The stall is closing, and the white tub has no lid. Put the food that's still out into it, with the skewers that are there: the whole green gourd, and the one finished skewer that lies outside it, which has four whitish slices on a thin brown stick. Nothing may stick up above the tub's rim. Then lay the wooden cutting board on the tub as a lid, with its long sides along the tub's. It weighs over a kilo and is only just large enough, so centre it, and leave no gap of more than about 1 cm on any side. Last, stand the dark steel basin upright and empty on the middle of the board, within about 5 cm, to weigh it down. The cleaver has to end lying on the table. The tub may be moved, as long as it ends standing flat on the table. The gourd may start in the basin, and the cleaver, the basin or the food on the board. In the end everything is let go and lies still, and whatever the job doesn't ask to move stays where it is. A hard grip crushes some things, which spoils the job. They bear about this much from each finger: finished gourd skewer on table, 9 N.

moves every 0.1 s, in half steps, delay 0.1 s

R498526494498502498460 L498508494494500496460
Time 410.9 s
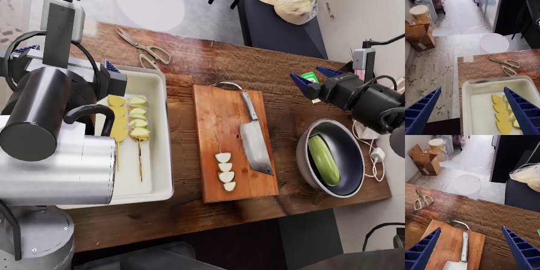C559 R623615343465556575591500542104e670590233 L492617319500557582600499501103e496613212

R497550488494504498460 L497514488485502493460
R492570479490504499466 L493518486481502491464e443484516
R495572480492504497486 L491518485481502491483e431480513
R492576479490504499495 L491522483479502494493
R495552486492502499500 L493514490488500495500
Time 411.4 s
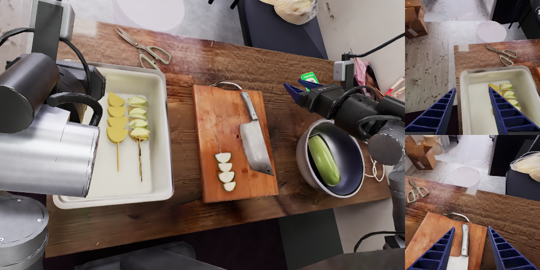C559 R623629340469561573592500539057e666593230 L491621315505568573600492500054e487610214

R495552486494504498500 L493512490487502493500e461482509
R495562484494504498500 L495518484481502491500e449478512
R490576477490504499500 L489522485479502494500
R495552486494504498500 L497514490485502493500
R493552484494504498500 L493514488485500493500
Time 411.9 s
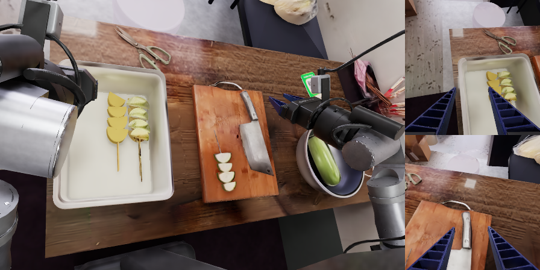C559 R622643336473566570594500535057e662598227 L490625311512577562599486499054e479606218

R495564484492504497500 L493520484481502491500e457474509
R492574479490504499500 L491522483479502490500e444466508
R495554484494504498500 L486528479473502490500
R495542488494502498500 L490532475469502486500
R496522494 L488532473467502484500e462464523
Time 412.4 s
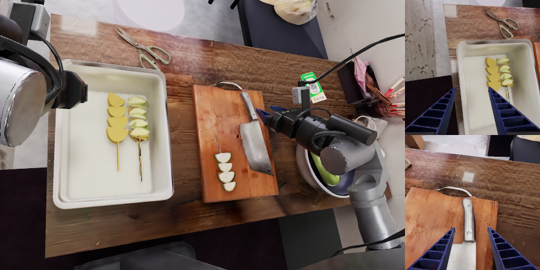C559 R621657333477570567595500532057e657601225 L489631306521587545597476501054e471601221

R498506498 L488532473467504484500e455458521
L484532475469504486500
L490528477473502488500
L493520482479500492500
L495516486483502493500e471466510
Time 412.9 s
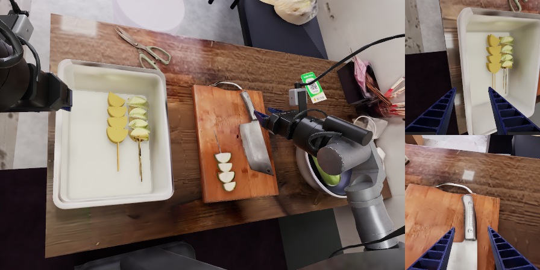C559 R621659332478571566595500532057e656602225 L486639300533592521593465506054e464594227

L495514488485502493500e464462507
L489514489488500497500
L495512492490502497500
L497510492490502497500
L498506494494500496500e478472504
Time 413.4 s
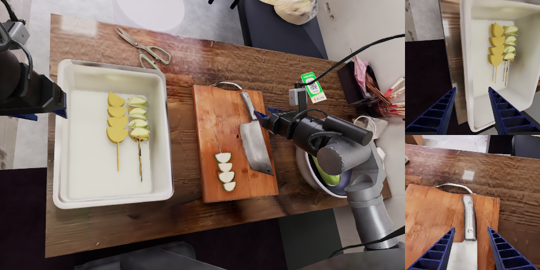C559 R621659332477571567595500532057e656602225 L485642297538592510592461509054e460588230

L500506494494500496500e474466502
L491510491492500499500
L498506496494500498500
hold
hold
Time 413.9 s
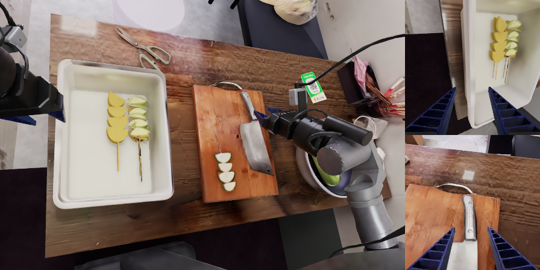C559 R621659332477571567595500532057e656602225 L485643295540591505591459511054e458584231

hold
hold
L506520500
L510540499
L516554499
L516552499e504506500
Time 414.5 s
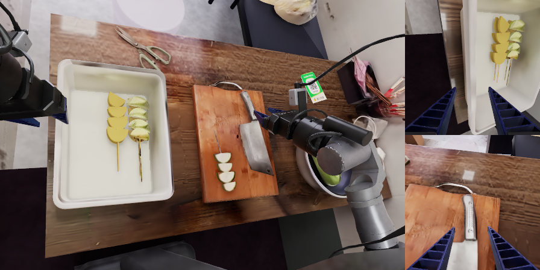C559 R621659332477571567595500532057e656602225 L486648296540591505591460511054e459586231

L516544499e502502500
L508536497
L510528501
L510524501
L508520499
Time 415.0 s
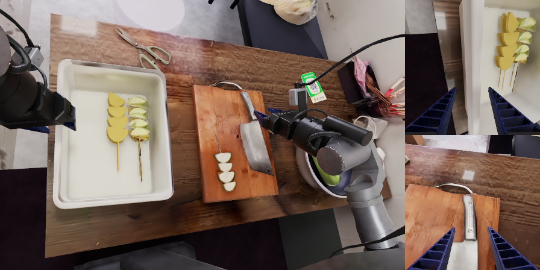C559 R621659332477571567595500532057e656602225 L490658296540591505591460511054e461588231

L506516500
L504510500
L504510498
L504512500
L504514500
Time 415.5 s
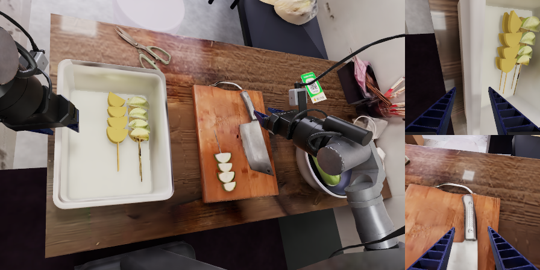C559 R621659332477571567595500532057e656602225 L491661296540591505591460511054e462589232

L504514500
L502508500
hold
hold
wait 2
L500500500500502500460
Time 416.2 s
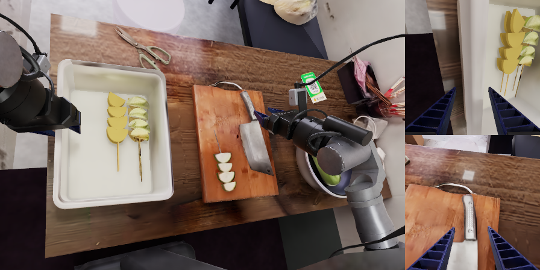C559 R621659332477571567595500532057e656602225 L492663296540591505591460511054e463590232

L500500500500502500460
L502500500500500500460
L500500500500500500478
L500500500500500500481
L500500500500500500481
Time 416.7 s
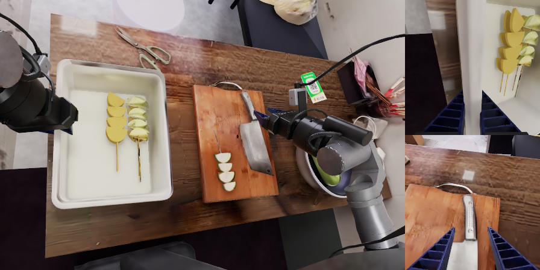C559 R621659332477571567595500532057e656602225 L492663296540591505591459510019e463590232

L500500500500500500481
L500476500
L502450500
L525448514502518498490
L550462524504534498490
L562478529502538498490
L554490524500536498490
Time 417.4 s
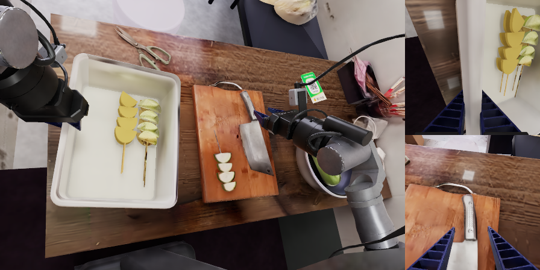C559 R621659332477571567595500532057e656602225 L497655298540592498591460497019e464587237

L535496517500522500490
L521508512502512500490e508486523
L515518509502510500490e505488520
L513520507500510500490
L515514507500508498490
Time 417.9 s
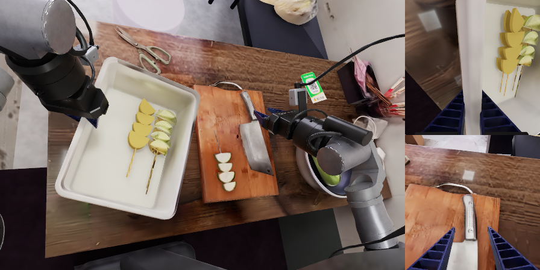C559 R621659332477571567595500532057e656602225 L504658301539592491590460481019e468585246

L513508507
L506506506
L504508506
L504508506
L504508504
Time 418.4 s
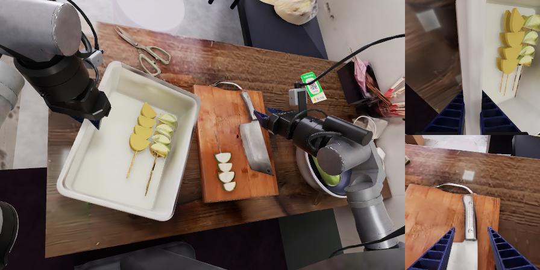C559 R621659332477571567595500532057e656602225 L505661301539591490589459479019e471586248

L504508504
L504504504
L504500504500502500533
L504498504500502500533
L502498502502500500526e494492502
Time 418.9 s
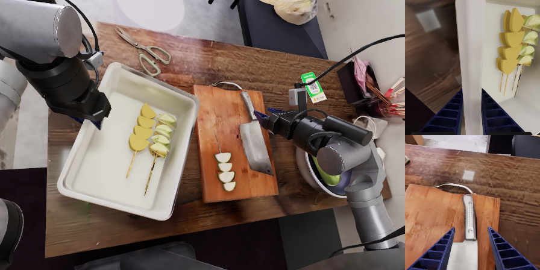C559 R621659332477571567595500532057e656602225 L506663302539591490589459479034e472586249

L500498500500500500507
hold
hold
hold
hold
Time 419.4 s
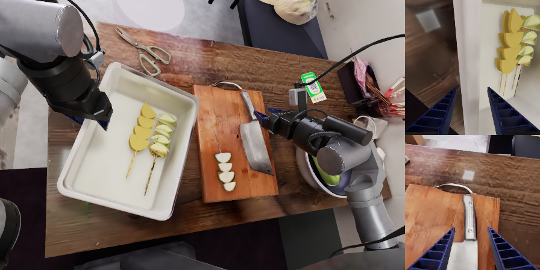C559 R621659332477571567595500532057e656602225 L506662302539591490589459478051e471585249

hold
hold
hold
R498516500 L492480503
R498530502 L482460505
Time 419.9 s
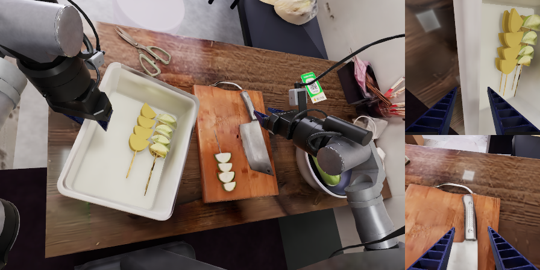C559 R621659332477571567595500532057e656602225 L506662302539591490589459478051e471584249

R502540500 L475444508
R502538500 L475436508
R502536500 L475438508
R502526500 L464444505
R502516500 L452450500
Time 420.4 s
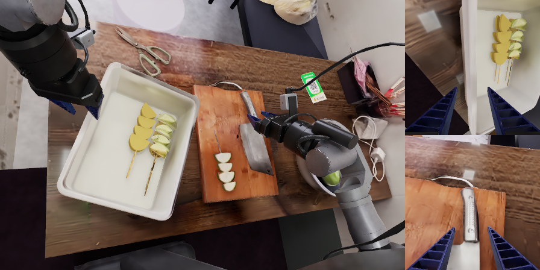C559 R620668332477571567595500532057e654603225 L499648303539591490589459478051e466578249

R500512500 L450454500e469458494
R500508502 L446464496e469458492
R502504502 L433474491
L435478489
L464486495
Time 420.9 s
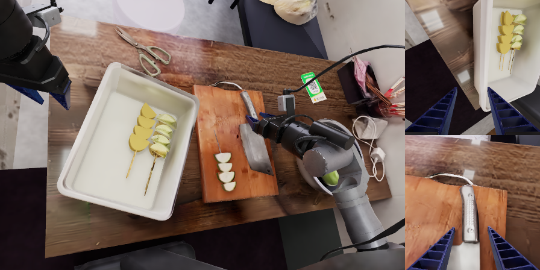C559 R620670332477571567595500532057e653604225 L485638302539591490589460478051e459570248

L472488496
L469486494e486474497
L466486497e486470495
L470492496
L478494496
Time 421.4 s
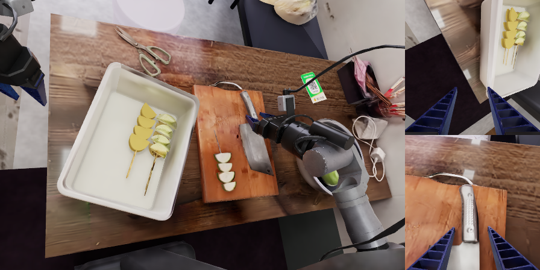C559 R621670332477571567595500532057e653604225 L477634301539591490589459478051e457565247

L482492497
L488494499
L490496499
L488496497e492480497
L488494497e492478497
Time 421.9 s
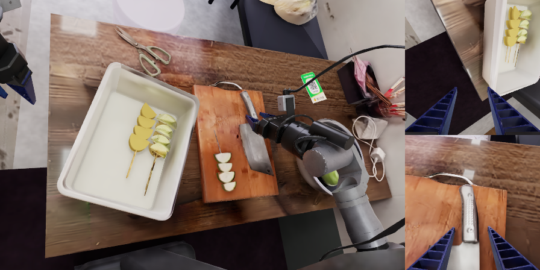C559 R621670332477571567595500532057e653604225 L474633300540591490589459478051e456563247

L482496497
L492498499
L496498498
hold
hold
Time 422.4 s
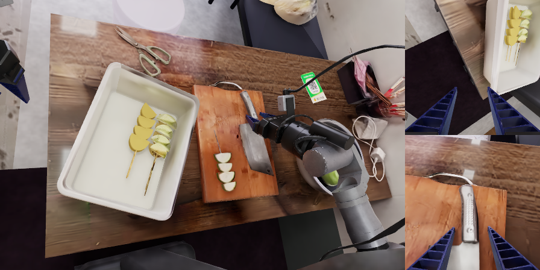C559 R621670332477571567595500532057e653604225 L471632300539591490589460478051e455561247

hold
R500500500500500500460
R500500500500500500460
R500500500500500500460
R500500500500500500475
R500500500500500500475
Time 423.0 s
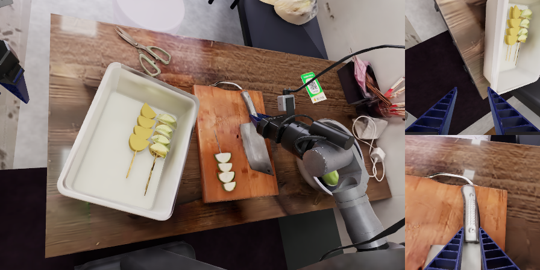C559 R620670332477571567595500532026e654604225 L471632300539591490589459478051e455561247

R500500500500500500475
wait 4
R502476500
R502454502
R522450526504508500490
R541464545504514500490
R550474550502514500490
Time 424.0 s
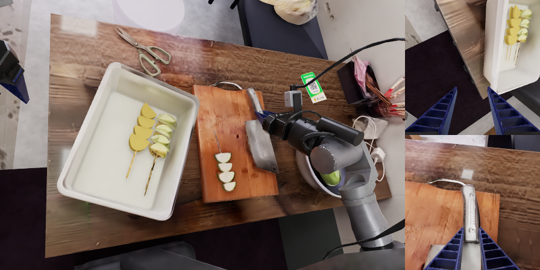C559 R623664334480572567596500529026e655603227 L471632300539591490589459478051e455561247

R552484550502516502490
R554490552502518502490
R554494554502518500490
R533492536502510500490
R535492536502510500490
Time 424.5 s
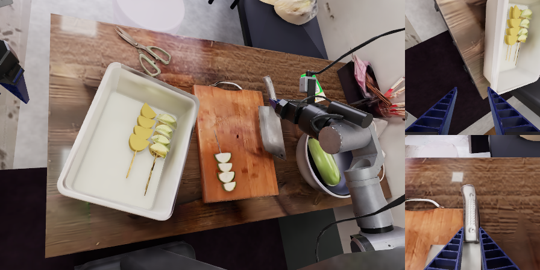C559 R636662346489571569599500516026e655602235 L471632300539591490589459478051e455561247

R545496545502514500490
R556490558502518500490
R535492536502510502490
R537492535502510500490
R547498545500514500490
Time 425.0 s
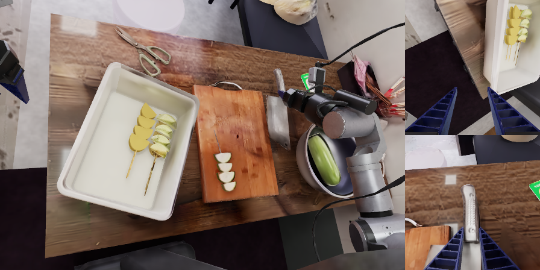C559 R646662355496571570600500505026e654601243 L471632300539591490589459478051e455561247

R556492558502518500490
R535490538504510500490
R533502534502508500490
R543512541500510502490
R548508547502512502490
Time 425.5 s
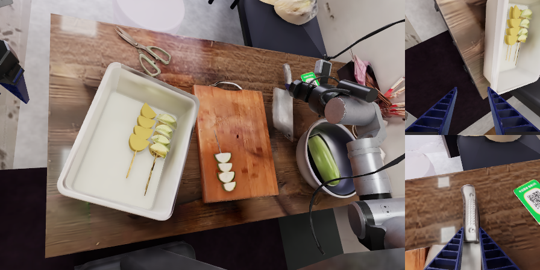C559 R657663364503572570600500495026e652599252 L471632300539591490589459478051e455561247

R532504532502508500490
R515516517
R507524512
R503526508
R499522508
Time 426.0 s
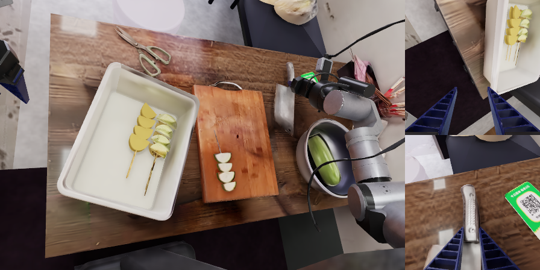C559 R663668370507571570600499491026e650596260 L471632300539591490589459478051e455561247

R499516508
R498510506
R496508504
R494508504
R494510504
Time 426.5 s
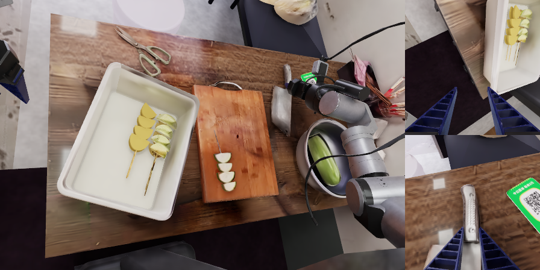C559 R664673370507571570600499491026e648595263 L471632300539591490589459478051e455561247

R494510504
R494506504
R494502504502500502525
R494498504502500502525
R496498502500500500521
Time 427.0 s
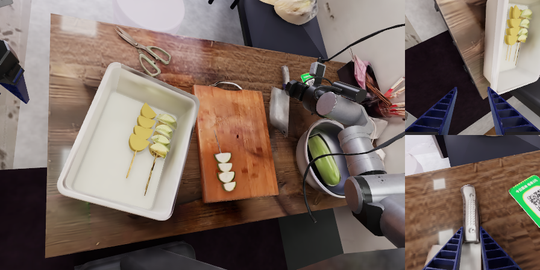C559 R664675371507571570600500491038e647595264 L471632300539591490589459478051e455561247

R496500500
R494500502
R496500502
hold
hold
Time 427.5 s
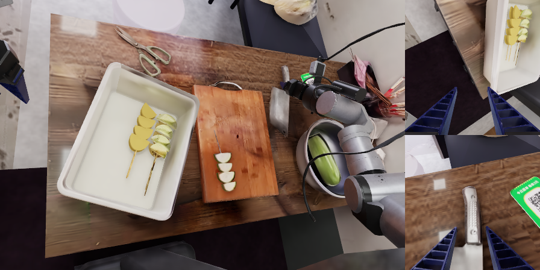C559 R663674371507571570600500491050e647595264 L471632300539591490589459478051e455561247

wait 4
R500474494
R499450490
R503410492
R501388492
R509384481498494498540
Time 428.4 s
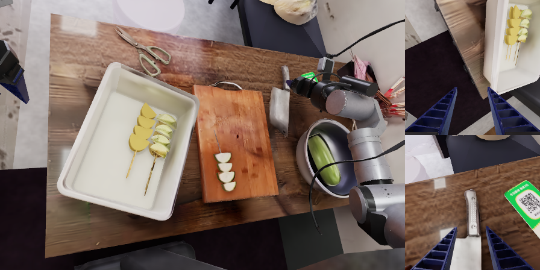C559 R663663368507572569600500490050e652595258 L471632300539591490589459478051e455561247

R516394467490490497540
R526436450484488495528
R528472440479486494509
R528494440480488496500
R528490446480486496500
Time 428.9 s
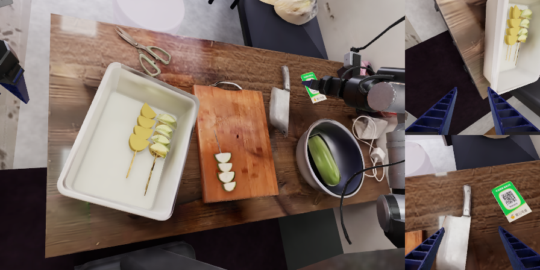C559 R667647357503581559600497500091e664589253 L471632300539591490589459478051e455561247

R529496438477484494500
R528496444480488496500
R528498442480488496500
R531496437477486494500
R528498444480488496500
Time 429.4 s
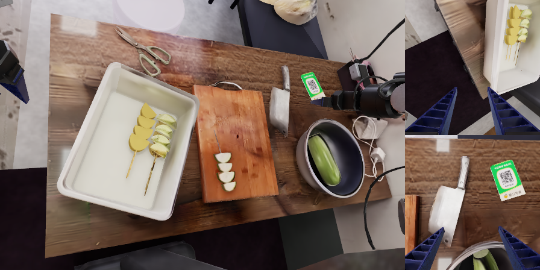C559 R674646341499591542599494514092e670583250 L471632300539591490589459478051e455561247

R526496444480488496500
R531498435478486496500
R530498442480488496500
R528500442480488496500
R529500436475484494500
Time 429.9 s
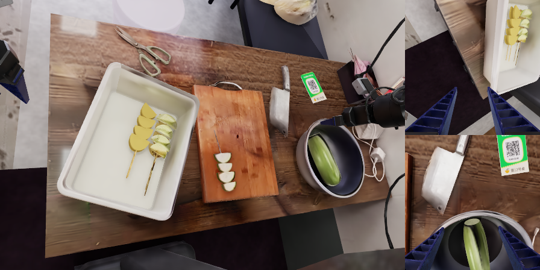C559 R680646326499597524596494527092e675577249 L471632300539591490589459478051e455561247

R528500440477488494500
R526500442480488496500
R529502436476486496500
R528502440478488496500
R521510454484490495500e514474495
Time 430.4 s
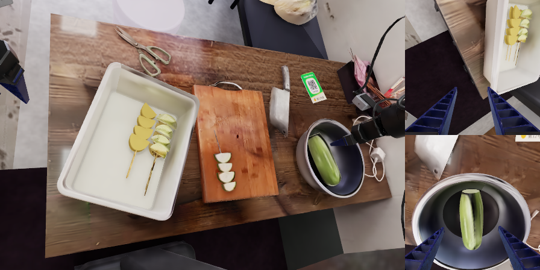C559 R687646311501600504591497540092e677573248 L471632300539591490589459478051e455561247

R517518463488492497500e512478497
R518520467488494497500
R512516475490496499500
R509512481494496498500
R505508486496496498500
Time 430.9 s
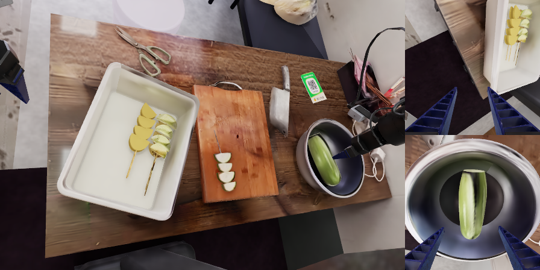C559 R690650303504600494589500546092e679570247 L471632300539591490589459478051e455561247

R503510492e504490502
R500512498e502490504
R504512500
R500512500
R498512500
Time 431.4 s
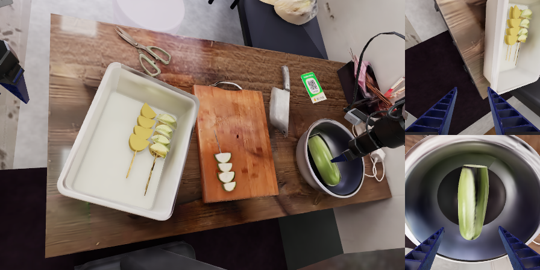C559 R691653301504600492588500547092e679569247 L471632300539591490589459478051e455561247

R500508500
hold
hold
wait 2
R500522502500508500500
R500542502500514500500
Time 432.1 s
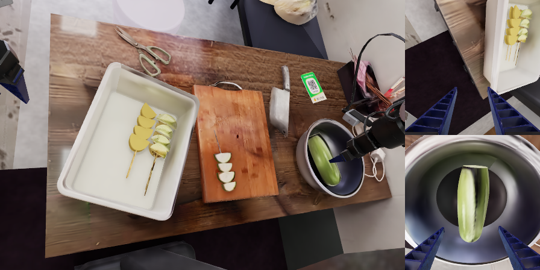C559 R691655301504600492589500546092e679570248 L471632300539591490589459478051e455561247

R498532500498510500500
R500524500
R502526502
R500530498500502502500
R500522500
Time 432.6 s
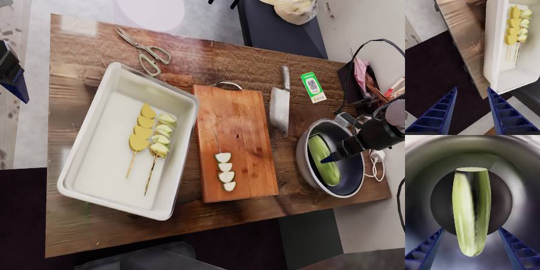C559 R691663302504600492591500541092e676574250 L471632300539591490589459478051e455561247

R502518500
R500512500
R500510500
R500512500
R500514500
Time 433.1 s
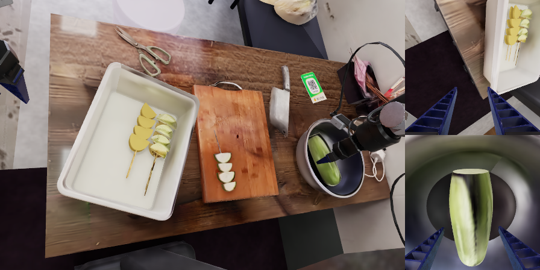C559 R691667302503600492591500541092e674576251 L471632300539591490589459478051e455561247

R500514500
R500508500
hold
hold
hold
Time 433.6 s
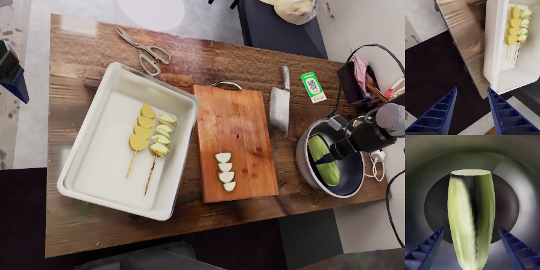C559 R691670302503600492591500541092e673577251 L471632300539591490589459478051e455561247

hold
R500500500500502500460
R500500500500502500460
R500500500500500500460
R500500500500500500460
R500500500500500500460
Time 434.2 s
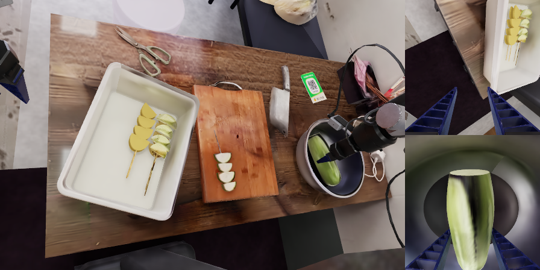C559 R691670302503600492592500540063e674577251 L471632300539591490589459478051e455561247

R500500500500500500460
R498474500
R498450500
R486416503
R468396502
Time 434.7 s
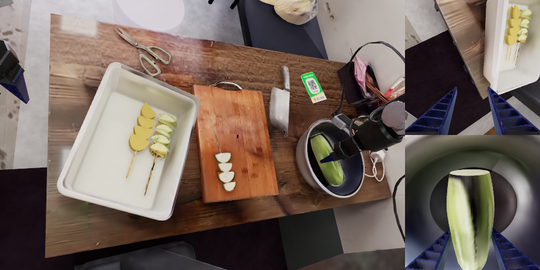C559 R690663301503600491592501539063e676574250 L471632300539591490589459478051e455561247

R450394504
R444398502
R424416500502502502490
R412432499502504502490e513452509
R414460498500504504490e509456515
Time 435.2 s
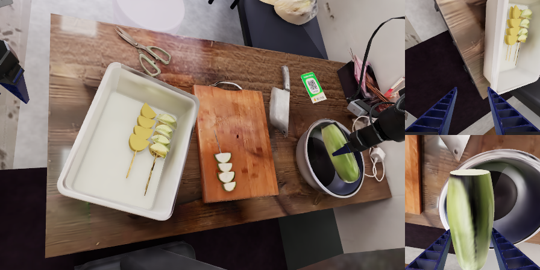C559 R674640300501600491593502537063e680566247 L471632300539591490589459478051e455561247

R430480499500504502490
R429492495498504504490
R452494498e501480512
R450496498500502504490e501476514
R444496496500506502490
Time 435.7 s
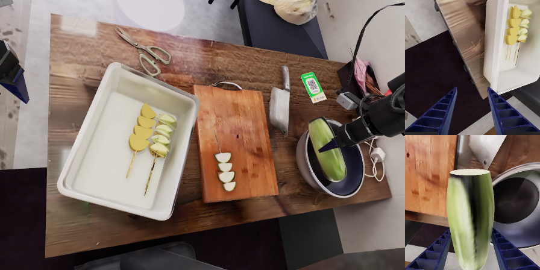C559 R657636299497600491595505532063e681561251 L471632300539591490589459478051e455561247

R423498496500506506490
R452498498
R452496500500502504490e495486516
R440496496500506504490e494488523
R428496497500506504490
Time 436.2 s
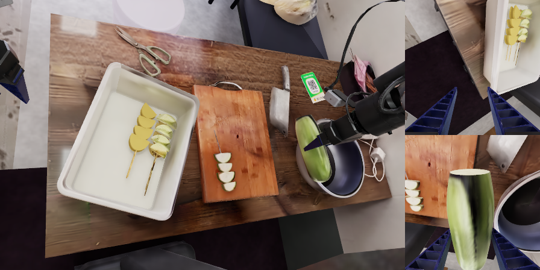C559 R642636298493599491596509526063e679561255 L471632300539591490589459478051e455561247

R452498498
R450498498500502504490
R440498496500506504490e488500521
R423498496501504508490e484502527
R454496497
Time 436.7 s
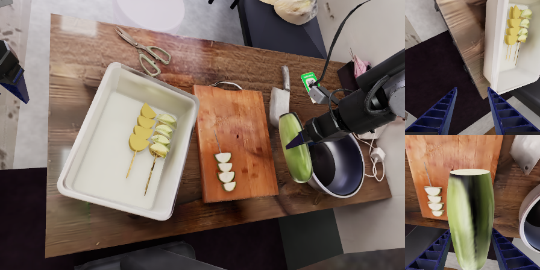C559 R626636297489599491597513520063e675564260 L471632300539591490589459478051e455561247

R450498498500504504490
R438498497500508504490
R423496496500506506490
R452496498e486498521
R452498498500502504490e486494523
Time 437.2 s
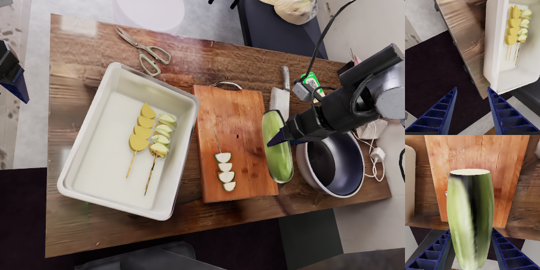C559 R611636296484598491598517514063e670568266 L471632300539591490589459478051e455561247

R442498496500506504490
R423498496500506506490
R450496498
R452496498500502504490
R440498496500506504490
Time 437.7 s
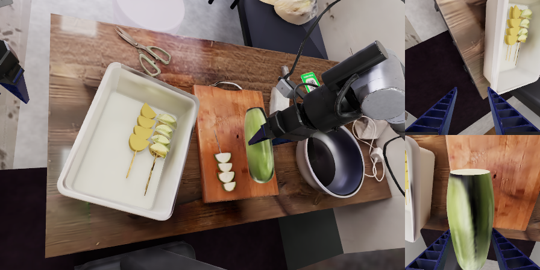C559 R597636295481598492598520509063e664570271 L471632300539591490589459478051e455561247

R423498494500506506490e464510527
R452498498e479496520
R452498500502504504490
R440498498500508506490
R423496494501506508490
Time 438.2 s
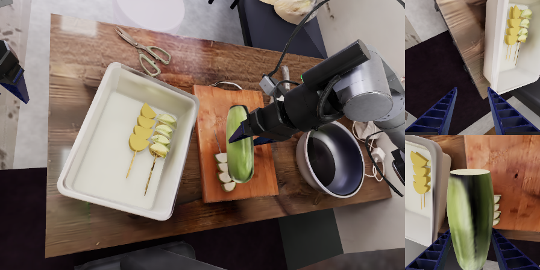C559 R583637294477597493597523504063e656573276 L471632300539591490589459478051e455561247

R452498500
R450498498500504504490
R438498501500508504490
R423496496498506506490
R452498498500504504490
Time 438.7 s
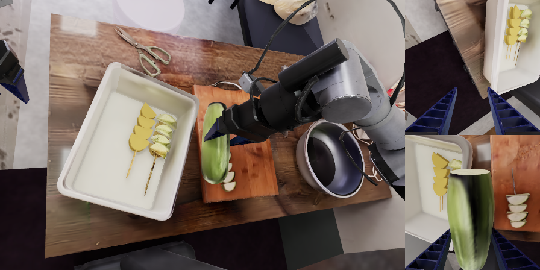C559 R567637293473596495596527498063e646577280 L471632300539591490589459478051e455561247

R452498498500504506490
R438498499500506506490
R421496496501508508490
R450498498500506504490
R452498498500504504490
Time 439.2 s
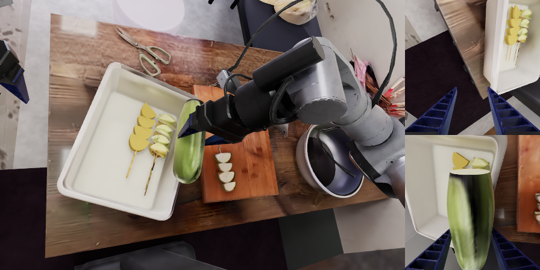C559 R552637292468595496595531492063e635580283 L471632300539591490589459478051e455561247

R438498499500506504490
R423496494498506506490
R450496498500504504490
R452496500500506504490
R438498501500508506490
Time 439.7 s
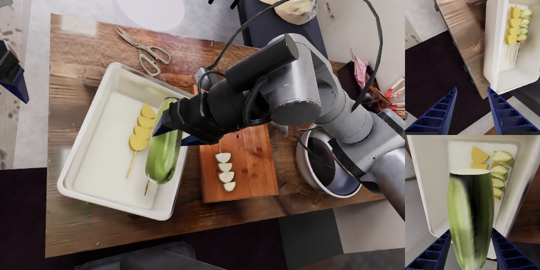C559 R538637291465594497593534487063e624582284 L471632300539591490589459478051e455561247

R423496496501506508490
R452498498500504504490
R458496497500504504490
R456498501500506504490
R454496497500504504490
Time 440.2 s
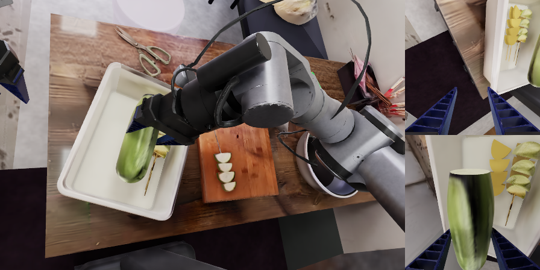C559 R524637291462592499591538482063e615583284 L471632300539591490589459478051e455561247

R464498501500504504490
R470496500
R476496500
R482496499500502502490
R486496499e497484508
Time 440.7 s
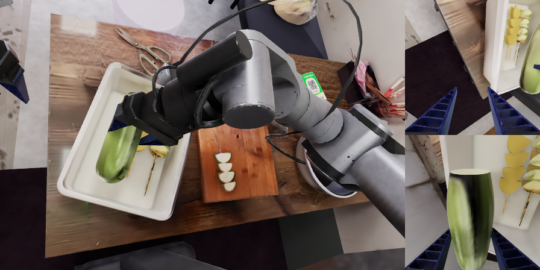C559 R517637290460592500590539480063e608582283 L471632300539591490589459478051e455561247

R484496501e497482510
R486496505502502502490
R484498501
R484496497
R488496499
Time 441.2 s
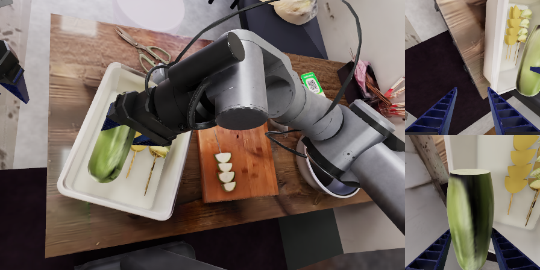C559 R514637290459591501589540479063e607581284 L471632300539591490589459478051e455561247

R494496502e500490506
R496496502e502490506
R498496504
R498496502
R498496502
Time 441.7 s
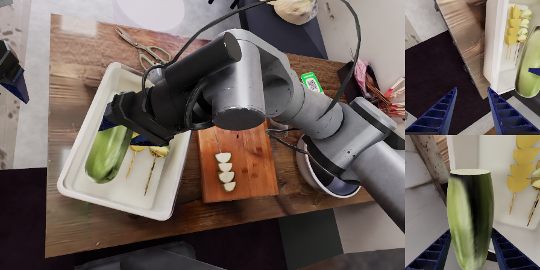C559 R513637290459591501589540479063e606580285 L471632300539591490589459478051e455561247

R498496502
R498496502
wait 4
R500526500
R502552500
R508576497
R504578494
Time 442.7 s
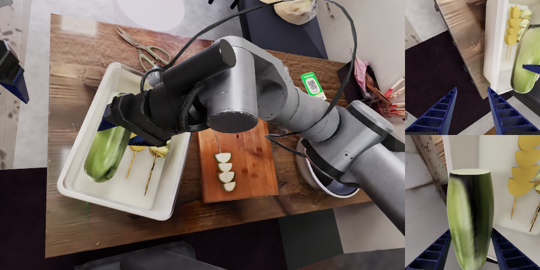C559 R513643291458591501589541479063e606582284 L471632300539591490589459478051e455561247

R504578494
R504554496
R504548496
R500546496e498504496
R506550494e498502498
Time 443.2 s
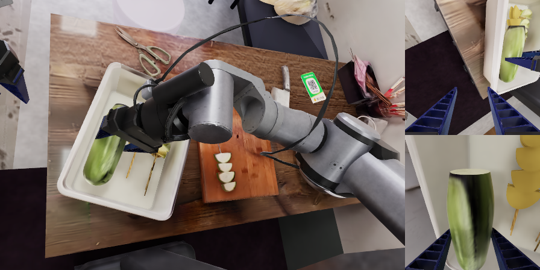C559 R512657290458591501589541479063e606587280 L471632300539591490589459478051e455561247

R506540500
R506532500
R502526494
R502520496
R502518496
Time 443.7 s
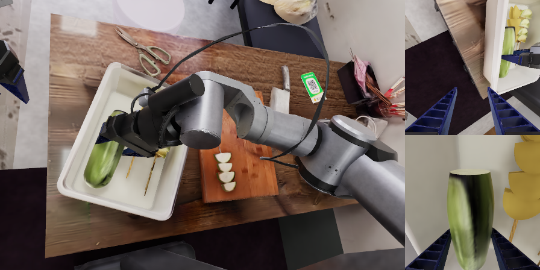C559 R513665291458591501589541479063e605588279 L471632300539591490589459478051e455561247

R502518496
R502518494e498494504
R502518496e496492506
R504518502
R506514502500500498514
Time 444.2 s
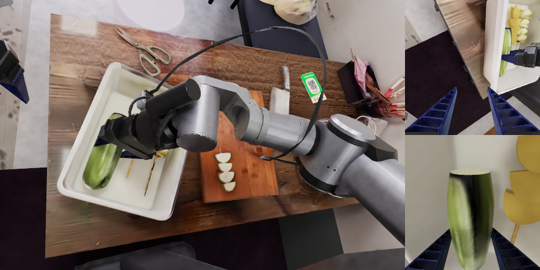C559 R513668290458591501589541479063e605587279 L471632300539591490589459478051e455561247

R502506496500500500514
R500504494500500500512
R504506494
R506508496
R506508496
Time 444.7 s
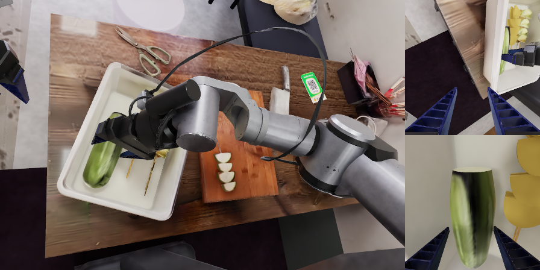C559 R512668291458591502588542478075e605587279 L471632300539591490589459478051e455561247

R506508496
R504506498
hold
hold
hold
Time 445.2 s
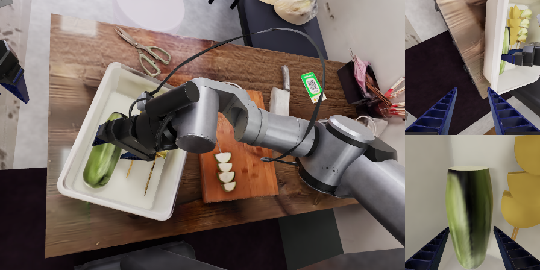C559 R513669290458591501589541479075e605587279 L471632300539591490589459478051e455561247

R504474500
R506450500
R502410504
R504388502
R506378504
R512382501502496500500
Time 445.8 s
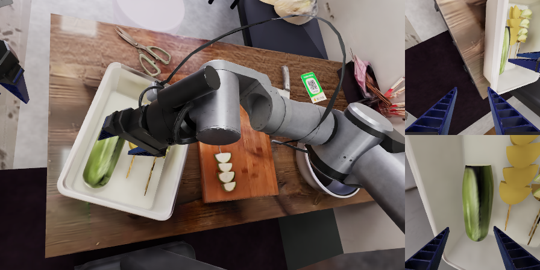C559 R516651290459591501589540478075e609581284 L471632300539591490589459478051e455561247

R536420499506494496500
R556454498510492493500
R570474495509492489500
R540482495506494494500
R542490495506494496500
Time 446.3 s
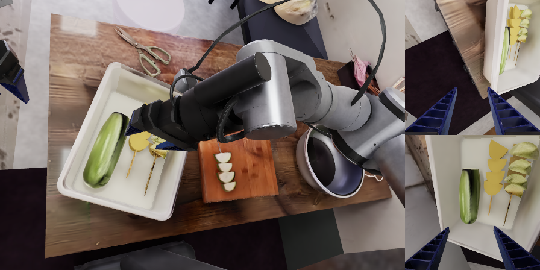C559 R527637289465594504592535484076e617574289 L471632300539591490589459478051e455561247

R562496493507492491500
R576500494509492489500e546500497
R548498494506494494500e530506496
R548498494504494494500
R560496496507492491500
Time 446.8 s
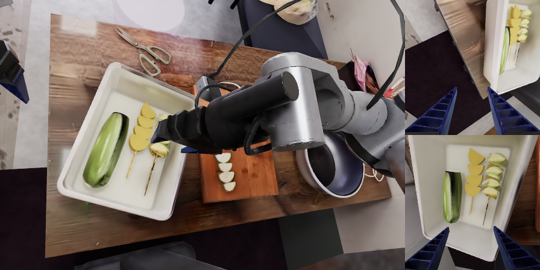C559 R541636288472596507595529492076e626573289 L471632300539591490589459478051e455561247

R574498494509492489500
R548498492506494494500
R548500492506494494500
R564500493507492489500
R576500492509492487500
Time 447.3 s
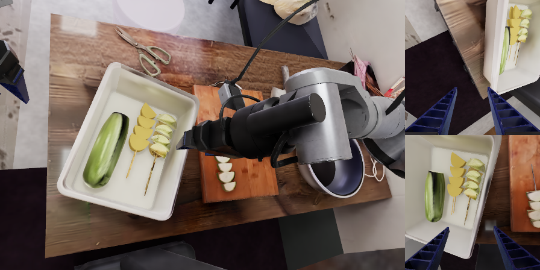C559 R556636287479597512598522499076e635570288 L471632300539591490589459478051e455561247

R548498494506494494500
R550500494506494494500
R564500493507492491500
R575500490509490489500
R548498492505494492500
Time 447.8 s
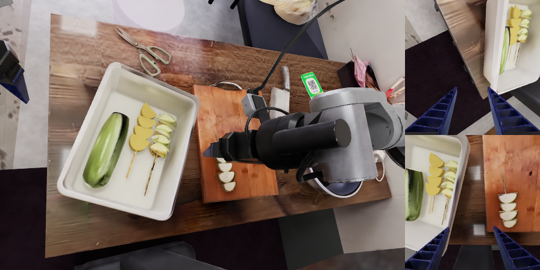C559 R572636285486597517599513506076e645566286 L471632300539591490589459478051e455561247

R548502492505494492500
R562506495507492491500
R576510492507492489500
R548506492504494494500
R533526491504496494500
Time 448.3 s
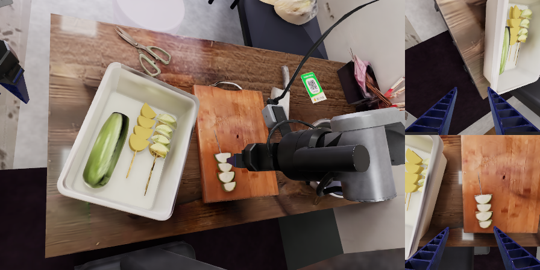C559 R587637284493597523599505513076e654563282 L471632300539591490589459478051e455561247

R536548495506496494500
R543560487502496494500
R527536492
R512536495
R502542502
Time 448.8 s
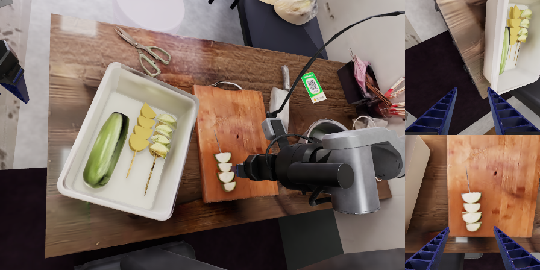C559 R594647283496597526599500515076e659566278 L471632300539591490589459478051e455561247

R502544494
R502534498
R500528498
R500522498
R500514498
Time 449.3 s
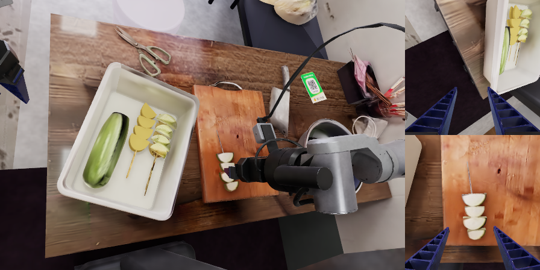C559 R595656283496597526599500515076e659570276 L471632300539591490589459478051e455561247

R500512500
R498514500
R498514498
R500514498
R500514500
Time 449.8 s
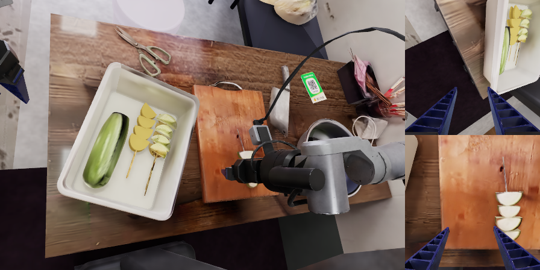C559 R595659283496597525599500515076e658572275 L471632300539591490589459478051e455561247

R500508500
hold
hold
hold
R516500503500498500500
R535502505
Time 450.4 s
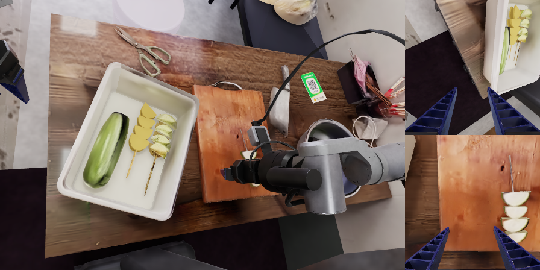C559 R595661284496597525599500516076e659572274 L471632300539591490589459478051e455561247

R557502510500498498500
R561500509500496500500
R557500510
R545502507500498500500
R535500505
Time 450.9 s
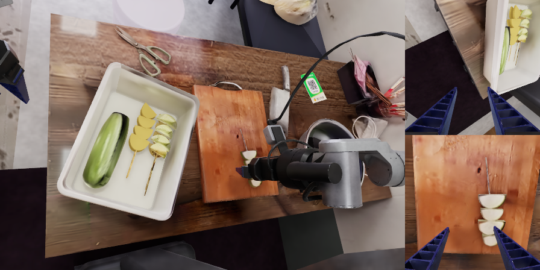C559 R608661286495597525598500518076e668564270 L471632300539591490589459478051e455561247

R530500504
R524500504
R522502502500498500500
R518502503
R514500503
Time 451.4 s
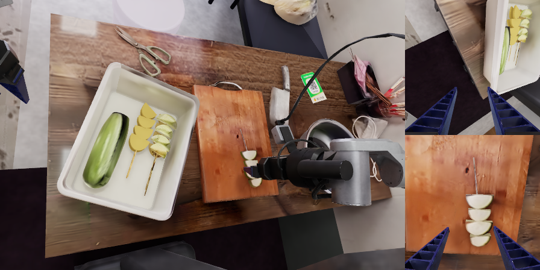C559 R614661287494597525598500520076e672559266 L471632300539591490589459478051e455561247

R512500503
R514500503
R516500503
R512500501
R506500500
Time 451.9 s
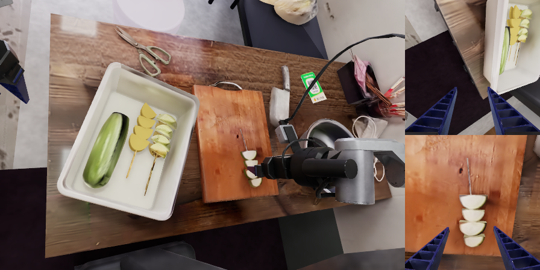C559 R617661288494596526598500520076e674557265 L471632300539591490589459478051e455561247

hold
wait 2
R502514500500504500500
R504526500500506500500
R500528498498506500500
R500522498498506500500
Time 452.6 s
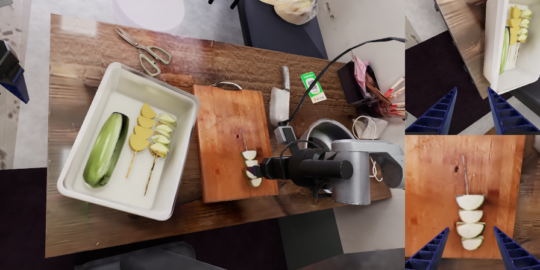C559 R618665288495597526599500517076e674559265 L471632300539591490589459478051e455561247

R498514500
R500512498
R498512500
R498514498
R498514500
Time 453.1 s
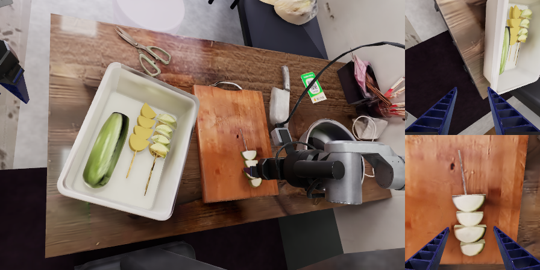C559 R618668288496597525599500515076e673561265 L471632300539591490589459478051e455561247

R498514500
R498508500
hold
hold
hold
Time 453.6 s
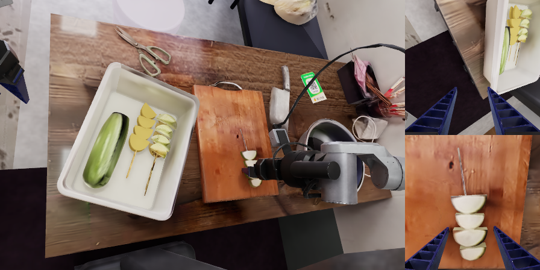C559 R618670288496597525599500515076e672563265 L471632300539591490589459478051e455561247

R498502498500500500495
R500500500500500500495
R502500500500500500495
R502500500502500500495
R502500500502500498495
R500500498500500498495
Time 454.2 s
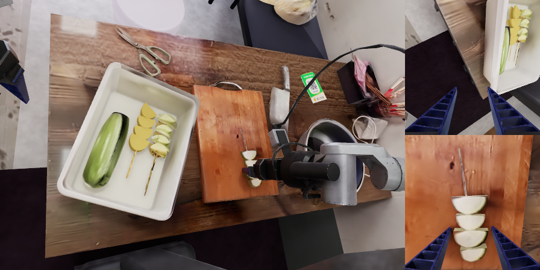C559 R618671288496597526599500515068e672563265 L471632300539591490589459478051e455561247

R496500498500500502495
R498498500500500502495
R502498500500500500495
R498500502500500500495
R500500502500500500495
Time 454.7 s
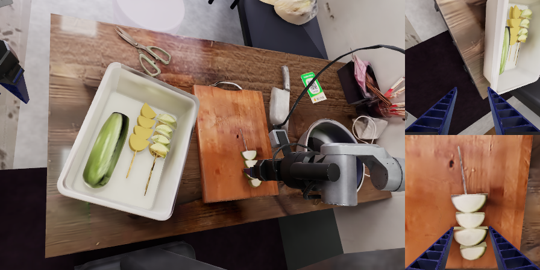C559 R618671288496597525599500515059e672563265 L471632300539591490589459478051e455561247

R500500502500500500495
R500500502500500500495
R500500502500500500495
R500500502500500500495
R500500502500500500495
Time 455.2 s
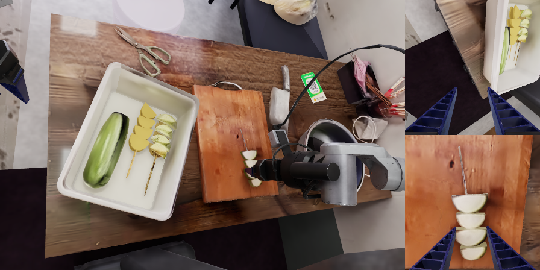C559 R618671288496597525599500515051e672563265 L471632300539591490589459478051e455561247

hold
hold
hold
hold
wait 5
R500476500
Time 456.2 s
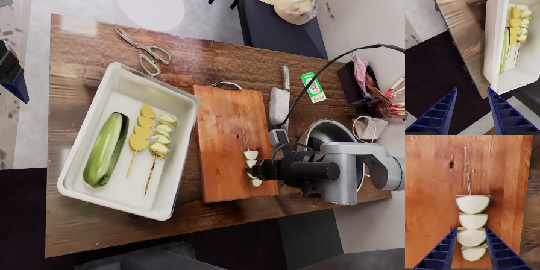C559 R618671288496597525599500515047e672562265 L471632300539591490589459478051e455561247

R500452500
R488420503
R478402504
R457398513502494502500
R445406516502492500500
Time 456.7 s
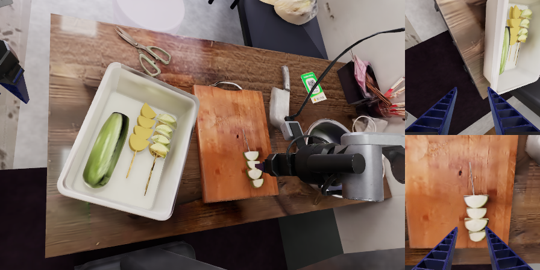C559 R615654288496597524599500515047e673555267 L471632300539591490589459478051e455561247

R433436521502486500500e469508536
R427466519502480502500e461528539
R429480519500482502500
R461490513502490500500
R459496515502488500500
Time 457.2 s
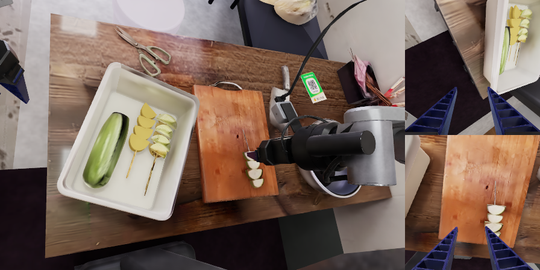C559 R599642292493597524596500528047e665556276 L471632300539591490589459478051e455561247

R445500514500482498500
R429500517500480500500
R461502511500490500500
R461502511500488500500
R445502514500482498500
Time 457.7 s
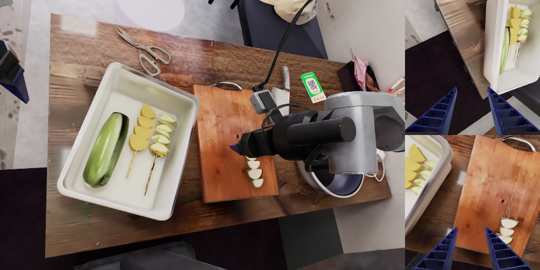C559 R586641296489596524592501540047e655560283 L471632300539591490589459478051e455561247

R431500517500480498500
R461502511500488498500e465518513
R461502511500488500500e467520511
R445502514500484500500
R429498519500482500500
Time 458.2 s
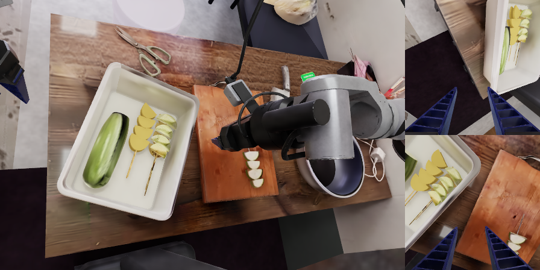C559 R572642300486597522584500554047e644564288 L471632300539591490589459478051e455561247

R459500513500490500500
R461502511500488500500
R445502514500482498500
R431500517500480500500
R461502511500490500500
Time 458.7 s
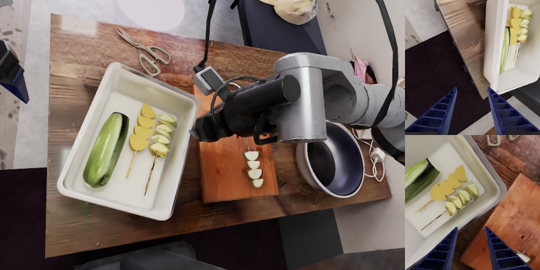C559 R557641303483597519575500566047e631565291 L471632300539591490589459478051e455561247

R469502508500492498500
R465502509500488498500
R463502511500490500500
R475504508500492500500e474510498
R478502506500492498500
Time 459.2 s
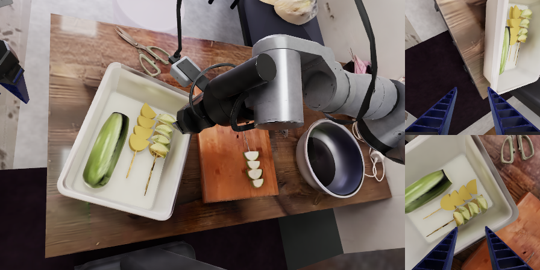C559 R548641306481597518569500573047e622565292 L471632300539591490589459478051e455561247

R482500503
R488500503
R490502503500496500500
R488500503
R486500503500496500500
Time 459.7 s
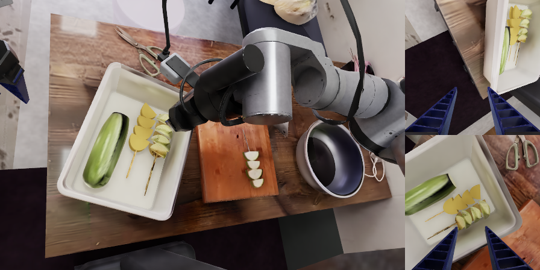C559 R544641307481597517566500575047e618566292 L471632300539591490589459478051e455561247

R486500503
R490500501500498500500
R494500498
hold
hold
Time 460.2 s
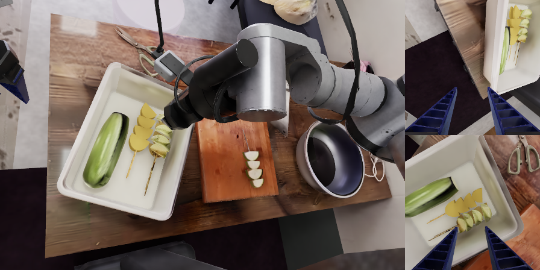C559 R542641308480597517564500577047e617565292 L471632300539591490589459478051e455561247

hold
R523502492500506500525
R549502486500514500525
R569504481500518498514
R570502477500518500500
R573502479500518500500
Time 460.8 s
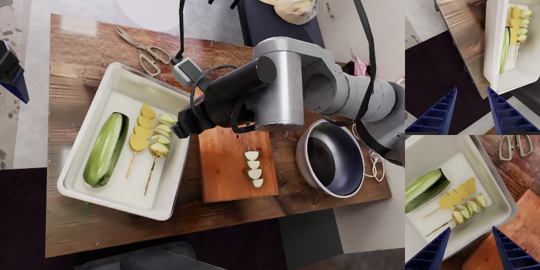C559 R551641305482597519572500569071e625566292 L471632300539591490589459478051e455561247

R549500486500512500500
R547500484500512500500
R561500481500518500500
R573502479500520498500
R547500484500512500500e541510483
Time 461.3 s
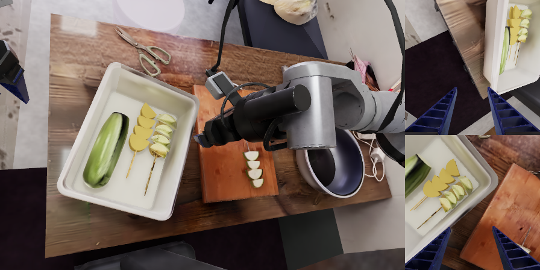C559 R567641301485597521582500557071e638566289 L471632300539591490589459478051e455561247

R547502484500512500500e543512479
R563502481500518500500
R575502478500520498500
R547500484500512500500
R547500484500512500500
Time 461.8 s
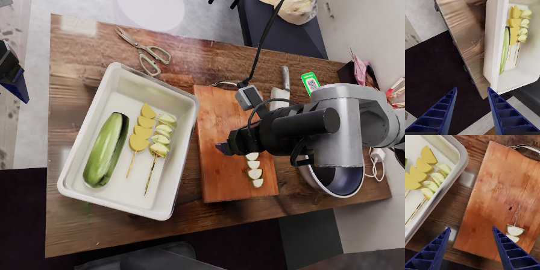C559 R581642297488597523589500545071e651566283 L471632300539591490589459478051e455561247

R561500483500518500500
R573502479500520500500
R547500484500512500500
R547502482500512500500
R559502482500518500500
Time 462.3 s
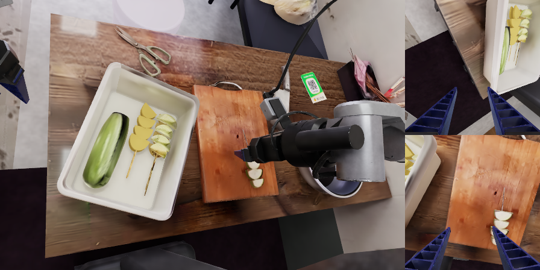C559 R594642293492597524595500532071e662562276 L471632300539591490589459478051e455561247

R574506476500520498500
R547502484500512500500e537490463
R543518485500510500500e531496462
R551532484500514500500
R564540475498514498500
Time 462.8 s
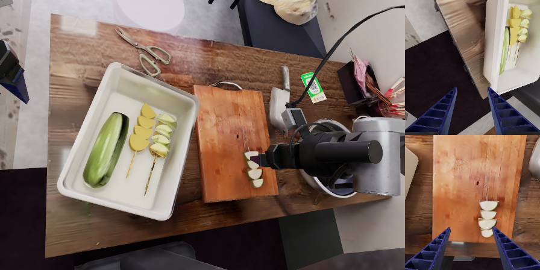C559 R608645290495596526598500519071e672559267 L471632300539591490589459478051e455561247

R541526483498508498500
R525532486
R518540493
R519544489
R516534493
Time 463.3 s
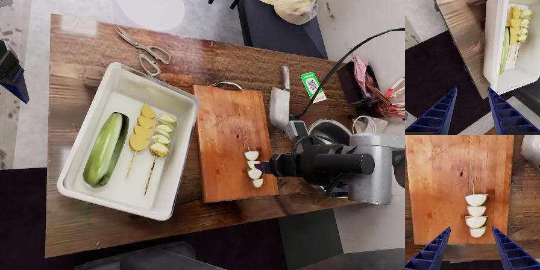C559 R616653287496596526599500514071e676558261 L471632300539591490589459478051e455561247

R512528493
R510522493
R506516494
R506514496
R506514496
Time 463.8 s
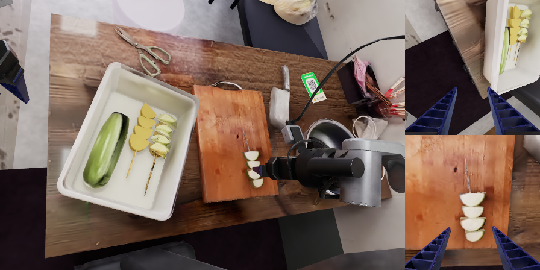C559 R618659287497597526599500514071e677560260 L471632300539591490589459478051e455561247

R506514496
R506514494
R506514496
R506510496
R502506496
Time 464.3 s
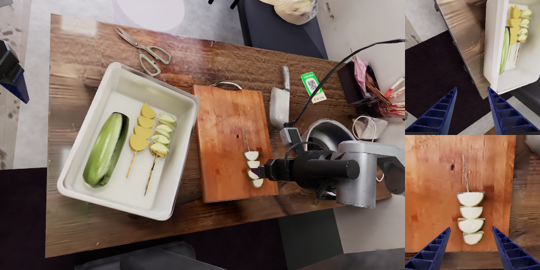C559 R619662286497597526599500514071e677561259 L471632300539591490589459478051e455561247

R502502496
R502502496
R502502496
R502502496
hold
hold
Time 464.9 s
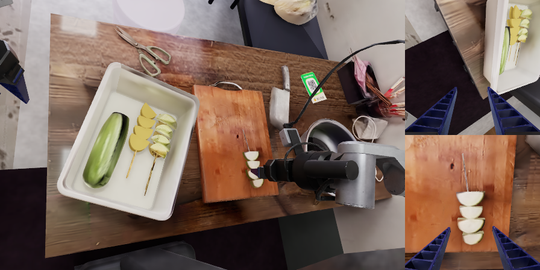C559 R619662286497597526599500514071e677562259 L471632300539591490589459478051e455561247

hold
R500514500500504500500
R500526500
R502528500500504500500
R502522500
R500514500
R500512500
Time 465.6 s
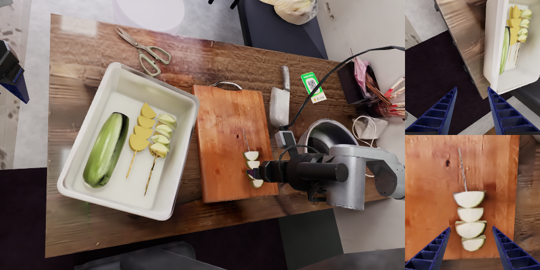C559 R619667286497597526599500511071e676566258 L471632300539591490589459478051e455561247

R500514502
R500516500
R500514500
R500512500
R502506502
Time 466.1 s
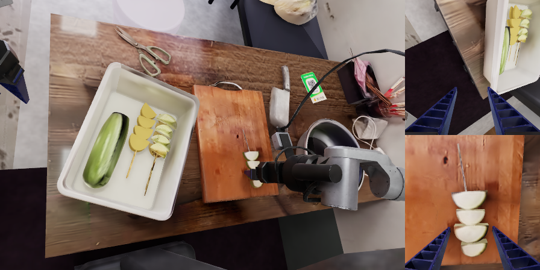C559 R619670286497597526599500511071e675568258 L471632300539591490589459478051e455561247

hold
hold
hold
R500500502500502500495
R500500500500502500495
R500500500500500500495
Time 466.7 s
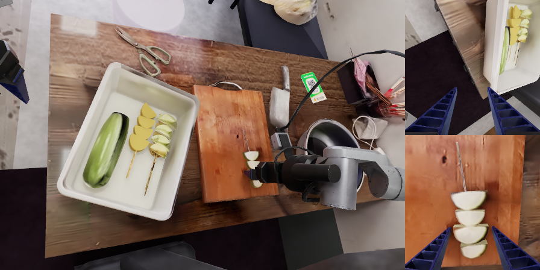C559 R619671286497597526599500511069e675568258 L471632300539591490589459478051e455561247

R500500500500500500495
R500500502500500500495
R500500500500500500495
R498500500500500500495
R498498502500500500495
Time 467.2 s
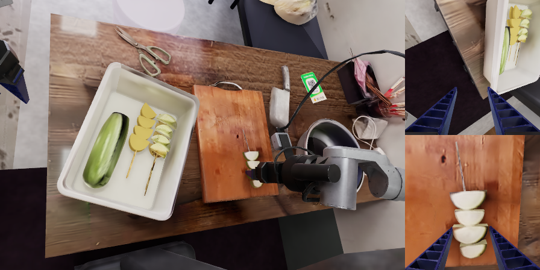C559 R620671286498597526599500511060e675568258 L471632300539591490589459478051e455561247

R498498502500500500495
R500500502500500500495
R500500500500500500495
R500500500500500500495
R500500500500500500495
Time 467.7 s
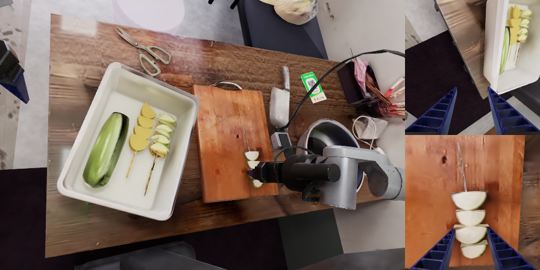C559 R619671286497597526599500511052e675568258 L471632300539591490589459478051e455561247

hold
hold
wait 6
R500476500
R500450500
R488416507
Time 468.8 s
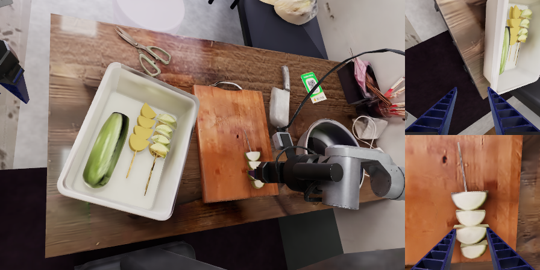C559 R620668286498597525599500510050e675566259 L471632300539591490589459478051e455561247

R477396508
R451396518502494502500
R437406521502490502500
R426440524502486502500
R425470522502484502500e455542541
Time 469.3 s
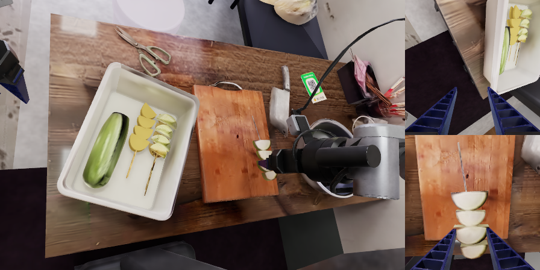C559 R610645288497597525599500514050e673559266 L471632300539591490589459478051e455561247

R429482519502484502500e451546540
R457488513502492500500
R455496515500490500500
R441500516500486500500
R431500519500484500500
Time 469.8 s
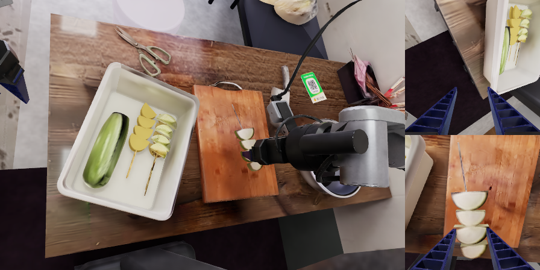C559 R595642292493597525597500526050e662567275 L471632300539591490589459478051e455561247

R457500511500488500500
R457500513500490500500
R443502514500486498500
R429500517500482500500
R457502511500488500500
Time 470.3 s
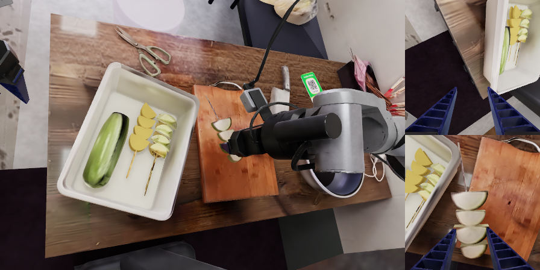C559 R580642296490597524592500538050e649571282 L471632300539591490589459478051e455561247

R457502513500490500500e460492523
R441502516500486498500e446490528
R429498521500482500500
R457500511500490500500
R457500513500490498500
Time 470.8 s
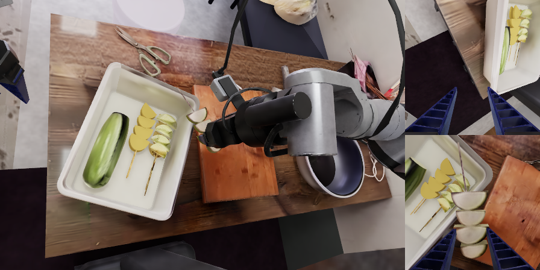C559 R565641300487597522587501550050e636571288 L471632300539591490589459478051e455561247

R443502516500484498500
R431500519500484500500
R457502511500492500500
R463500511500492500500
R463502511500490498500
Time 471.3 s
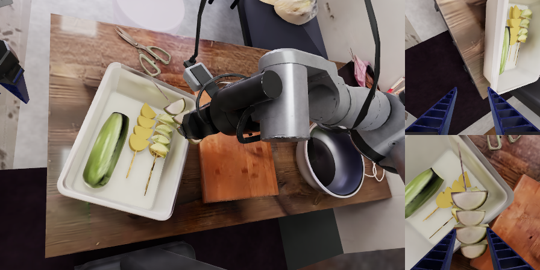C559 R552641303485597521581500559050e625570290 L471632300539591490589459478051e455561247

R459500511500490500500
R469502508500492500500
R477502508
R480502505500496500500
R486502503
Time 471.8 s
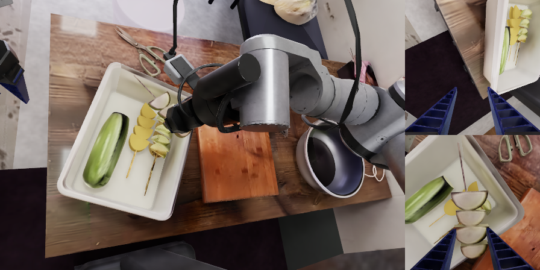C559 R544641306483597520577500564050e617570291 L471632300539591490589459478051e455561247

R490502503500496500500
R488500503
R486500503500496500500
R486500501
R488502503
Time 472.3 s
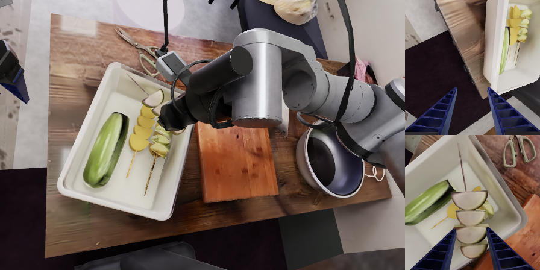C559 R541641307482597519575500567050e614569291 L471632300539591490589459478051e455561247

R494502500
hold
hold
hold
R500520500
R500538500
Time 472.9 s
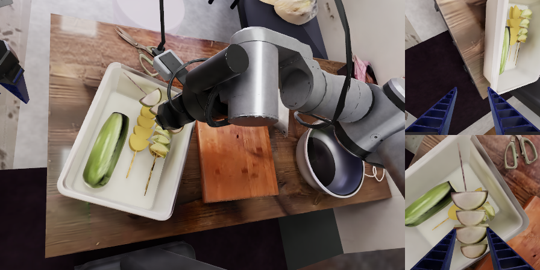C559 R540642307482596519574500567050e613570291 L471632300539591490589459478051e455561247

R502560498
R502566498
R504562498
R504534500
R502528500
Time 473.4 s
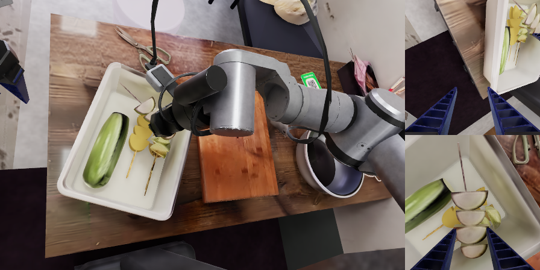C559 R540655307482597519574500567050e612575288 L471632300539591490589459478051e455561247

R498530500
R502534498
R502526500
R502522500
R500518498
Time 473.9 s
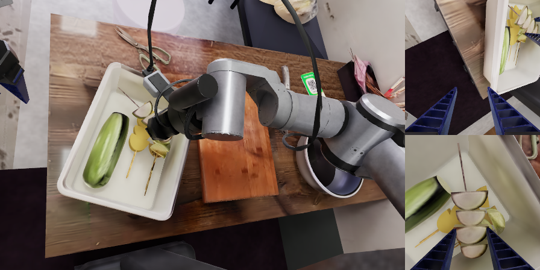C559 R540661307482597519574500567050e612578287 L471632300539591490589459478051e455561247

R500514498
R500512500
R502514500
R502516500
R502512500
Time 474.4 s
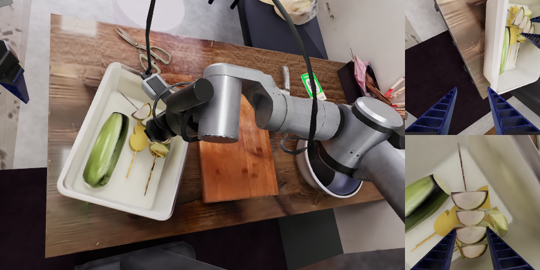C559 R540665307482597519574500567050e611579286 L471632300539591490589459478051e455561247

R500506500500498498516
R500502500500498498516
R500500498500500500510
hold
hold
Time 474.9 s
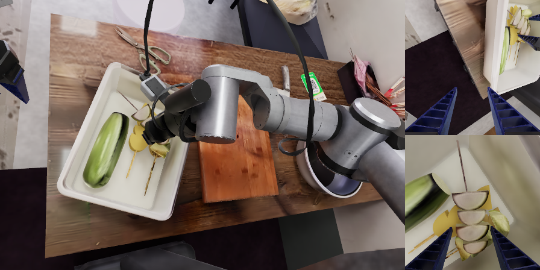C559 R540666307483597519574500567065e611580286 L471632300539591490589459478051e455561247

hold
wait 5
R500476500
R502450498
R496428500
R496424498
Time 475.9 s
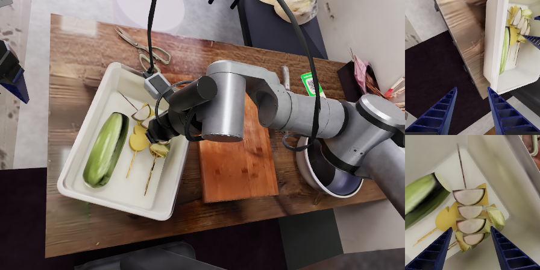C559 R541660306484597519574500567065e612577287 L471632300539591490589459478051e455560247

R496422500
R496450500
R505452510500508504460 Le496486498
R517442515496518504460 Le496484498
R509448517498514506466 L496500500
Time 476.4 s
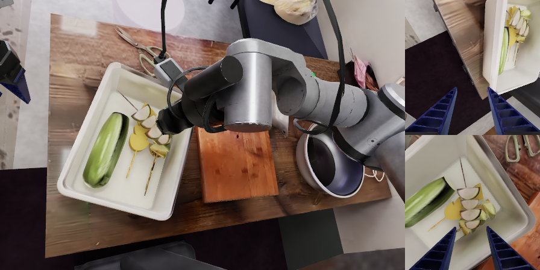C559 R543645307483597519577501564042e615572290 L472632300540591490589459479051e455560247

R515474519499520508486e524504498
R530490526495532508495e536514493
R539496533493536511500
R534498532495536510500
R534500530495538510500 L522502496508506499540
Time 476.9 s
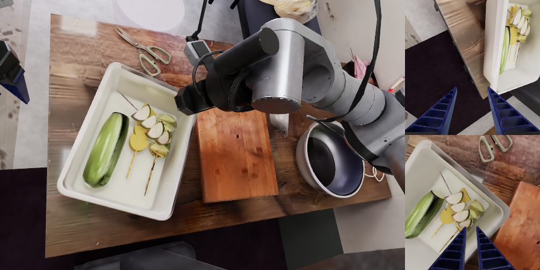C559 R550640314482596520590508542019e623572290 L471632300539591490589459478051e454559246

R534498532495536512500 L548504492512510497540
R530496530497530510500 L569506485514516497527e478494468
R524496524497526508500 L573506487516518497508e480494469
R520496521497524508500 L573506483516518497500
R513498513496514504500 L547506486508510497500
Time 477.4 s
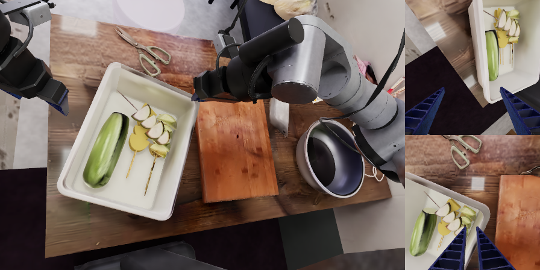C559 R558640320480596522598517514019e632573288 L485633299540591497585461464091e450558240

R513498513496514504500 L545504489508510497500
R517498519496522506500 L561506489514514499500
R524498524497526508500 L575506484516518497500
R513498515498516506500 L549504486510512497500
R515498515498516504500 L547504488510510497500
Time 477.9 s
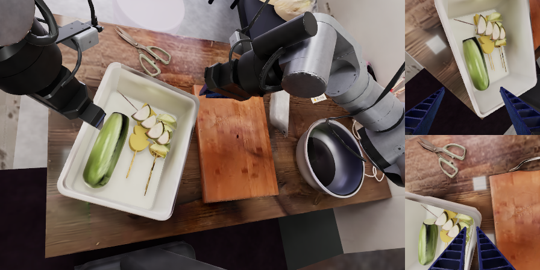C559 R563640324480595523598521497019e636573287 L499634296542591503579465450091e449559237

R517498519496520506500 L559504490514514497500
R524498524497524508500 L575504484516518497500
R515500517498516506500 L549506486508510497500
R515500515498516504500 L551506484508510497500e506522500
R520498521496520506500 L563506487514514497500e508528501
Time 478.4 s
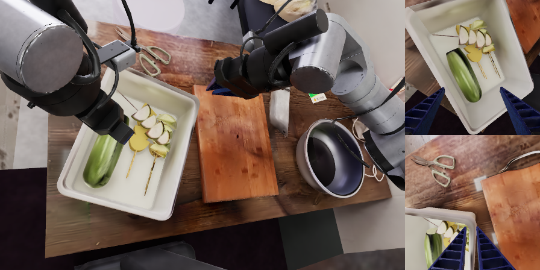C559 R567640328479595524595525482019e640574285 L512635295544589509573470439091e449561236

R526498526496524506500 L583504482516518495500
R515498517498516504500e507510491 L549502488508510497500
R513498515498516506500e507512491 L551504484508512497500
R517498517497522508500 L561504487514514497500
R524498522496524506500 L581504482516518495500
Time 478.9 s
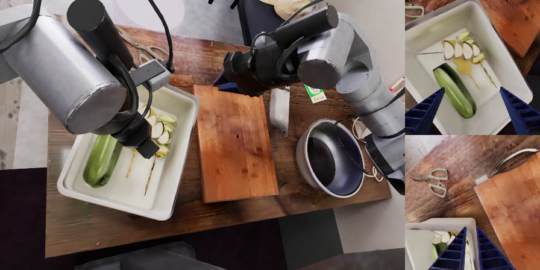C559 R573640332479595525589529465019e642575283 L526636293547587514565477428091e451566237

R515498517498514504500 L549504486508510497500
R513498515498516506500 L551504484508510497500
R519498519496522506500 L561504489514514499500
R526498524496524506500 L581504480516518495500
R515498517498516506500 L549502486510512497500e518530505
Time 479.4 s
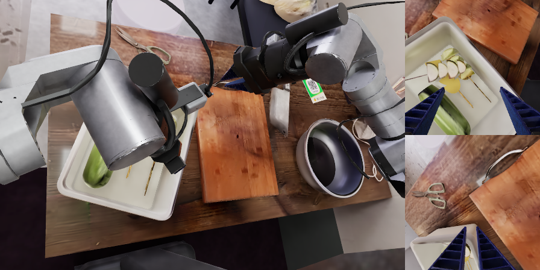C559 R578640336480594526580531449019e645576282 L542637291550584519555485418091e455572241

R515500515498516506500 L549504484508512497500e522532504
R519500519496522506500 L561504489514514497500
R526498524496526506500 L577504480514516495500
R515498517498516504500 L549504484508510497500
R515498517498514506500 L549504484508512497500
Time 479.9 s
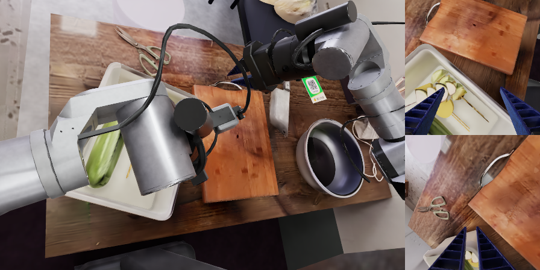C559 R583640341480594527569533435019e647576281 L556637288555581523545494411091e462580243

R522498520497520508500 L561504487514514497500
R528498524496526506500 L575504482516518497500
R515498515498516504500 L549502484508512497500
R515498517498516504500 L547508486508510497500
R522498520496522506500 L561514487514512499500e542536501
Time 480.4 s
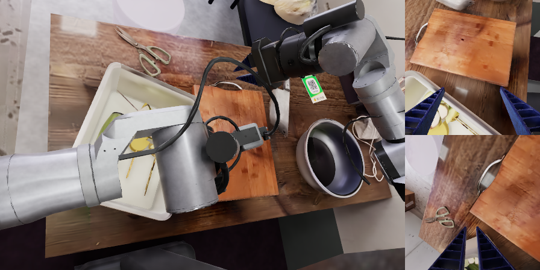C559 R587640344481594528556534425019e648576280 L570638286559577525536503407091e470586246

R526498524497524508500 L575516478514516497500
R515498515498516506500 L543514485506510498500
R515498515498516504500 L539522485506510500500
R520498521498520506500 L555530484512512499500
R526498526497524508500 L566534475512514497500
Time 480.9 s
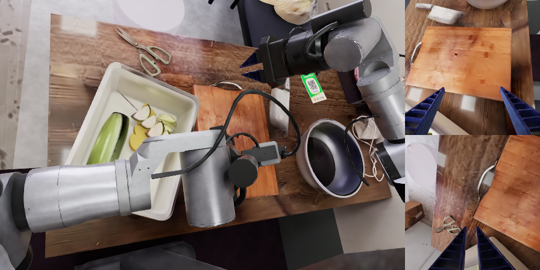C559 R592640348481594529541534415019e649576279 L584642284563573528526514404091e479593247

R519500517498516504500 L539526483506508498500
R517500517498516504500 L535530483504506500500
R519504519498522506500 L545542483508508499500
R524506522497526508500 L556550474508512497500
R515504515498514504500 L531536484504508500500
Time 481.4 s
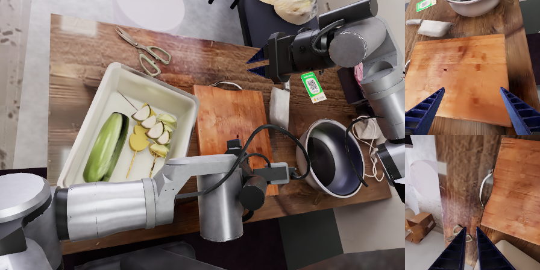C559 R598640353482594530523534409019e650577279 L597650280567569529518522404091e488599245

R509528513498512504500 L531534484504506500500
R511556515498516506500 L543542483508508499500e537524481
R515566511496516504500e479532490 L546548474506510500500
R508560505496508502500e479530492 L529534486504506500500
R498548502 L515520491
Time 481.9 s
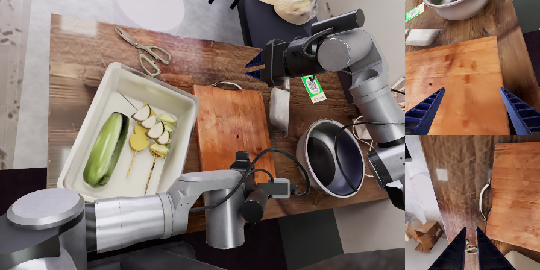C559 R602651356483594531511533406019e647581278 L607659277569567528512528405091e496604242

R500542500 L510512493
R500536500 L507510491
R498530500 L506508494
R498524500 L506506494500502500500
R498516498 L506504494
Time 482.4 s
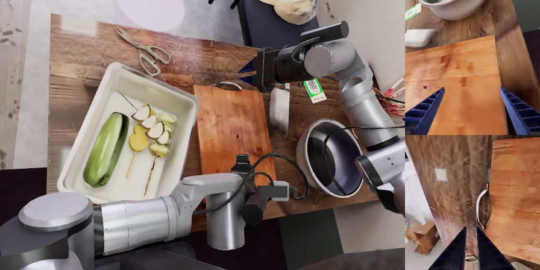C559 R602660357483594530510532406019e644584277 L609662276569567528511529405091e498605241

R498512498 L504502494
R498512500 L502500496
R496514500 L502500496e499494510
R498514500 L502500496e499494510
R496514500
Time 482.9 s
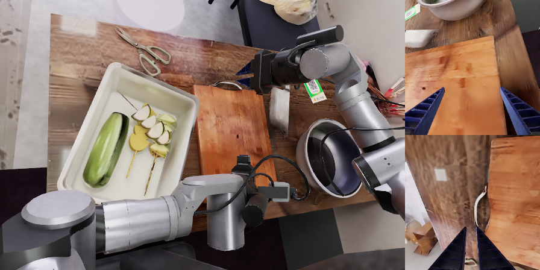C559 R602663357483594530510532406019e643585277 L609662276569567528511529405091e498604242

R498512500
R496506500
hold
hold
hold
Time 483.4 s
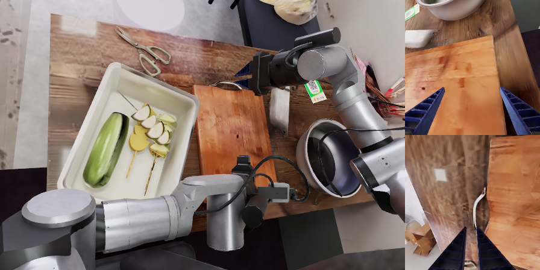C559 R602664357483594530510532406019e642585277 L609662276569567528510529405091e498604242

hold
hold
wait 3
R502518502 L506514496
R502532504 L512522493
R502530500 L509522491
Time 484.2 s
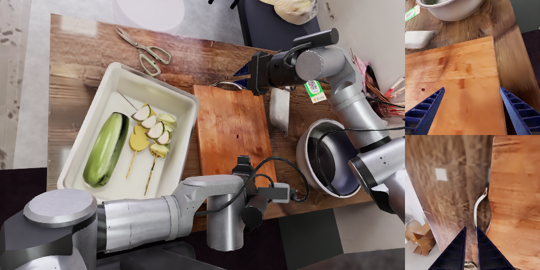C559 R602667357482594531511533406019e641586277 L610663275570566528510529405091e499604242

R500522504 L506520496
R498520506 L502522496
R496520504 L500520494
R498516502 L500516496
R498512502 L502512496
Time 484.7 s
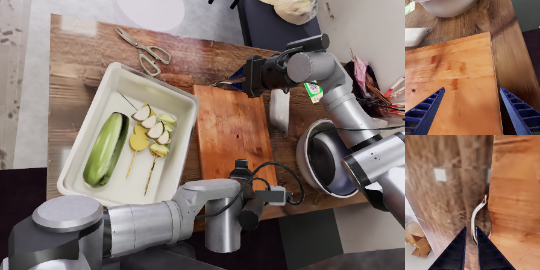C559 R602672358483594530510532406019e637586278 L611668274569566528510529405091e501606240

R498510502 L500512496
R496510502 L500512496
R498512502 L500514498
R498510500 L502512498
R500506498 L500506498
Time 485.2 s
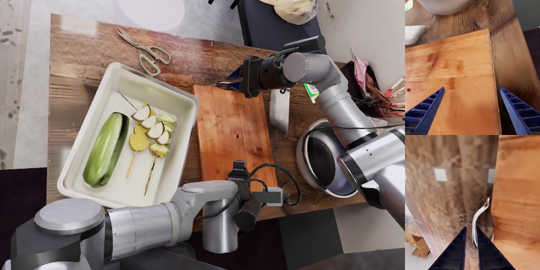C559 R601675359483594531510533406018e634586279 L611670274569566528510529405091e501606239

R502504496 L500502498e499496508
R502504496 Le499496508
R502504496
R502504496
R502504496
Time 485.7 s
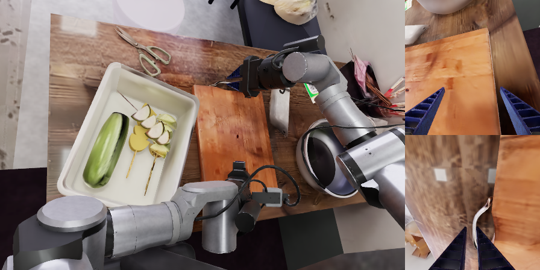C559 R601675360482594531510533406018e633586279 L611671274569566528510529405091e501606240

R502504496
R500504496
R500504496
R500502496
R502502498
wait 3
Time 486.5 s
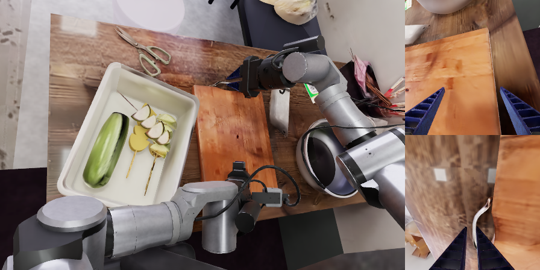C559 R601675359482594531510533406017e633586279 L611671274569567528510529405091e501606240

hold
R502504496500500500494 L500500502
R502506494500500500494 L500502504
R502506494500500500486 L498502506
R502504496500500500488 L498500506
R502500498502500500495 L500500504
R502498498502500500495 L500500504
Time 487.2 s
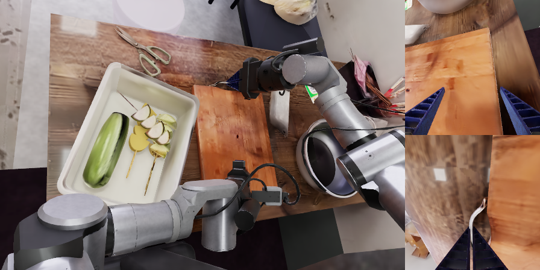C559 R601676358482594530510532406006e634587278 L611671274569566528510529405091e502605241

R502500500500500500495
hold
hold
hold
hold
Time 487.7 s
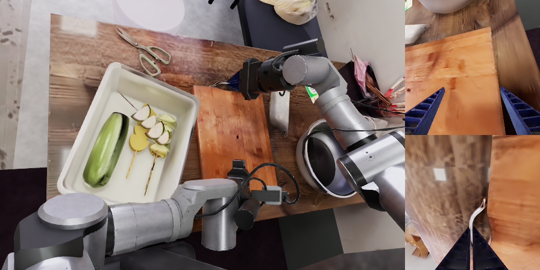C559 R601676358482594530510532406006e636587278 L611671275569567528510529405091e502605241

R508492499502502498495 L497500508504502500500
R514484497504504498495 L495498516506504500500
R526466500510506499495 L494496525512508501500
R529454506514508499495 L493494535518508503500
R535444505516510499495 L493492537522508502500
R534440501518510501495 L493490537524510500500
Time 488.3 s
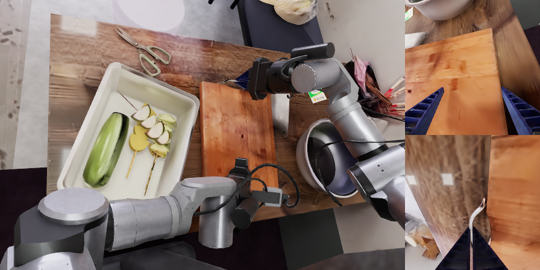C559 R607669359486591539503540408006e644588273 L612670276572564527504536407094e501604242

R524458496512506501495 L493492535520506501500
R522460494512506501495 L492490533520506502500
R528448494514510501495 L494486533524508502500
R523458492512508499495 L494486533520506501500
R517458491510506499495 L496482530518506499500
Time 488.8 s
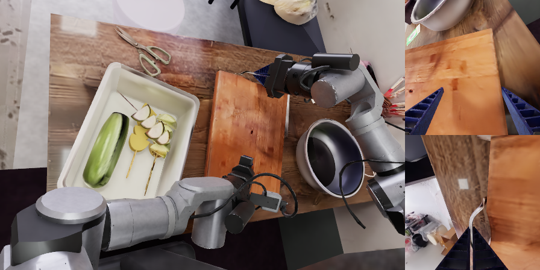C559 R615655360490584553495553415006e656587265 L612668278575559530496549413095e500604243

R523450490512508501495 L498476528520508499500
R518444493510506499495 L496460530516508499500
R506448496506504500495e511498489 L494448527512506497500
R498436500504504500495e504494502 L492428531510506497500
R498430502502506500495 L490418531508506497500
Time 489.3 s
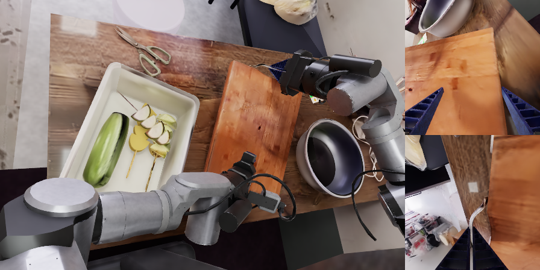C559 R621642360495579560489560421006e662586260 L610663280576557530490557418095e496601246

R494420506502504502495 L490408533510508497500
R494422506502504502495 L490408531510508495500
R494418506502504500495 L490408533510508495500
R492418507504504500495 L488408533510508497500
R492424507504504502495 L490416531510506497500
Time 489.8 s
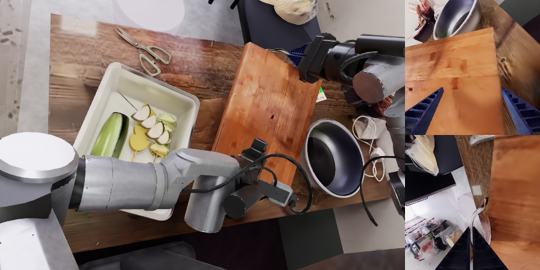C559 R622624362499579562484561422006e663581264 L606646283579556525484558420095e489589256

R492432505502502502495 L492424529508504495500
R492452501502502500495e493492515 L496442524508504495500
R490466501e493500509 L498456524508502497500
R488484499 L501470520506500498500
R488490499 L503476518506500498500
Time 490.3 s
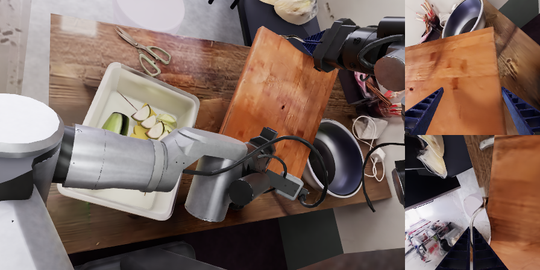C559 R623613363503578563481562424006e662578268 L604636286580556523481560422095e485580261

R488494497 L503480518506498498500
R488494497 L503480518506498498500
R488494497 L503480518506498496500
R488494497 L503482518504500496500
R488494497 L503482518
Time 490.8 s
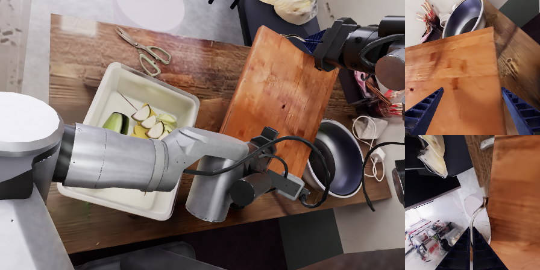C559 R623613363503578563481562424006e662578268 L604635286580556523481560422095e485580262

R488494497 L503482520506498498500
R488494497 L501484518506498498500
R488494497 L503482518506498498500
R488494497 L503482518506498498500
R488494497 L503482518506498498500
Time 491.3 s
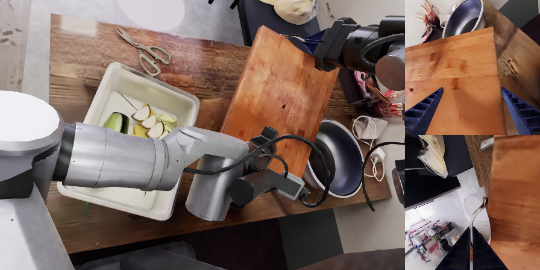C559 R623612363502578563481562424006e662578268 L604635286580556523480560422095e485580262

R488494497 L503482518504498496500
R488494497 L503482518
R475494494 L493482519
R465494491 L481482517
R443496484 L461482509506498498500
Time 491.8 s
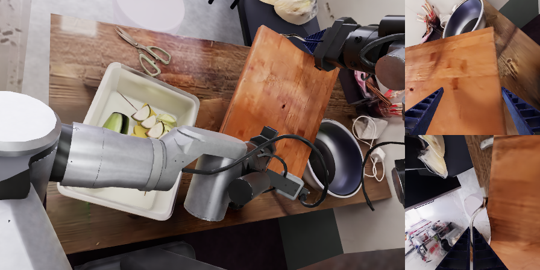C559 R622612363503577563481563424006e661578268 L603635286580555523481560422095e483579261

R430500477 L450482500506500498500
R416498472498494502495 L442482496506500498500
R416498472498494502495 L440482496506498498500
R436498479500494502495 L460482503506498498500
R438500479500494500495 L462482501506500498500
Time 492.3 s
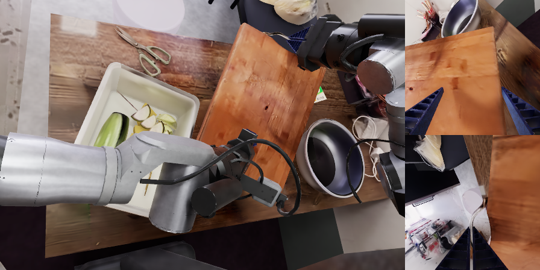C559 R608611359502577563480563425006e655581272 L589635282579556524481560422095e471576255

R428500473 L448480496508502497500
R434498477498492502495 L458486503508500497500
R438498477498492502495 L462484501506500498500
R430498473 L450482496506500498507
R434498477500494502495 L460486501506500500500
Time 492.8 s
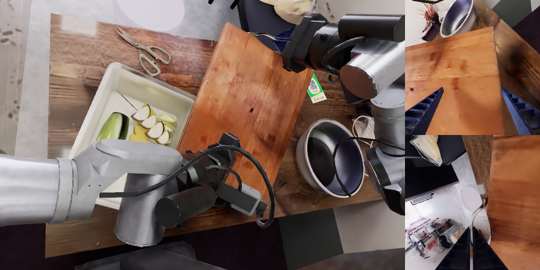C559 R596611355502577563480562424006e648582276 L577634278580555523481560422095e461572248

R438498477500494500495e477488520 L462486499506500498500
R428498473e468486524 L449482494506500498500
R438498477498492500495 L458486501506500500500
R440500476498494502495 L462486499506502498500
R432502473 L449484494506502498500
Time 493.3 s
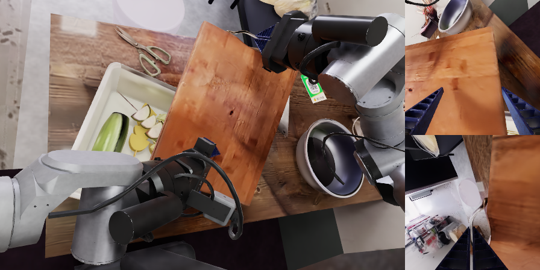C559 R583611351502577564481563425006e640581281 L565634274580556524481560422095e452565240

R436500477498492502495e471486518 L460488499
R440500476498494500495e471482520 L462486497506500498500
R430500473 L449484492506502498500
R436500475500492500495 L460490497
R440498476498494500495 L464486497
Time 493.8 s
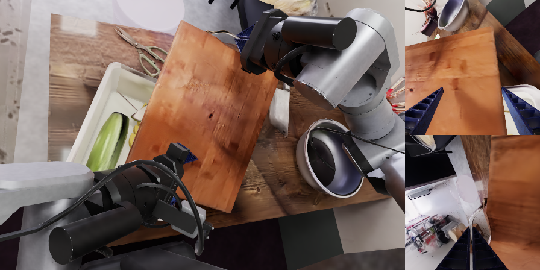C559 R569611347501577564481563424006e630579285 L551635270579556524481560422095e446557231

R432498473e455482517 L451482494506502496500
R434496475500492504495e469478516 L460488497
R440500474500492502495 L462490497
R428502469498494500495 L449486490
R436498473498492502495 L458490497
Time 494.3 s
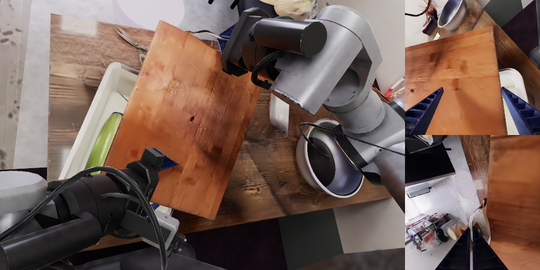C559 R558611343501577564481563425006e622577287 L540634266580555524482561423095e442549224

R444498476498494502495e467478511 L466488501
R444498476e465474513 L466486499
R436496475500492500495 L462490499
R456498479498492500495 L478488504
R464500481498494502495 L484488505
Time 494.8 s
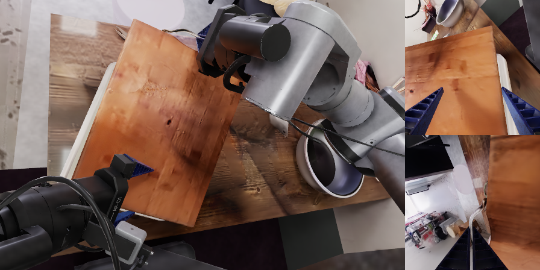C559 R546610340501577564482563424006e612573289 L529634263580555524481561423095e441542218

R464500481e485474509 L484486505
R460498481498494502495e483468511 L482488503
R467498482500492500495 L488486507
R471500482498494500495 L492488507
R471500482498494502495 L494488506
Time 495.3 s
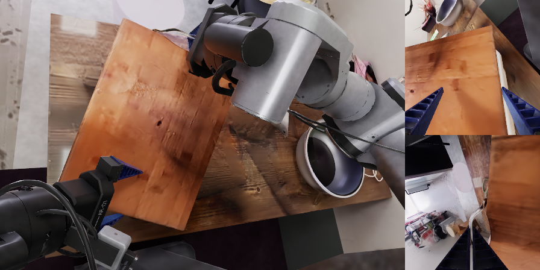C559 R542610339501577564482563425006e609569290 L525634262580555524481561423095e441540216

R471498482498494502495e493470509 L494488506
R471500482498494502495e493464511 L494488506
R471498484498492502495 L494486506
R477500484498494502495 L499488508
R481500485498494502495 L503488508
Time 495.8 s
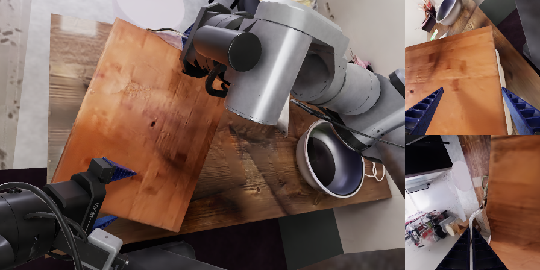C559 R539610338501577564482563425006e607565292 L522634261580555524481561423095e441539214

R483500485498494502495e496486504 L507488508
R483500485498494502495e496486504 L507488510
R483498485498494502495 L507488510
R483498485498494502495 L507488510
R483498485498494502495 L507488510
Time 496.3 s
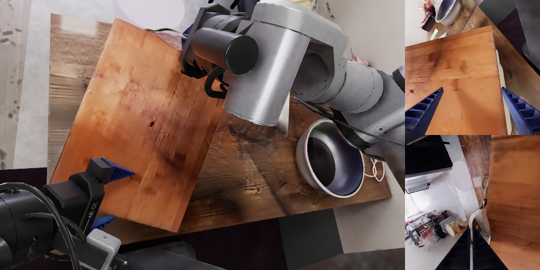C559 R539610338501577564482563425006e607564292 L521634261580555524481561423095e441539214

R483500485498494502495 L507488510
R483500485498494502495 L507488510
R483500485496494502495 L507488510
R483500485496494502495 L507488510
R483498485498494502495 L507488510
R483498485498494502495 L507488510
R483498485498494502495 L507488510
R481508485496494502495 L507494510502500498500
R481518485496494502495 L509500509
R481532485494494504495 L507510508500500498500
R483538485492494505495e506500502 L507514510498498498500
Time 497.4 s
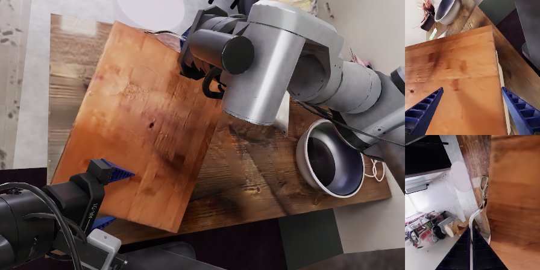C559 R539613338501577563482562424006e607564292 L522636261579556524481560422095e441540215

R483542487492494505495e504498502 L507514510496498498500
R485540487492494503495 L509514509
R490548495486494505495 L505508510492500503500
R492556505482496505495 L503504510484500503500
R497558510480498505495 L501500514484502505500
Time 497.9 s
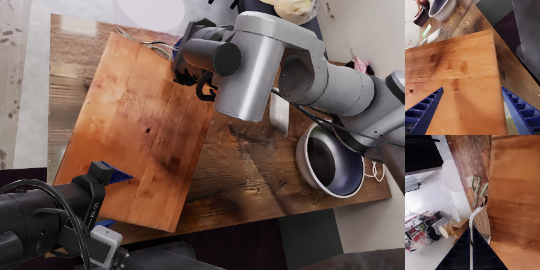C559 R538625339499582558482556419006e609566291 L522641260579558520482553417095e441543219

R495556512481500507495 L501502512482500505500e506496522
R493552509481500507495 L499504510484500505500e503498518
R492542507484498507495 L499504510488500503500
R492532505488498505495 L499504508488500505500
R490512503494500504495 L499502508494500504500
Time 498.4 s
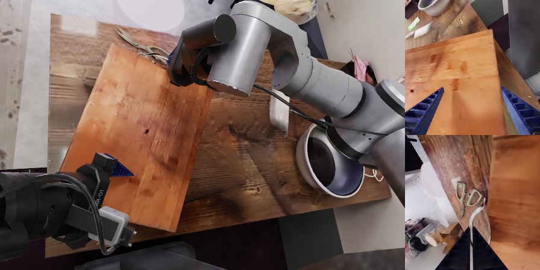C559 R540640341496590543480542411006e609570290 L523642261577563510480539410094e443542225

R490508503496500504495 L496502506496500502500e500506496
R488510503494498504495 L496504504494498502500e498510494
R488510503494498504495 L496504504
R490506503496498504495 L496504502496500502500
R490502503496500504495 L496504502
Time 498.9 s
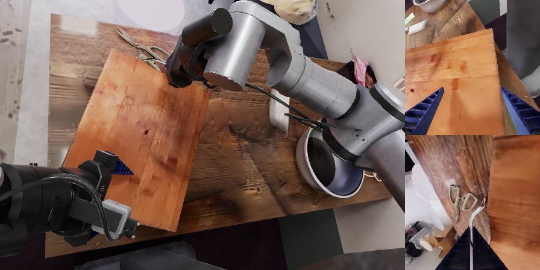C559 R540645342495592538480537409006e608572289 L523643261576565507479534408093e443542226

R488498503 L498502502498500500500
R488498503 L496502496496498500500
R490498505498498504495 L495502492e495508484
R492500505 L495504488496500502500e495510480
R492496507 L501502488
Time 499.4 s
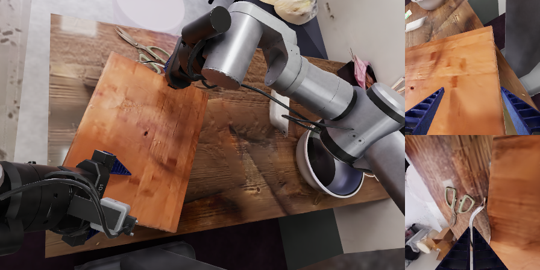C559 R541648341495593535479534408006e607573289 L522644261575566506479531407092e443542225

R490494507 L503498492
R490492505 L502498494
R492492505
R492492505
R492492505
R492492505
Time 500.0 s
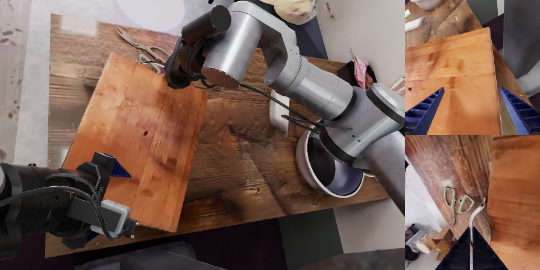C559 R540648341495594535479533408006e607573289 L522643260575566505479531407092e442543224

R492492505
R492492505
R492492505
R492492505
R492492505
R492492505
R492492505
R492492505500500502515
R492492505500500502515
R492492505502498504511
R494496498
hold
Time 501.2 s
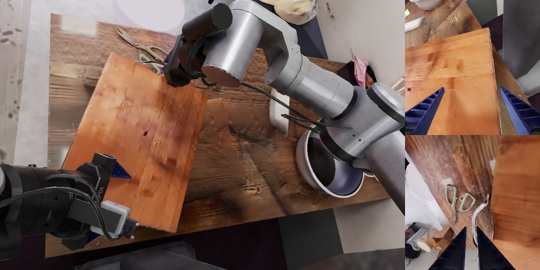C559 R539647342493593536479534408018e607572289 L522643259575566505479530407092e442543224

hold
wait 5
R501478492 L488480501
R503456484 L476458502
R513444483500498498533 L455462509
R525444488498494496533 L441472514
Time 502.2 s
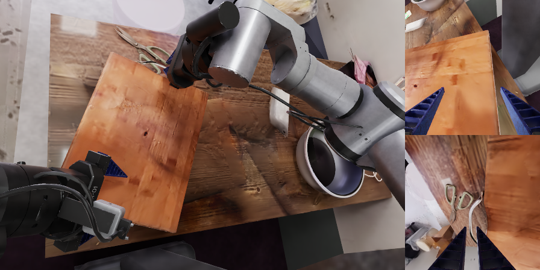C559 R540642339494594534480532408025e610571290 L518638259575566504479530407092e442539221

R529446490498494498520 L429482519
R546466495496490496500 L427488517
R562486495493484492500 L425494518
R576498498491484491500 L425496518
R546496501496490494500 L451498514
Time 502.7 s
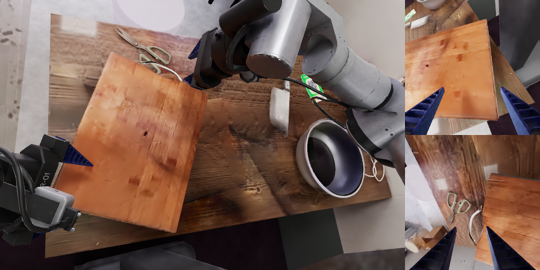C559 R552635335495596528491527404051e620567292 L501634262575566504478530407092e442535216

R546496503496490494500e532504496 L451498514
R560496496491484493500e540504493 L439494513
R578498498489486493500 L423496518
R546496501496492496500 L451498514
R548498502496490494500 L455498513
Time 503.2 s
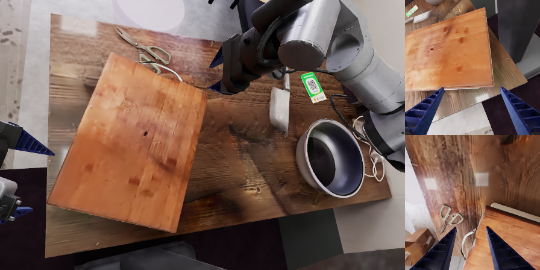C559 R566635333498598520505520402051e631566291 L487632265575566504479530407092e442536217

R562498497491484493500 L447496512
R578498500491486491500 L433496517
R548498500496492494500 L459498511
R548498500496492494500 L475500508e498514498
R562496497491484493500 L482500503e498514498
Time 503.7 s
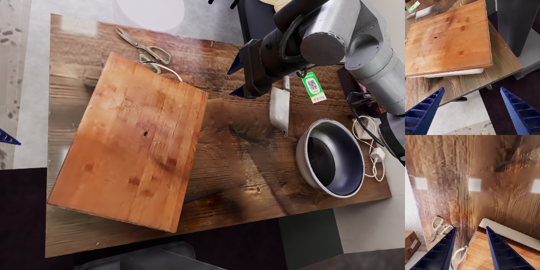C559 R580635331501599513518512402051e638564290 L475631268575566504479530407092e442538219

R578498498491484491500 L478500506
R550498502496492494500 L486500503
R550498500496492494500 L494500504
R562498497491486493500
R580498500491486491500
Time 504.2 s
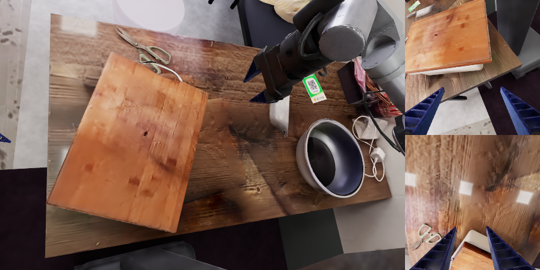C559 R594634329506600505532503405051e645561288 L472631268575566504479530407092e442539219

R550498502496492494500
R552500500493492492500e516478497
R564500495491486491500e520474497
R580498502493486488500
R550498500496490494500
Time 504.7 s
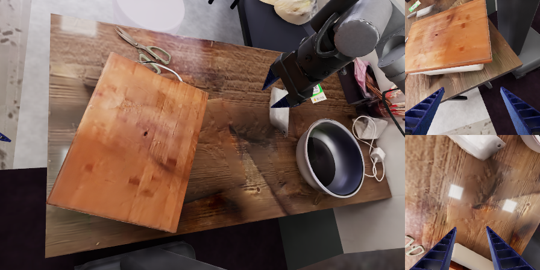C559 R610634328512599499544493410051e650557286 L472631269575566505479530407092e442540219

R552498498494492494500
R566500495491486491500
R580500496491486489500
R552500498493492492500
R554500498493492492500e510480497
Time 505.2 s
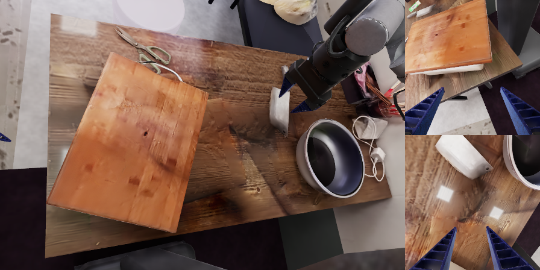C559 R624634326518598493554484417051e654555285 L472631269575566505479530407092e442540219

R566500497491484493500e514478495
R582496500491484489500
R550498498495492492500
R550498498495492492500
R568498497491484493500
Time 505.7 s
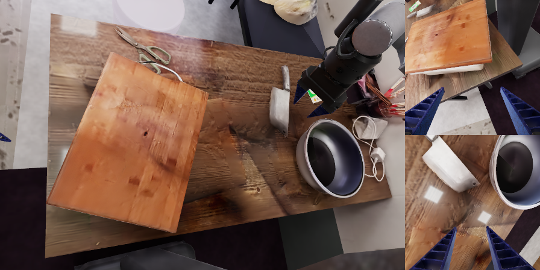C559 R638634324525596488562475426051e657552283 L472631269575566505479530407092e442540219

R582498496491484489500
R554500498495492492500
R552506496493492492500
R568512495491486491500e504490498
R578514494491486489500e506490498
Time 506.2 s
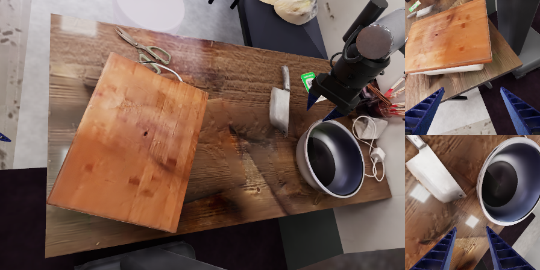C559 R652635323532593485570466437051e658552282 L472631269575566505479530407092e442540219

R552506500495492492500
R526520502
R518534503500498498500
R516538499
R514528501500498496500
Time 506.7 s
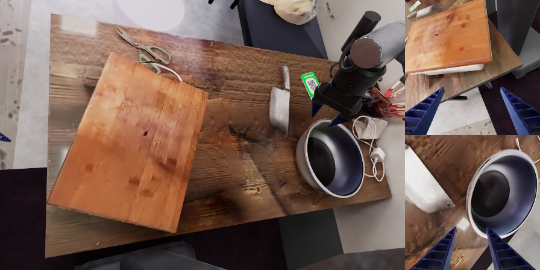C559 R661641322537592483572461443051e659552282 L472631269575566505479530407092e442540219

R512522503
R508518503
R508512503
R506510504
R506510504
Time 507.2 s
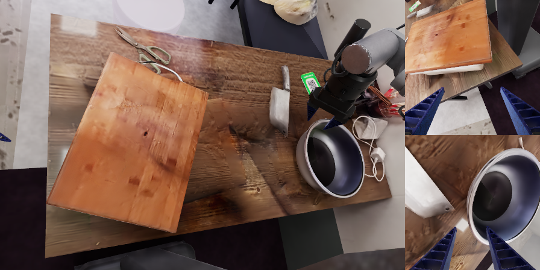C559 R663646322538591483572460444051e657555282 L472631269575566505479530407092e442540219

R504512504
R504512504
R504512504
R506506504
R506502502
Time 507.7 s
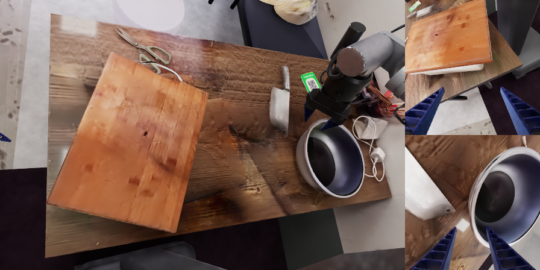C559 R663649322538591483572460444051e657557283 L472631269575566505479530407092e442540219

R504500504
R504500504
R504498504
R504498504
R504500504
hold
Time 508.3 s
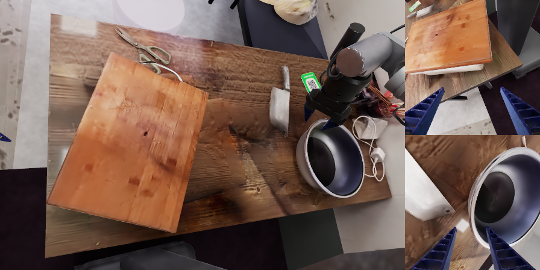C559 R663649322538591483572460444051e657557283 L472631269575566505479530407092e442540219

hold
hold
hold
R506516500
R514534497
R521548490
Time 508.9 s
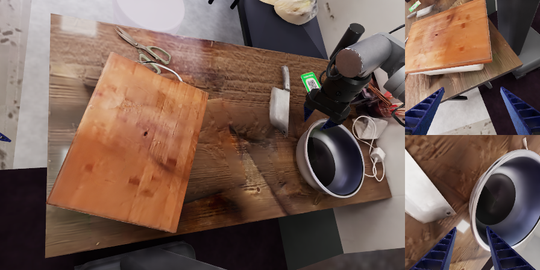C559 R664651322538591484572460444051e656558283 L472631269575566505479530407092e442540219

R523546490
R519540491
R512522495
R510518495
R510520495
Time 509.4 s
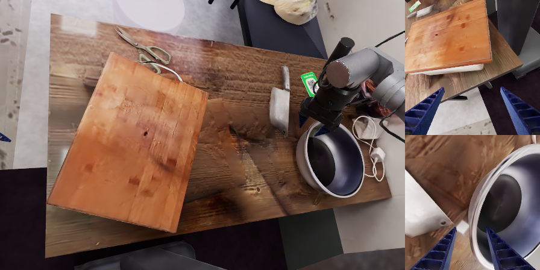C559 R668660321538591484572460444051e655563282 L472631269575566505479530407092e442540219

R509522491
R508518493
R508514495
R506510498
R506510496
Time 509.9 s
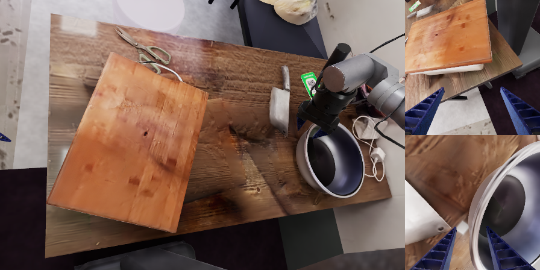C559 R670664320538591484572460443051e654565282 L472631269575566505479530407092e442540219

R506512496
R508512495
R506508498
R504504498
hold
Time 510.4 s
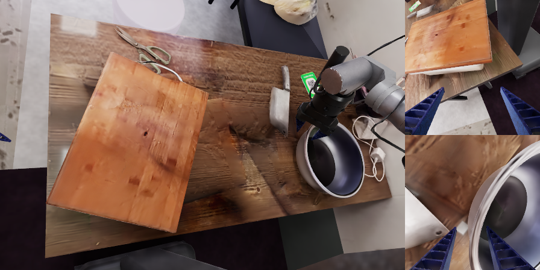C559 R671666320538591484572460443051e653567282 L472631269575566505479530407092e442540219

hold
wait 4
R500500498500498500460
R500500498500498500460
R500500500500500500462
R500500502500500500482
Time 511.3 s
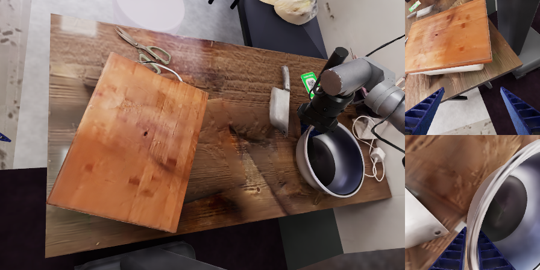C559 R671667319538591484572459444016e654567281 L472631269575566505479530407092e442540219

R500498500500500500486
R500498500500500500487
R500498500500500500487
R500474500
R500450500
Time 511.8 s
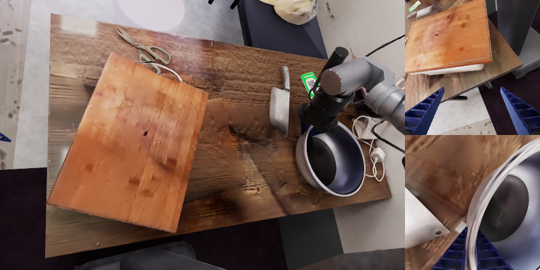C559 R671666319538591483572459444014e654565281 L472631269575566505479530407092e442540219

R486418503
R470400502
R456392503500500502490
R450396500500502502490
R430416499502514502490
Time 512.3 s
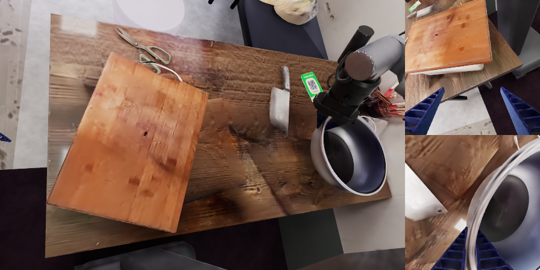C559 R665644318538591482571459443014e660554281 L472631269575566505479530407092e442540219

R414432498502524500490
R412462499500528500490
R420482500500528502490
R446494498500522502490
R444494498500524500490
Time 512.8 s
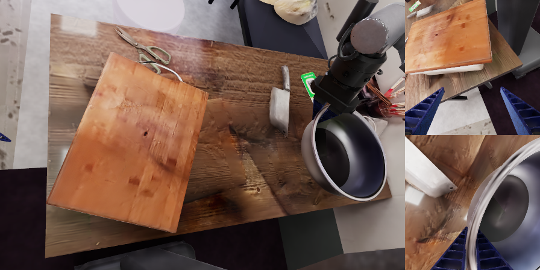C559 R646632317533591474556459428014e654550285 L472631269575566505479530407092e442540219

R433494495500530500490e465492521
R442496498500522502490e471484516
R452494500502522498490
R437496495500528498490
R442496496500520502490
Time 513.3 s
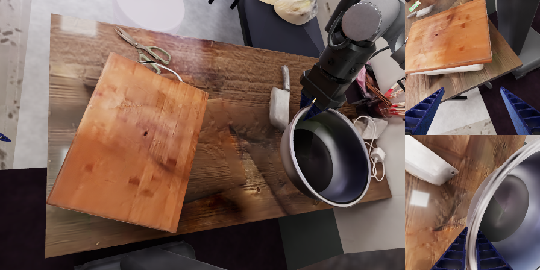C559 R631631316527591468537459417014e648549289 L472631269575566505479530407092e442540219

R444494498500522502490
R434494497500530500490
R440494496500522502490e473486512
R444494498500522502490e475482510
R440496498500528498490
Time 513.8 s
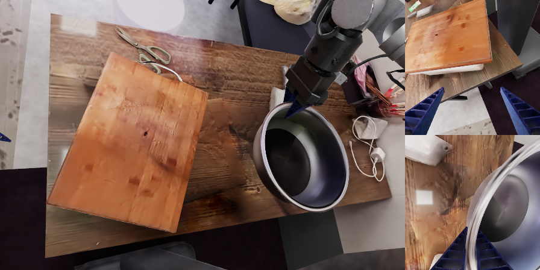C559 R616630315518591462518459410014e641549292 L472631269575566505479530407092e442540219

R444498496500522500490
R444496496500522502490
R434494497500528502490
R440494498500522502490
R442494498502522502490e480488505
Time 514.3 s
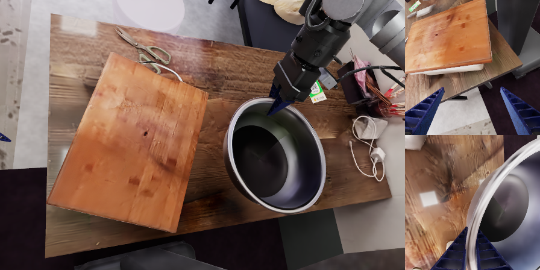C559 R602629314509591459496459409014e636549293 L472631269575566505479530407092e442540219

R430494497502530502490e480488505
R443494494500522500490
R443496494498522500490
R429496495500528502490
R438494497500520504490
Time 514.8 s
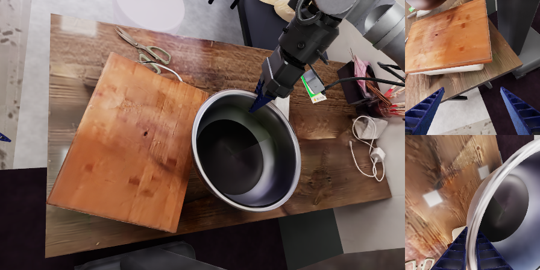C559 R587629313500591458474460412014e631548294 L472631269575566505479530407092e442540219

R441492494500520502490
R429494495500528502490
R437492495500522502490
R439494493500522502490
R427492493500528502490
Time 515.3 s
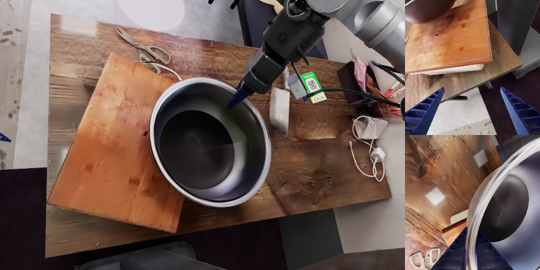C559 R572628313490591460455460420014e628548295 L472631269575566505479530407092e442540219

R437492493500520504490
R439492494500520504490
R437494495500524502490
R437492491500520502490
R455506493500514502490
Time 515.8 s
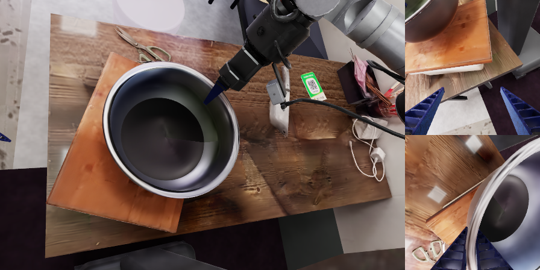C559 R557627312481591463438460433014e624548295 L472631269575566505479530407092e442540219

R470518496500510502490
R478522496500508500490
R482516495500506500490
R484512497500506502490
R490514499
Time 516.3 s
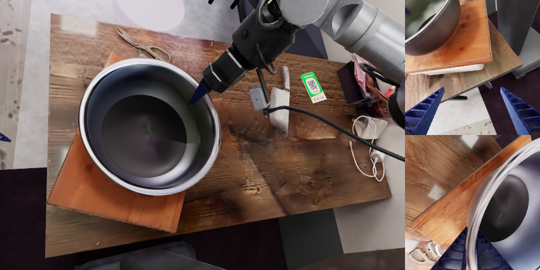C559 R551630311478591466432460438014e622550295 L472631269575566505479530407092e442540219

R494514496
R496514496
R496512500
R496510500
R494504500500500500537
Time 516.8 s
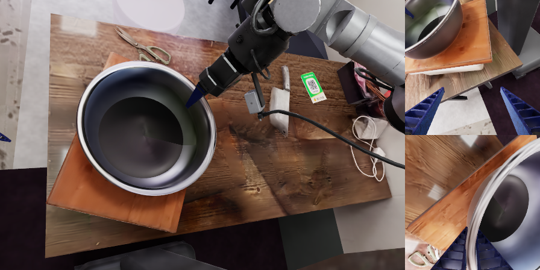C559 R551634311477591466432460439014e621551295 L472631269575566505479530407092e442540219

R494502500500500500537
R496500498500500500528
R498500498500500500508
hold
hold
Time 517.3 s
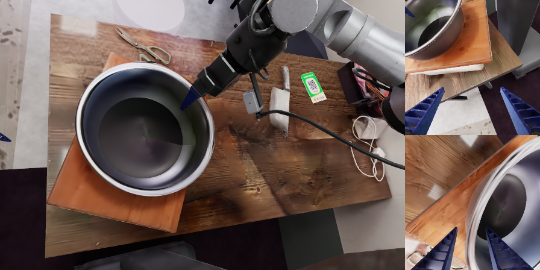C559 R550634311477591466432460439049e621551295 L472631269575566505479530407092e442540219

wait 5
R507476510
R511452519
R527422536
R537406541
R555434536
R564470523
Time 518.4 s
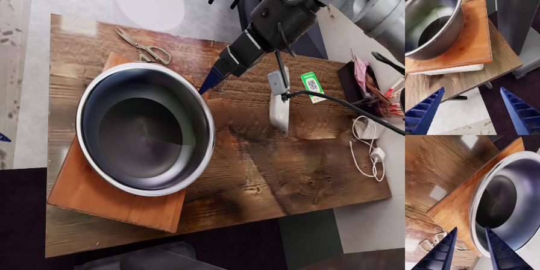C559 R556619317478591466432460438049e624545295 L472631269575566505479530407092e442540219

R573488513
R546490505
R540494505
R542496503
R545496507
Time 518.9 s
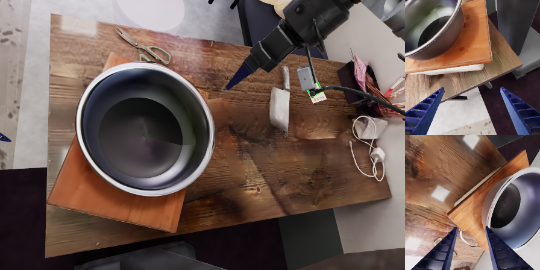C559 R570616319477591466432460438049e633542294 L472631269575566505479530407092e442540219

R534496503e524510494
R528496502e520510495
R522496502
R514496503
R512498501
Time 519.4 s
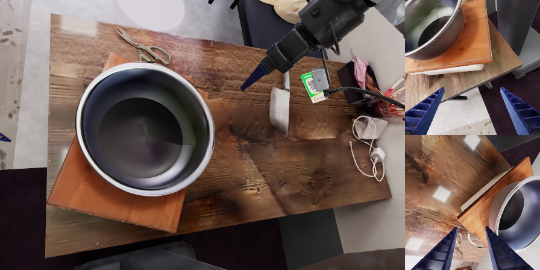C559 R578616320477591466432460439049e639543293 L472631269575566505479530407092e442540219

R514498503
R516498503
R516496503
R516496503
R510498501
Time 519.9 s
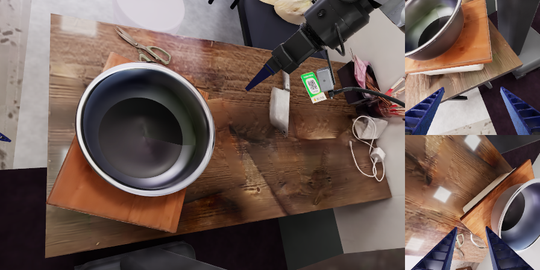C559 R581615321478591466432460438049e640543292 L472631269575566505479530407092e442540219

R504498500
hold
hold
hold
hold
hold
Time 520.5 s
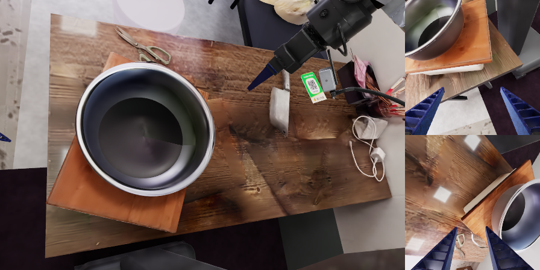C559 R582615321477591466432460439049e641542292 L472631269575566505479530407092e442540219

hold
hold
hold
hold
hold
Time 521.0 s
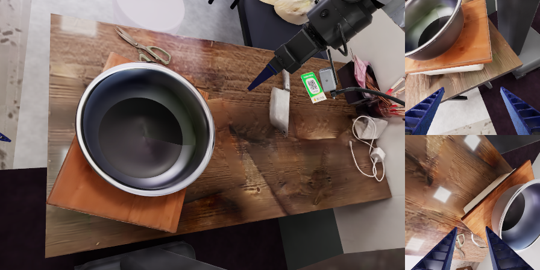C559 R582615321477591466432460439049e641542292 L472631269575566505479530407092e442540219

hold
hold
hold
hold
hold
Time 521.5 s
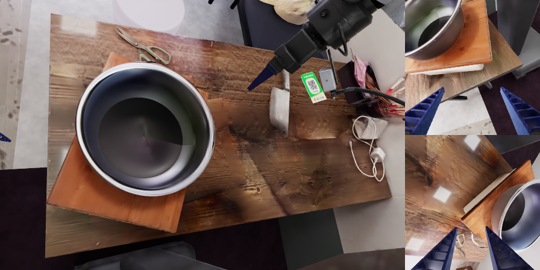C559 R582615321477591466432460439049e641542292 L472631269575566505479530407092e442540219

done
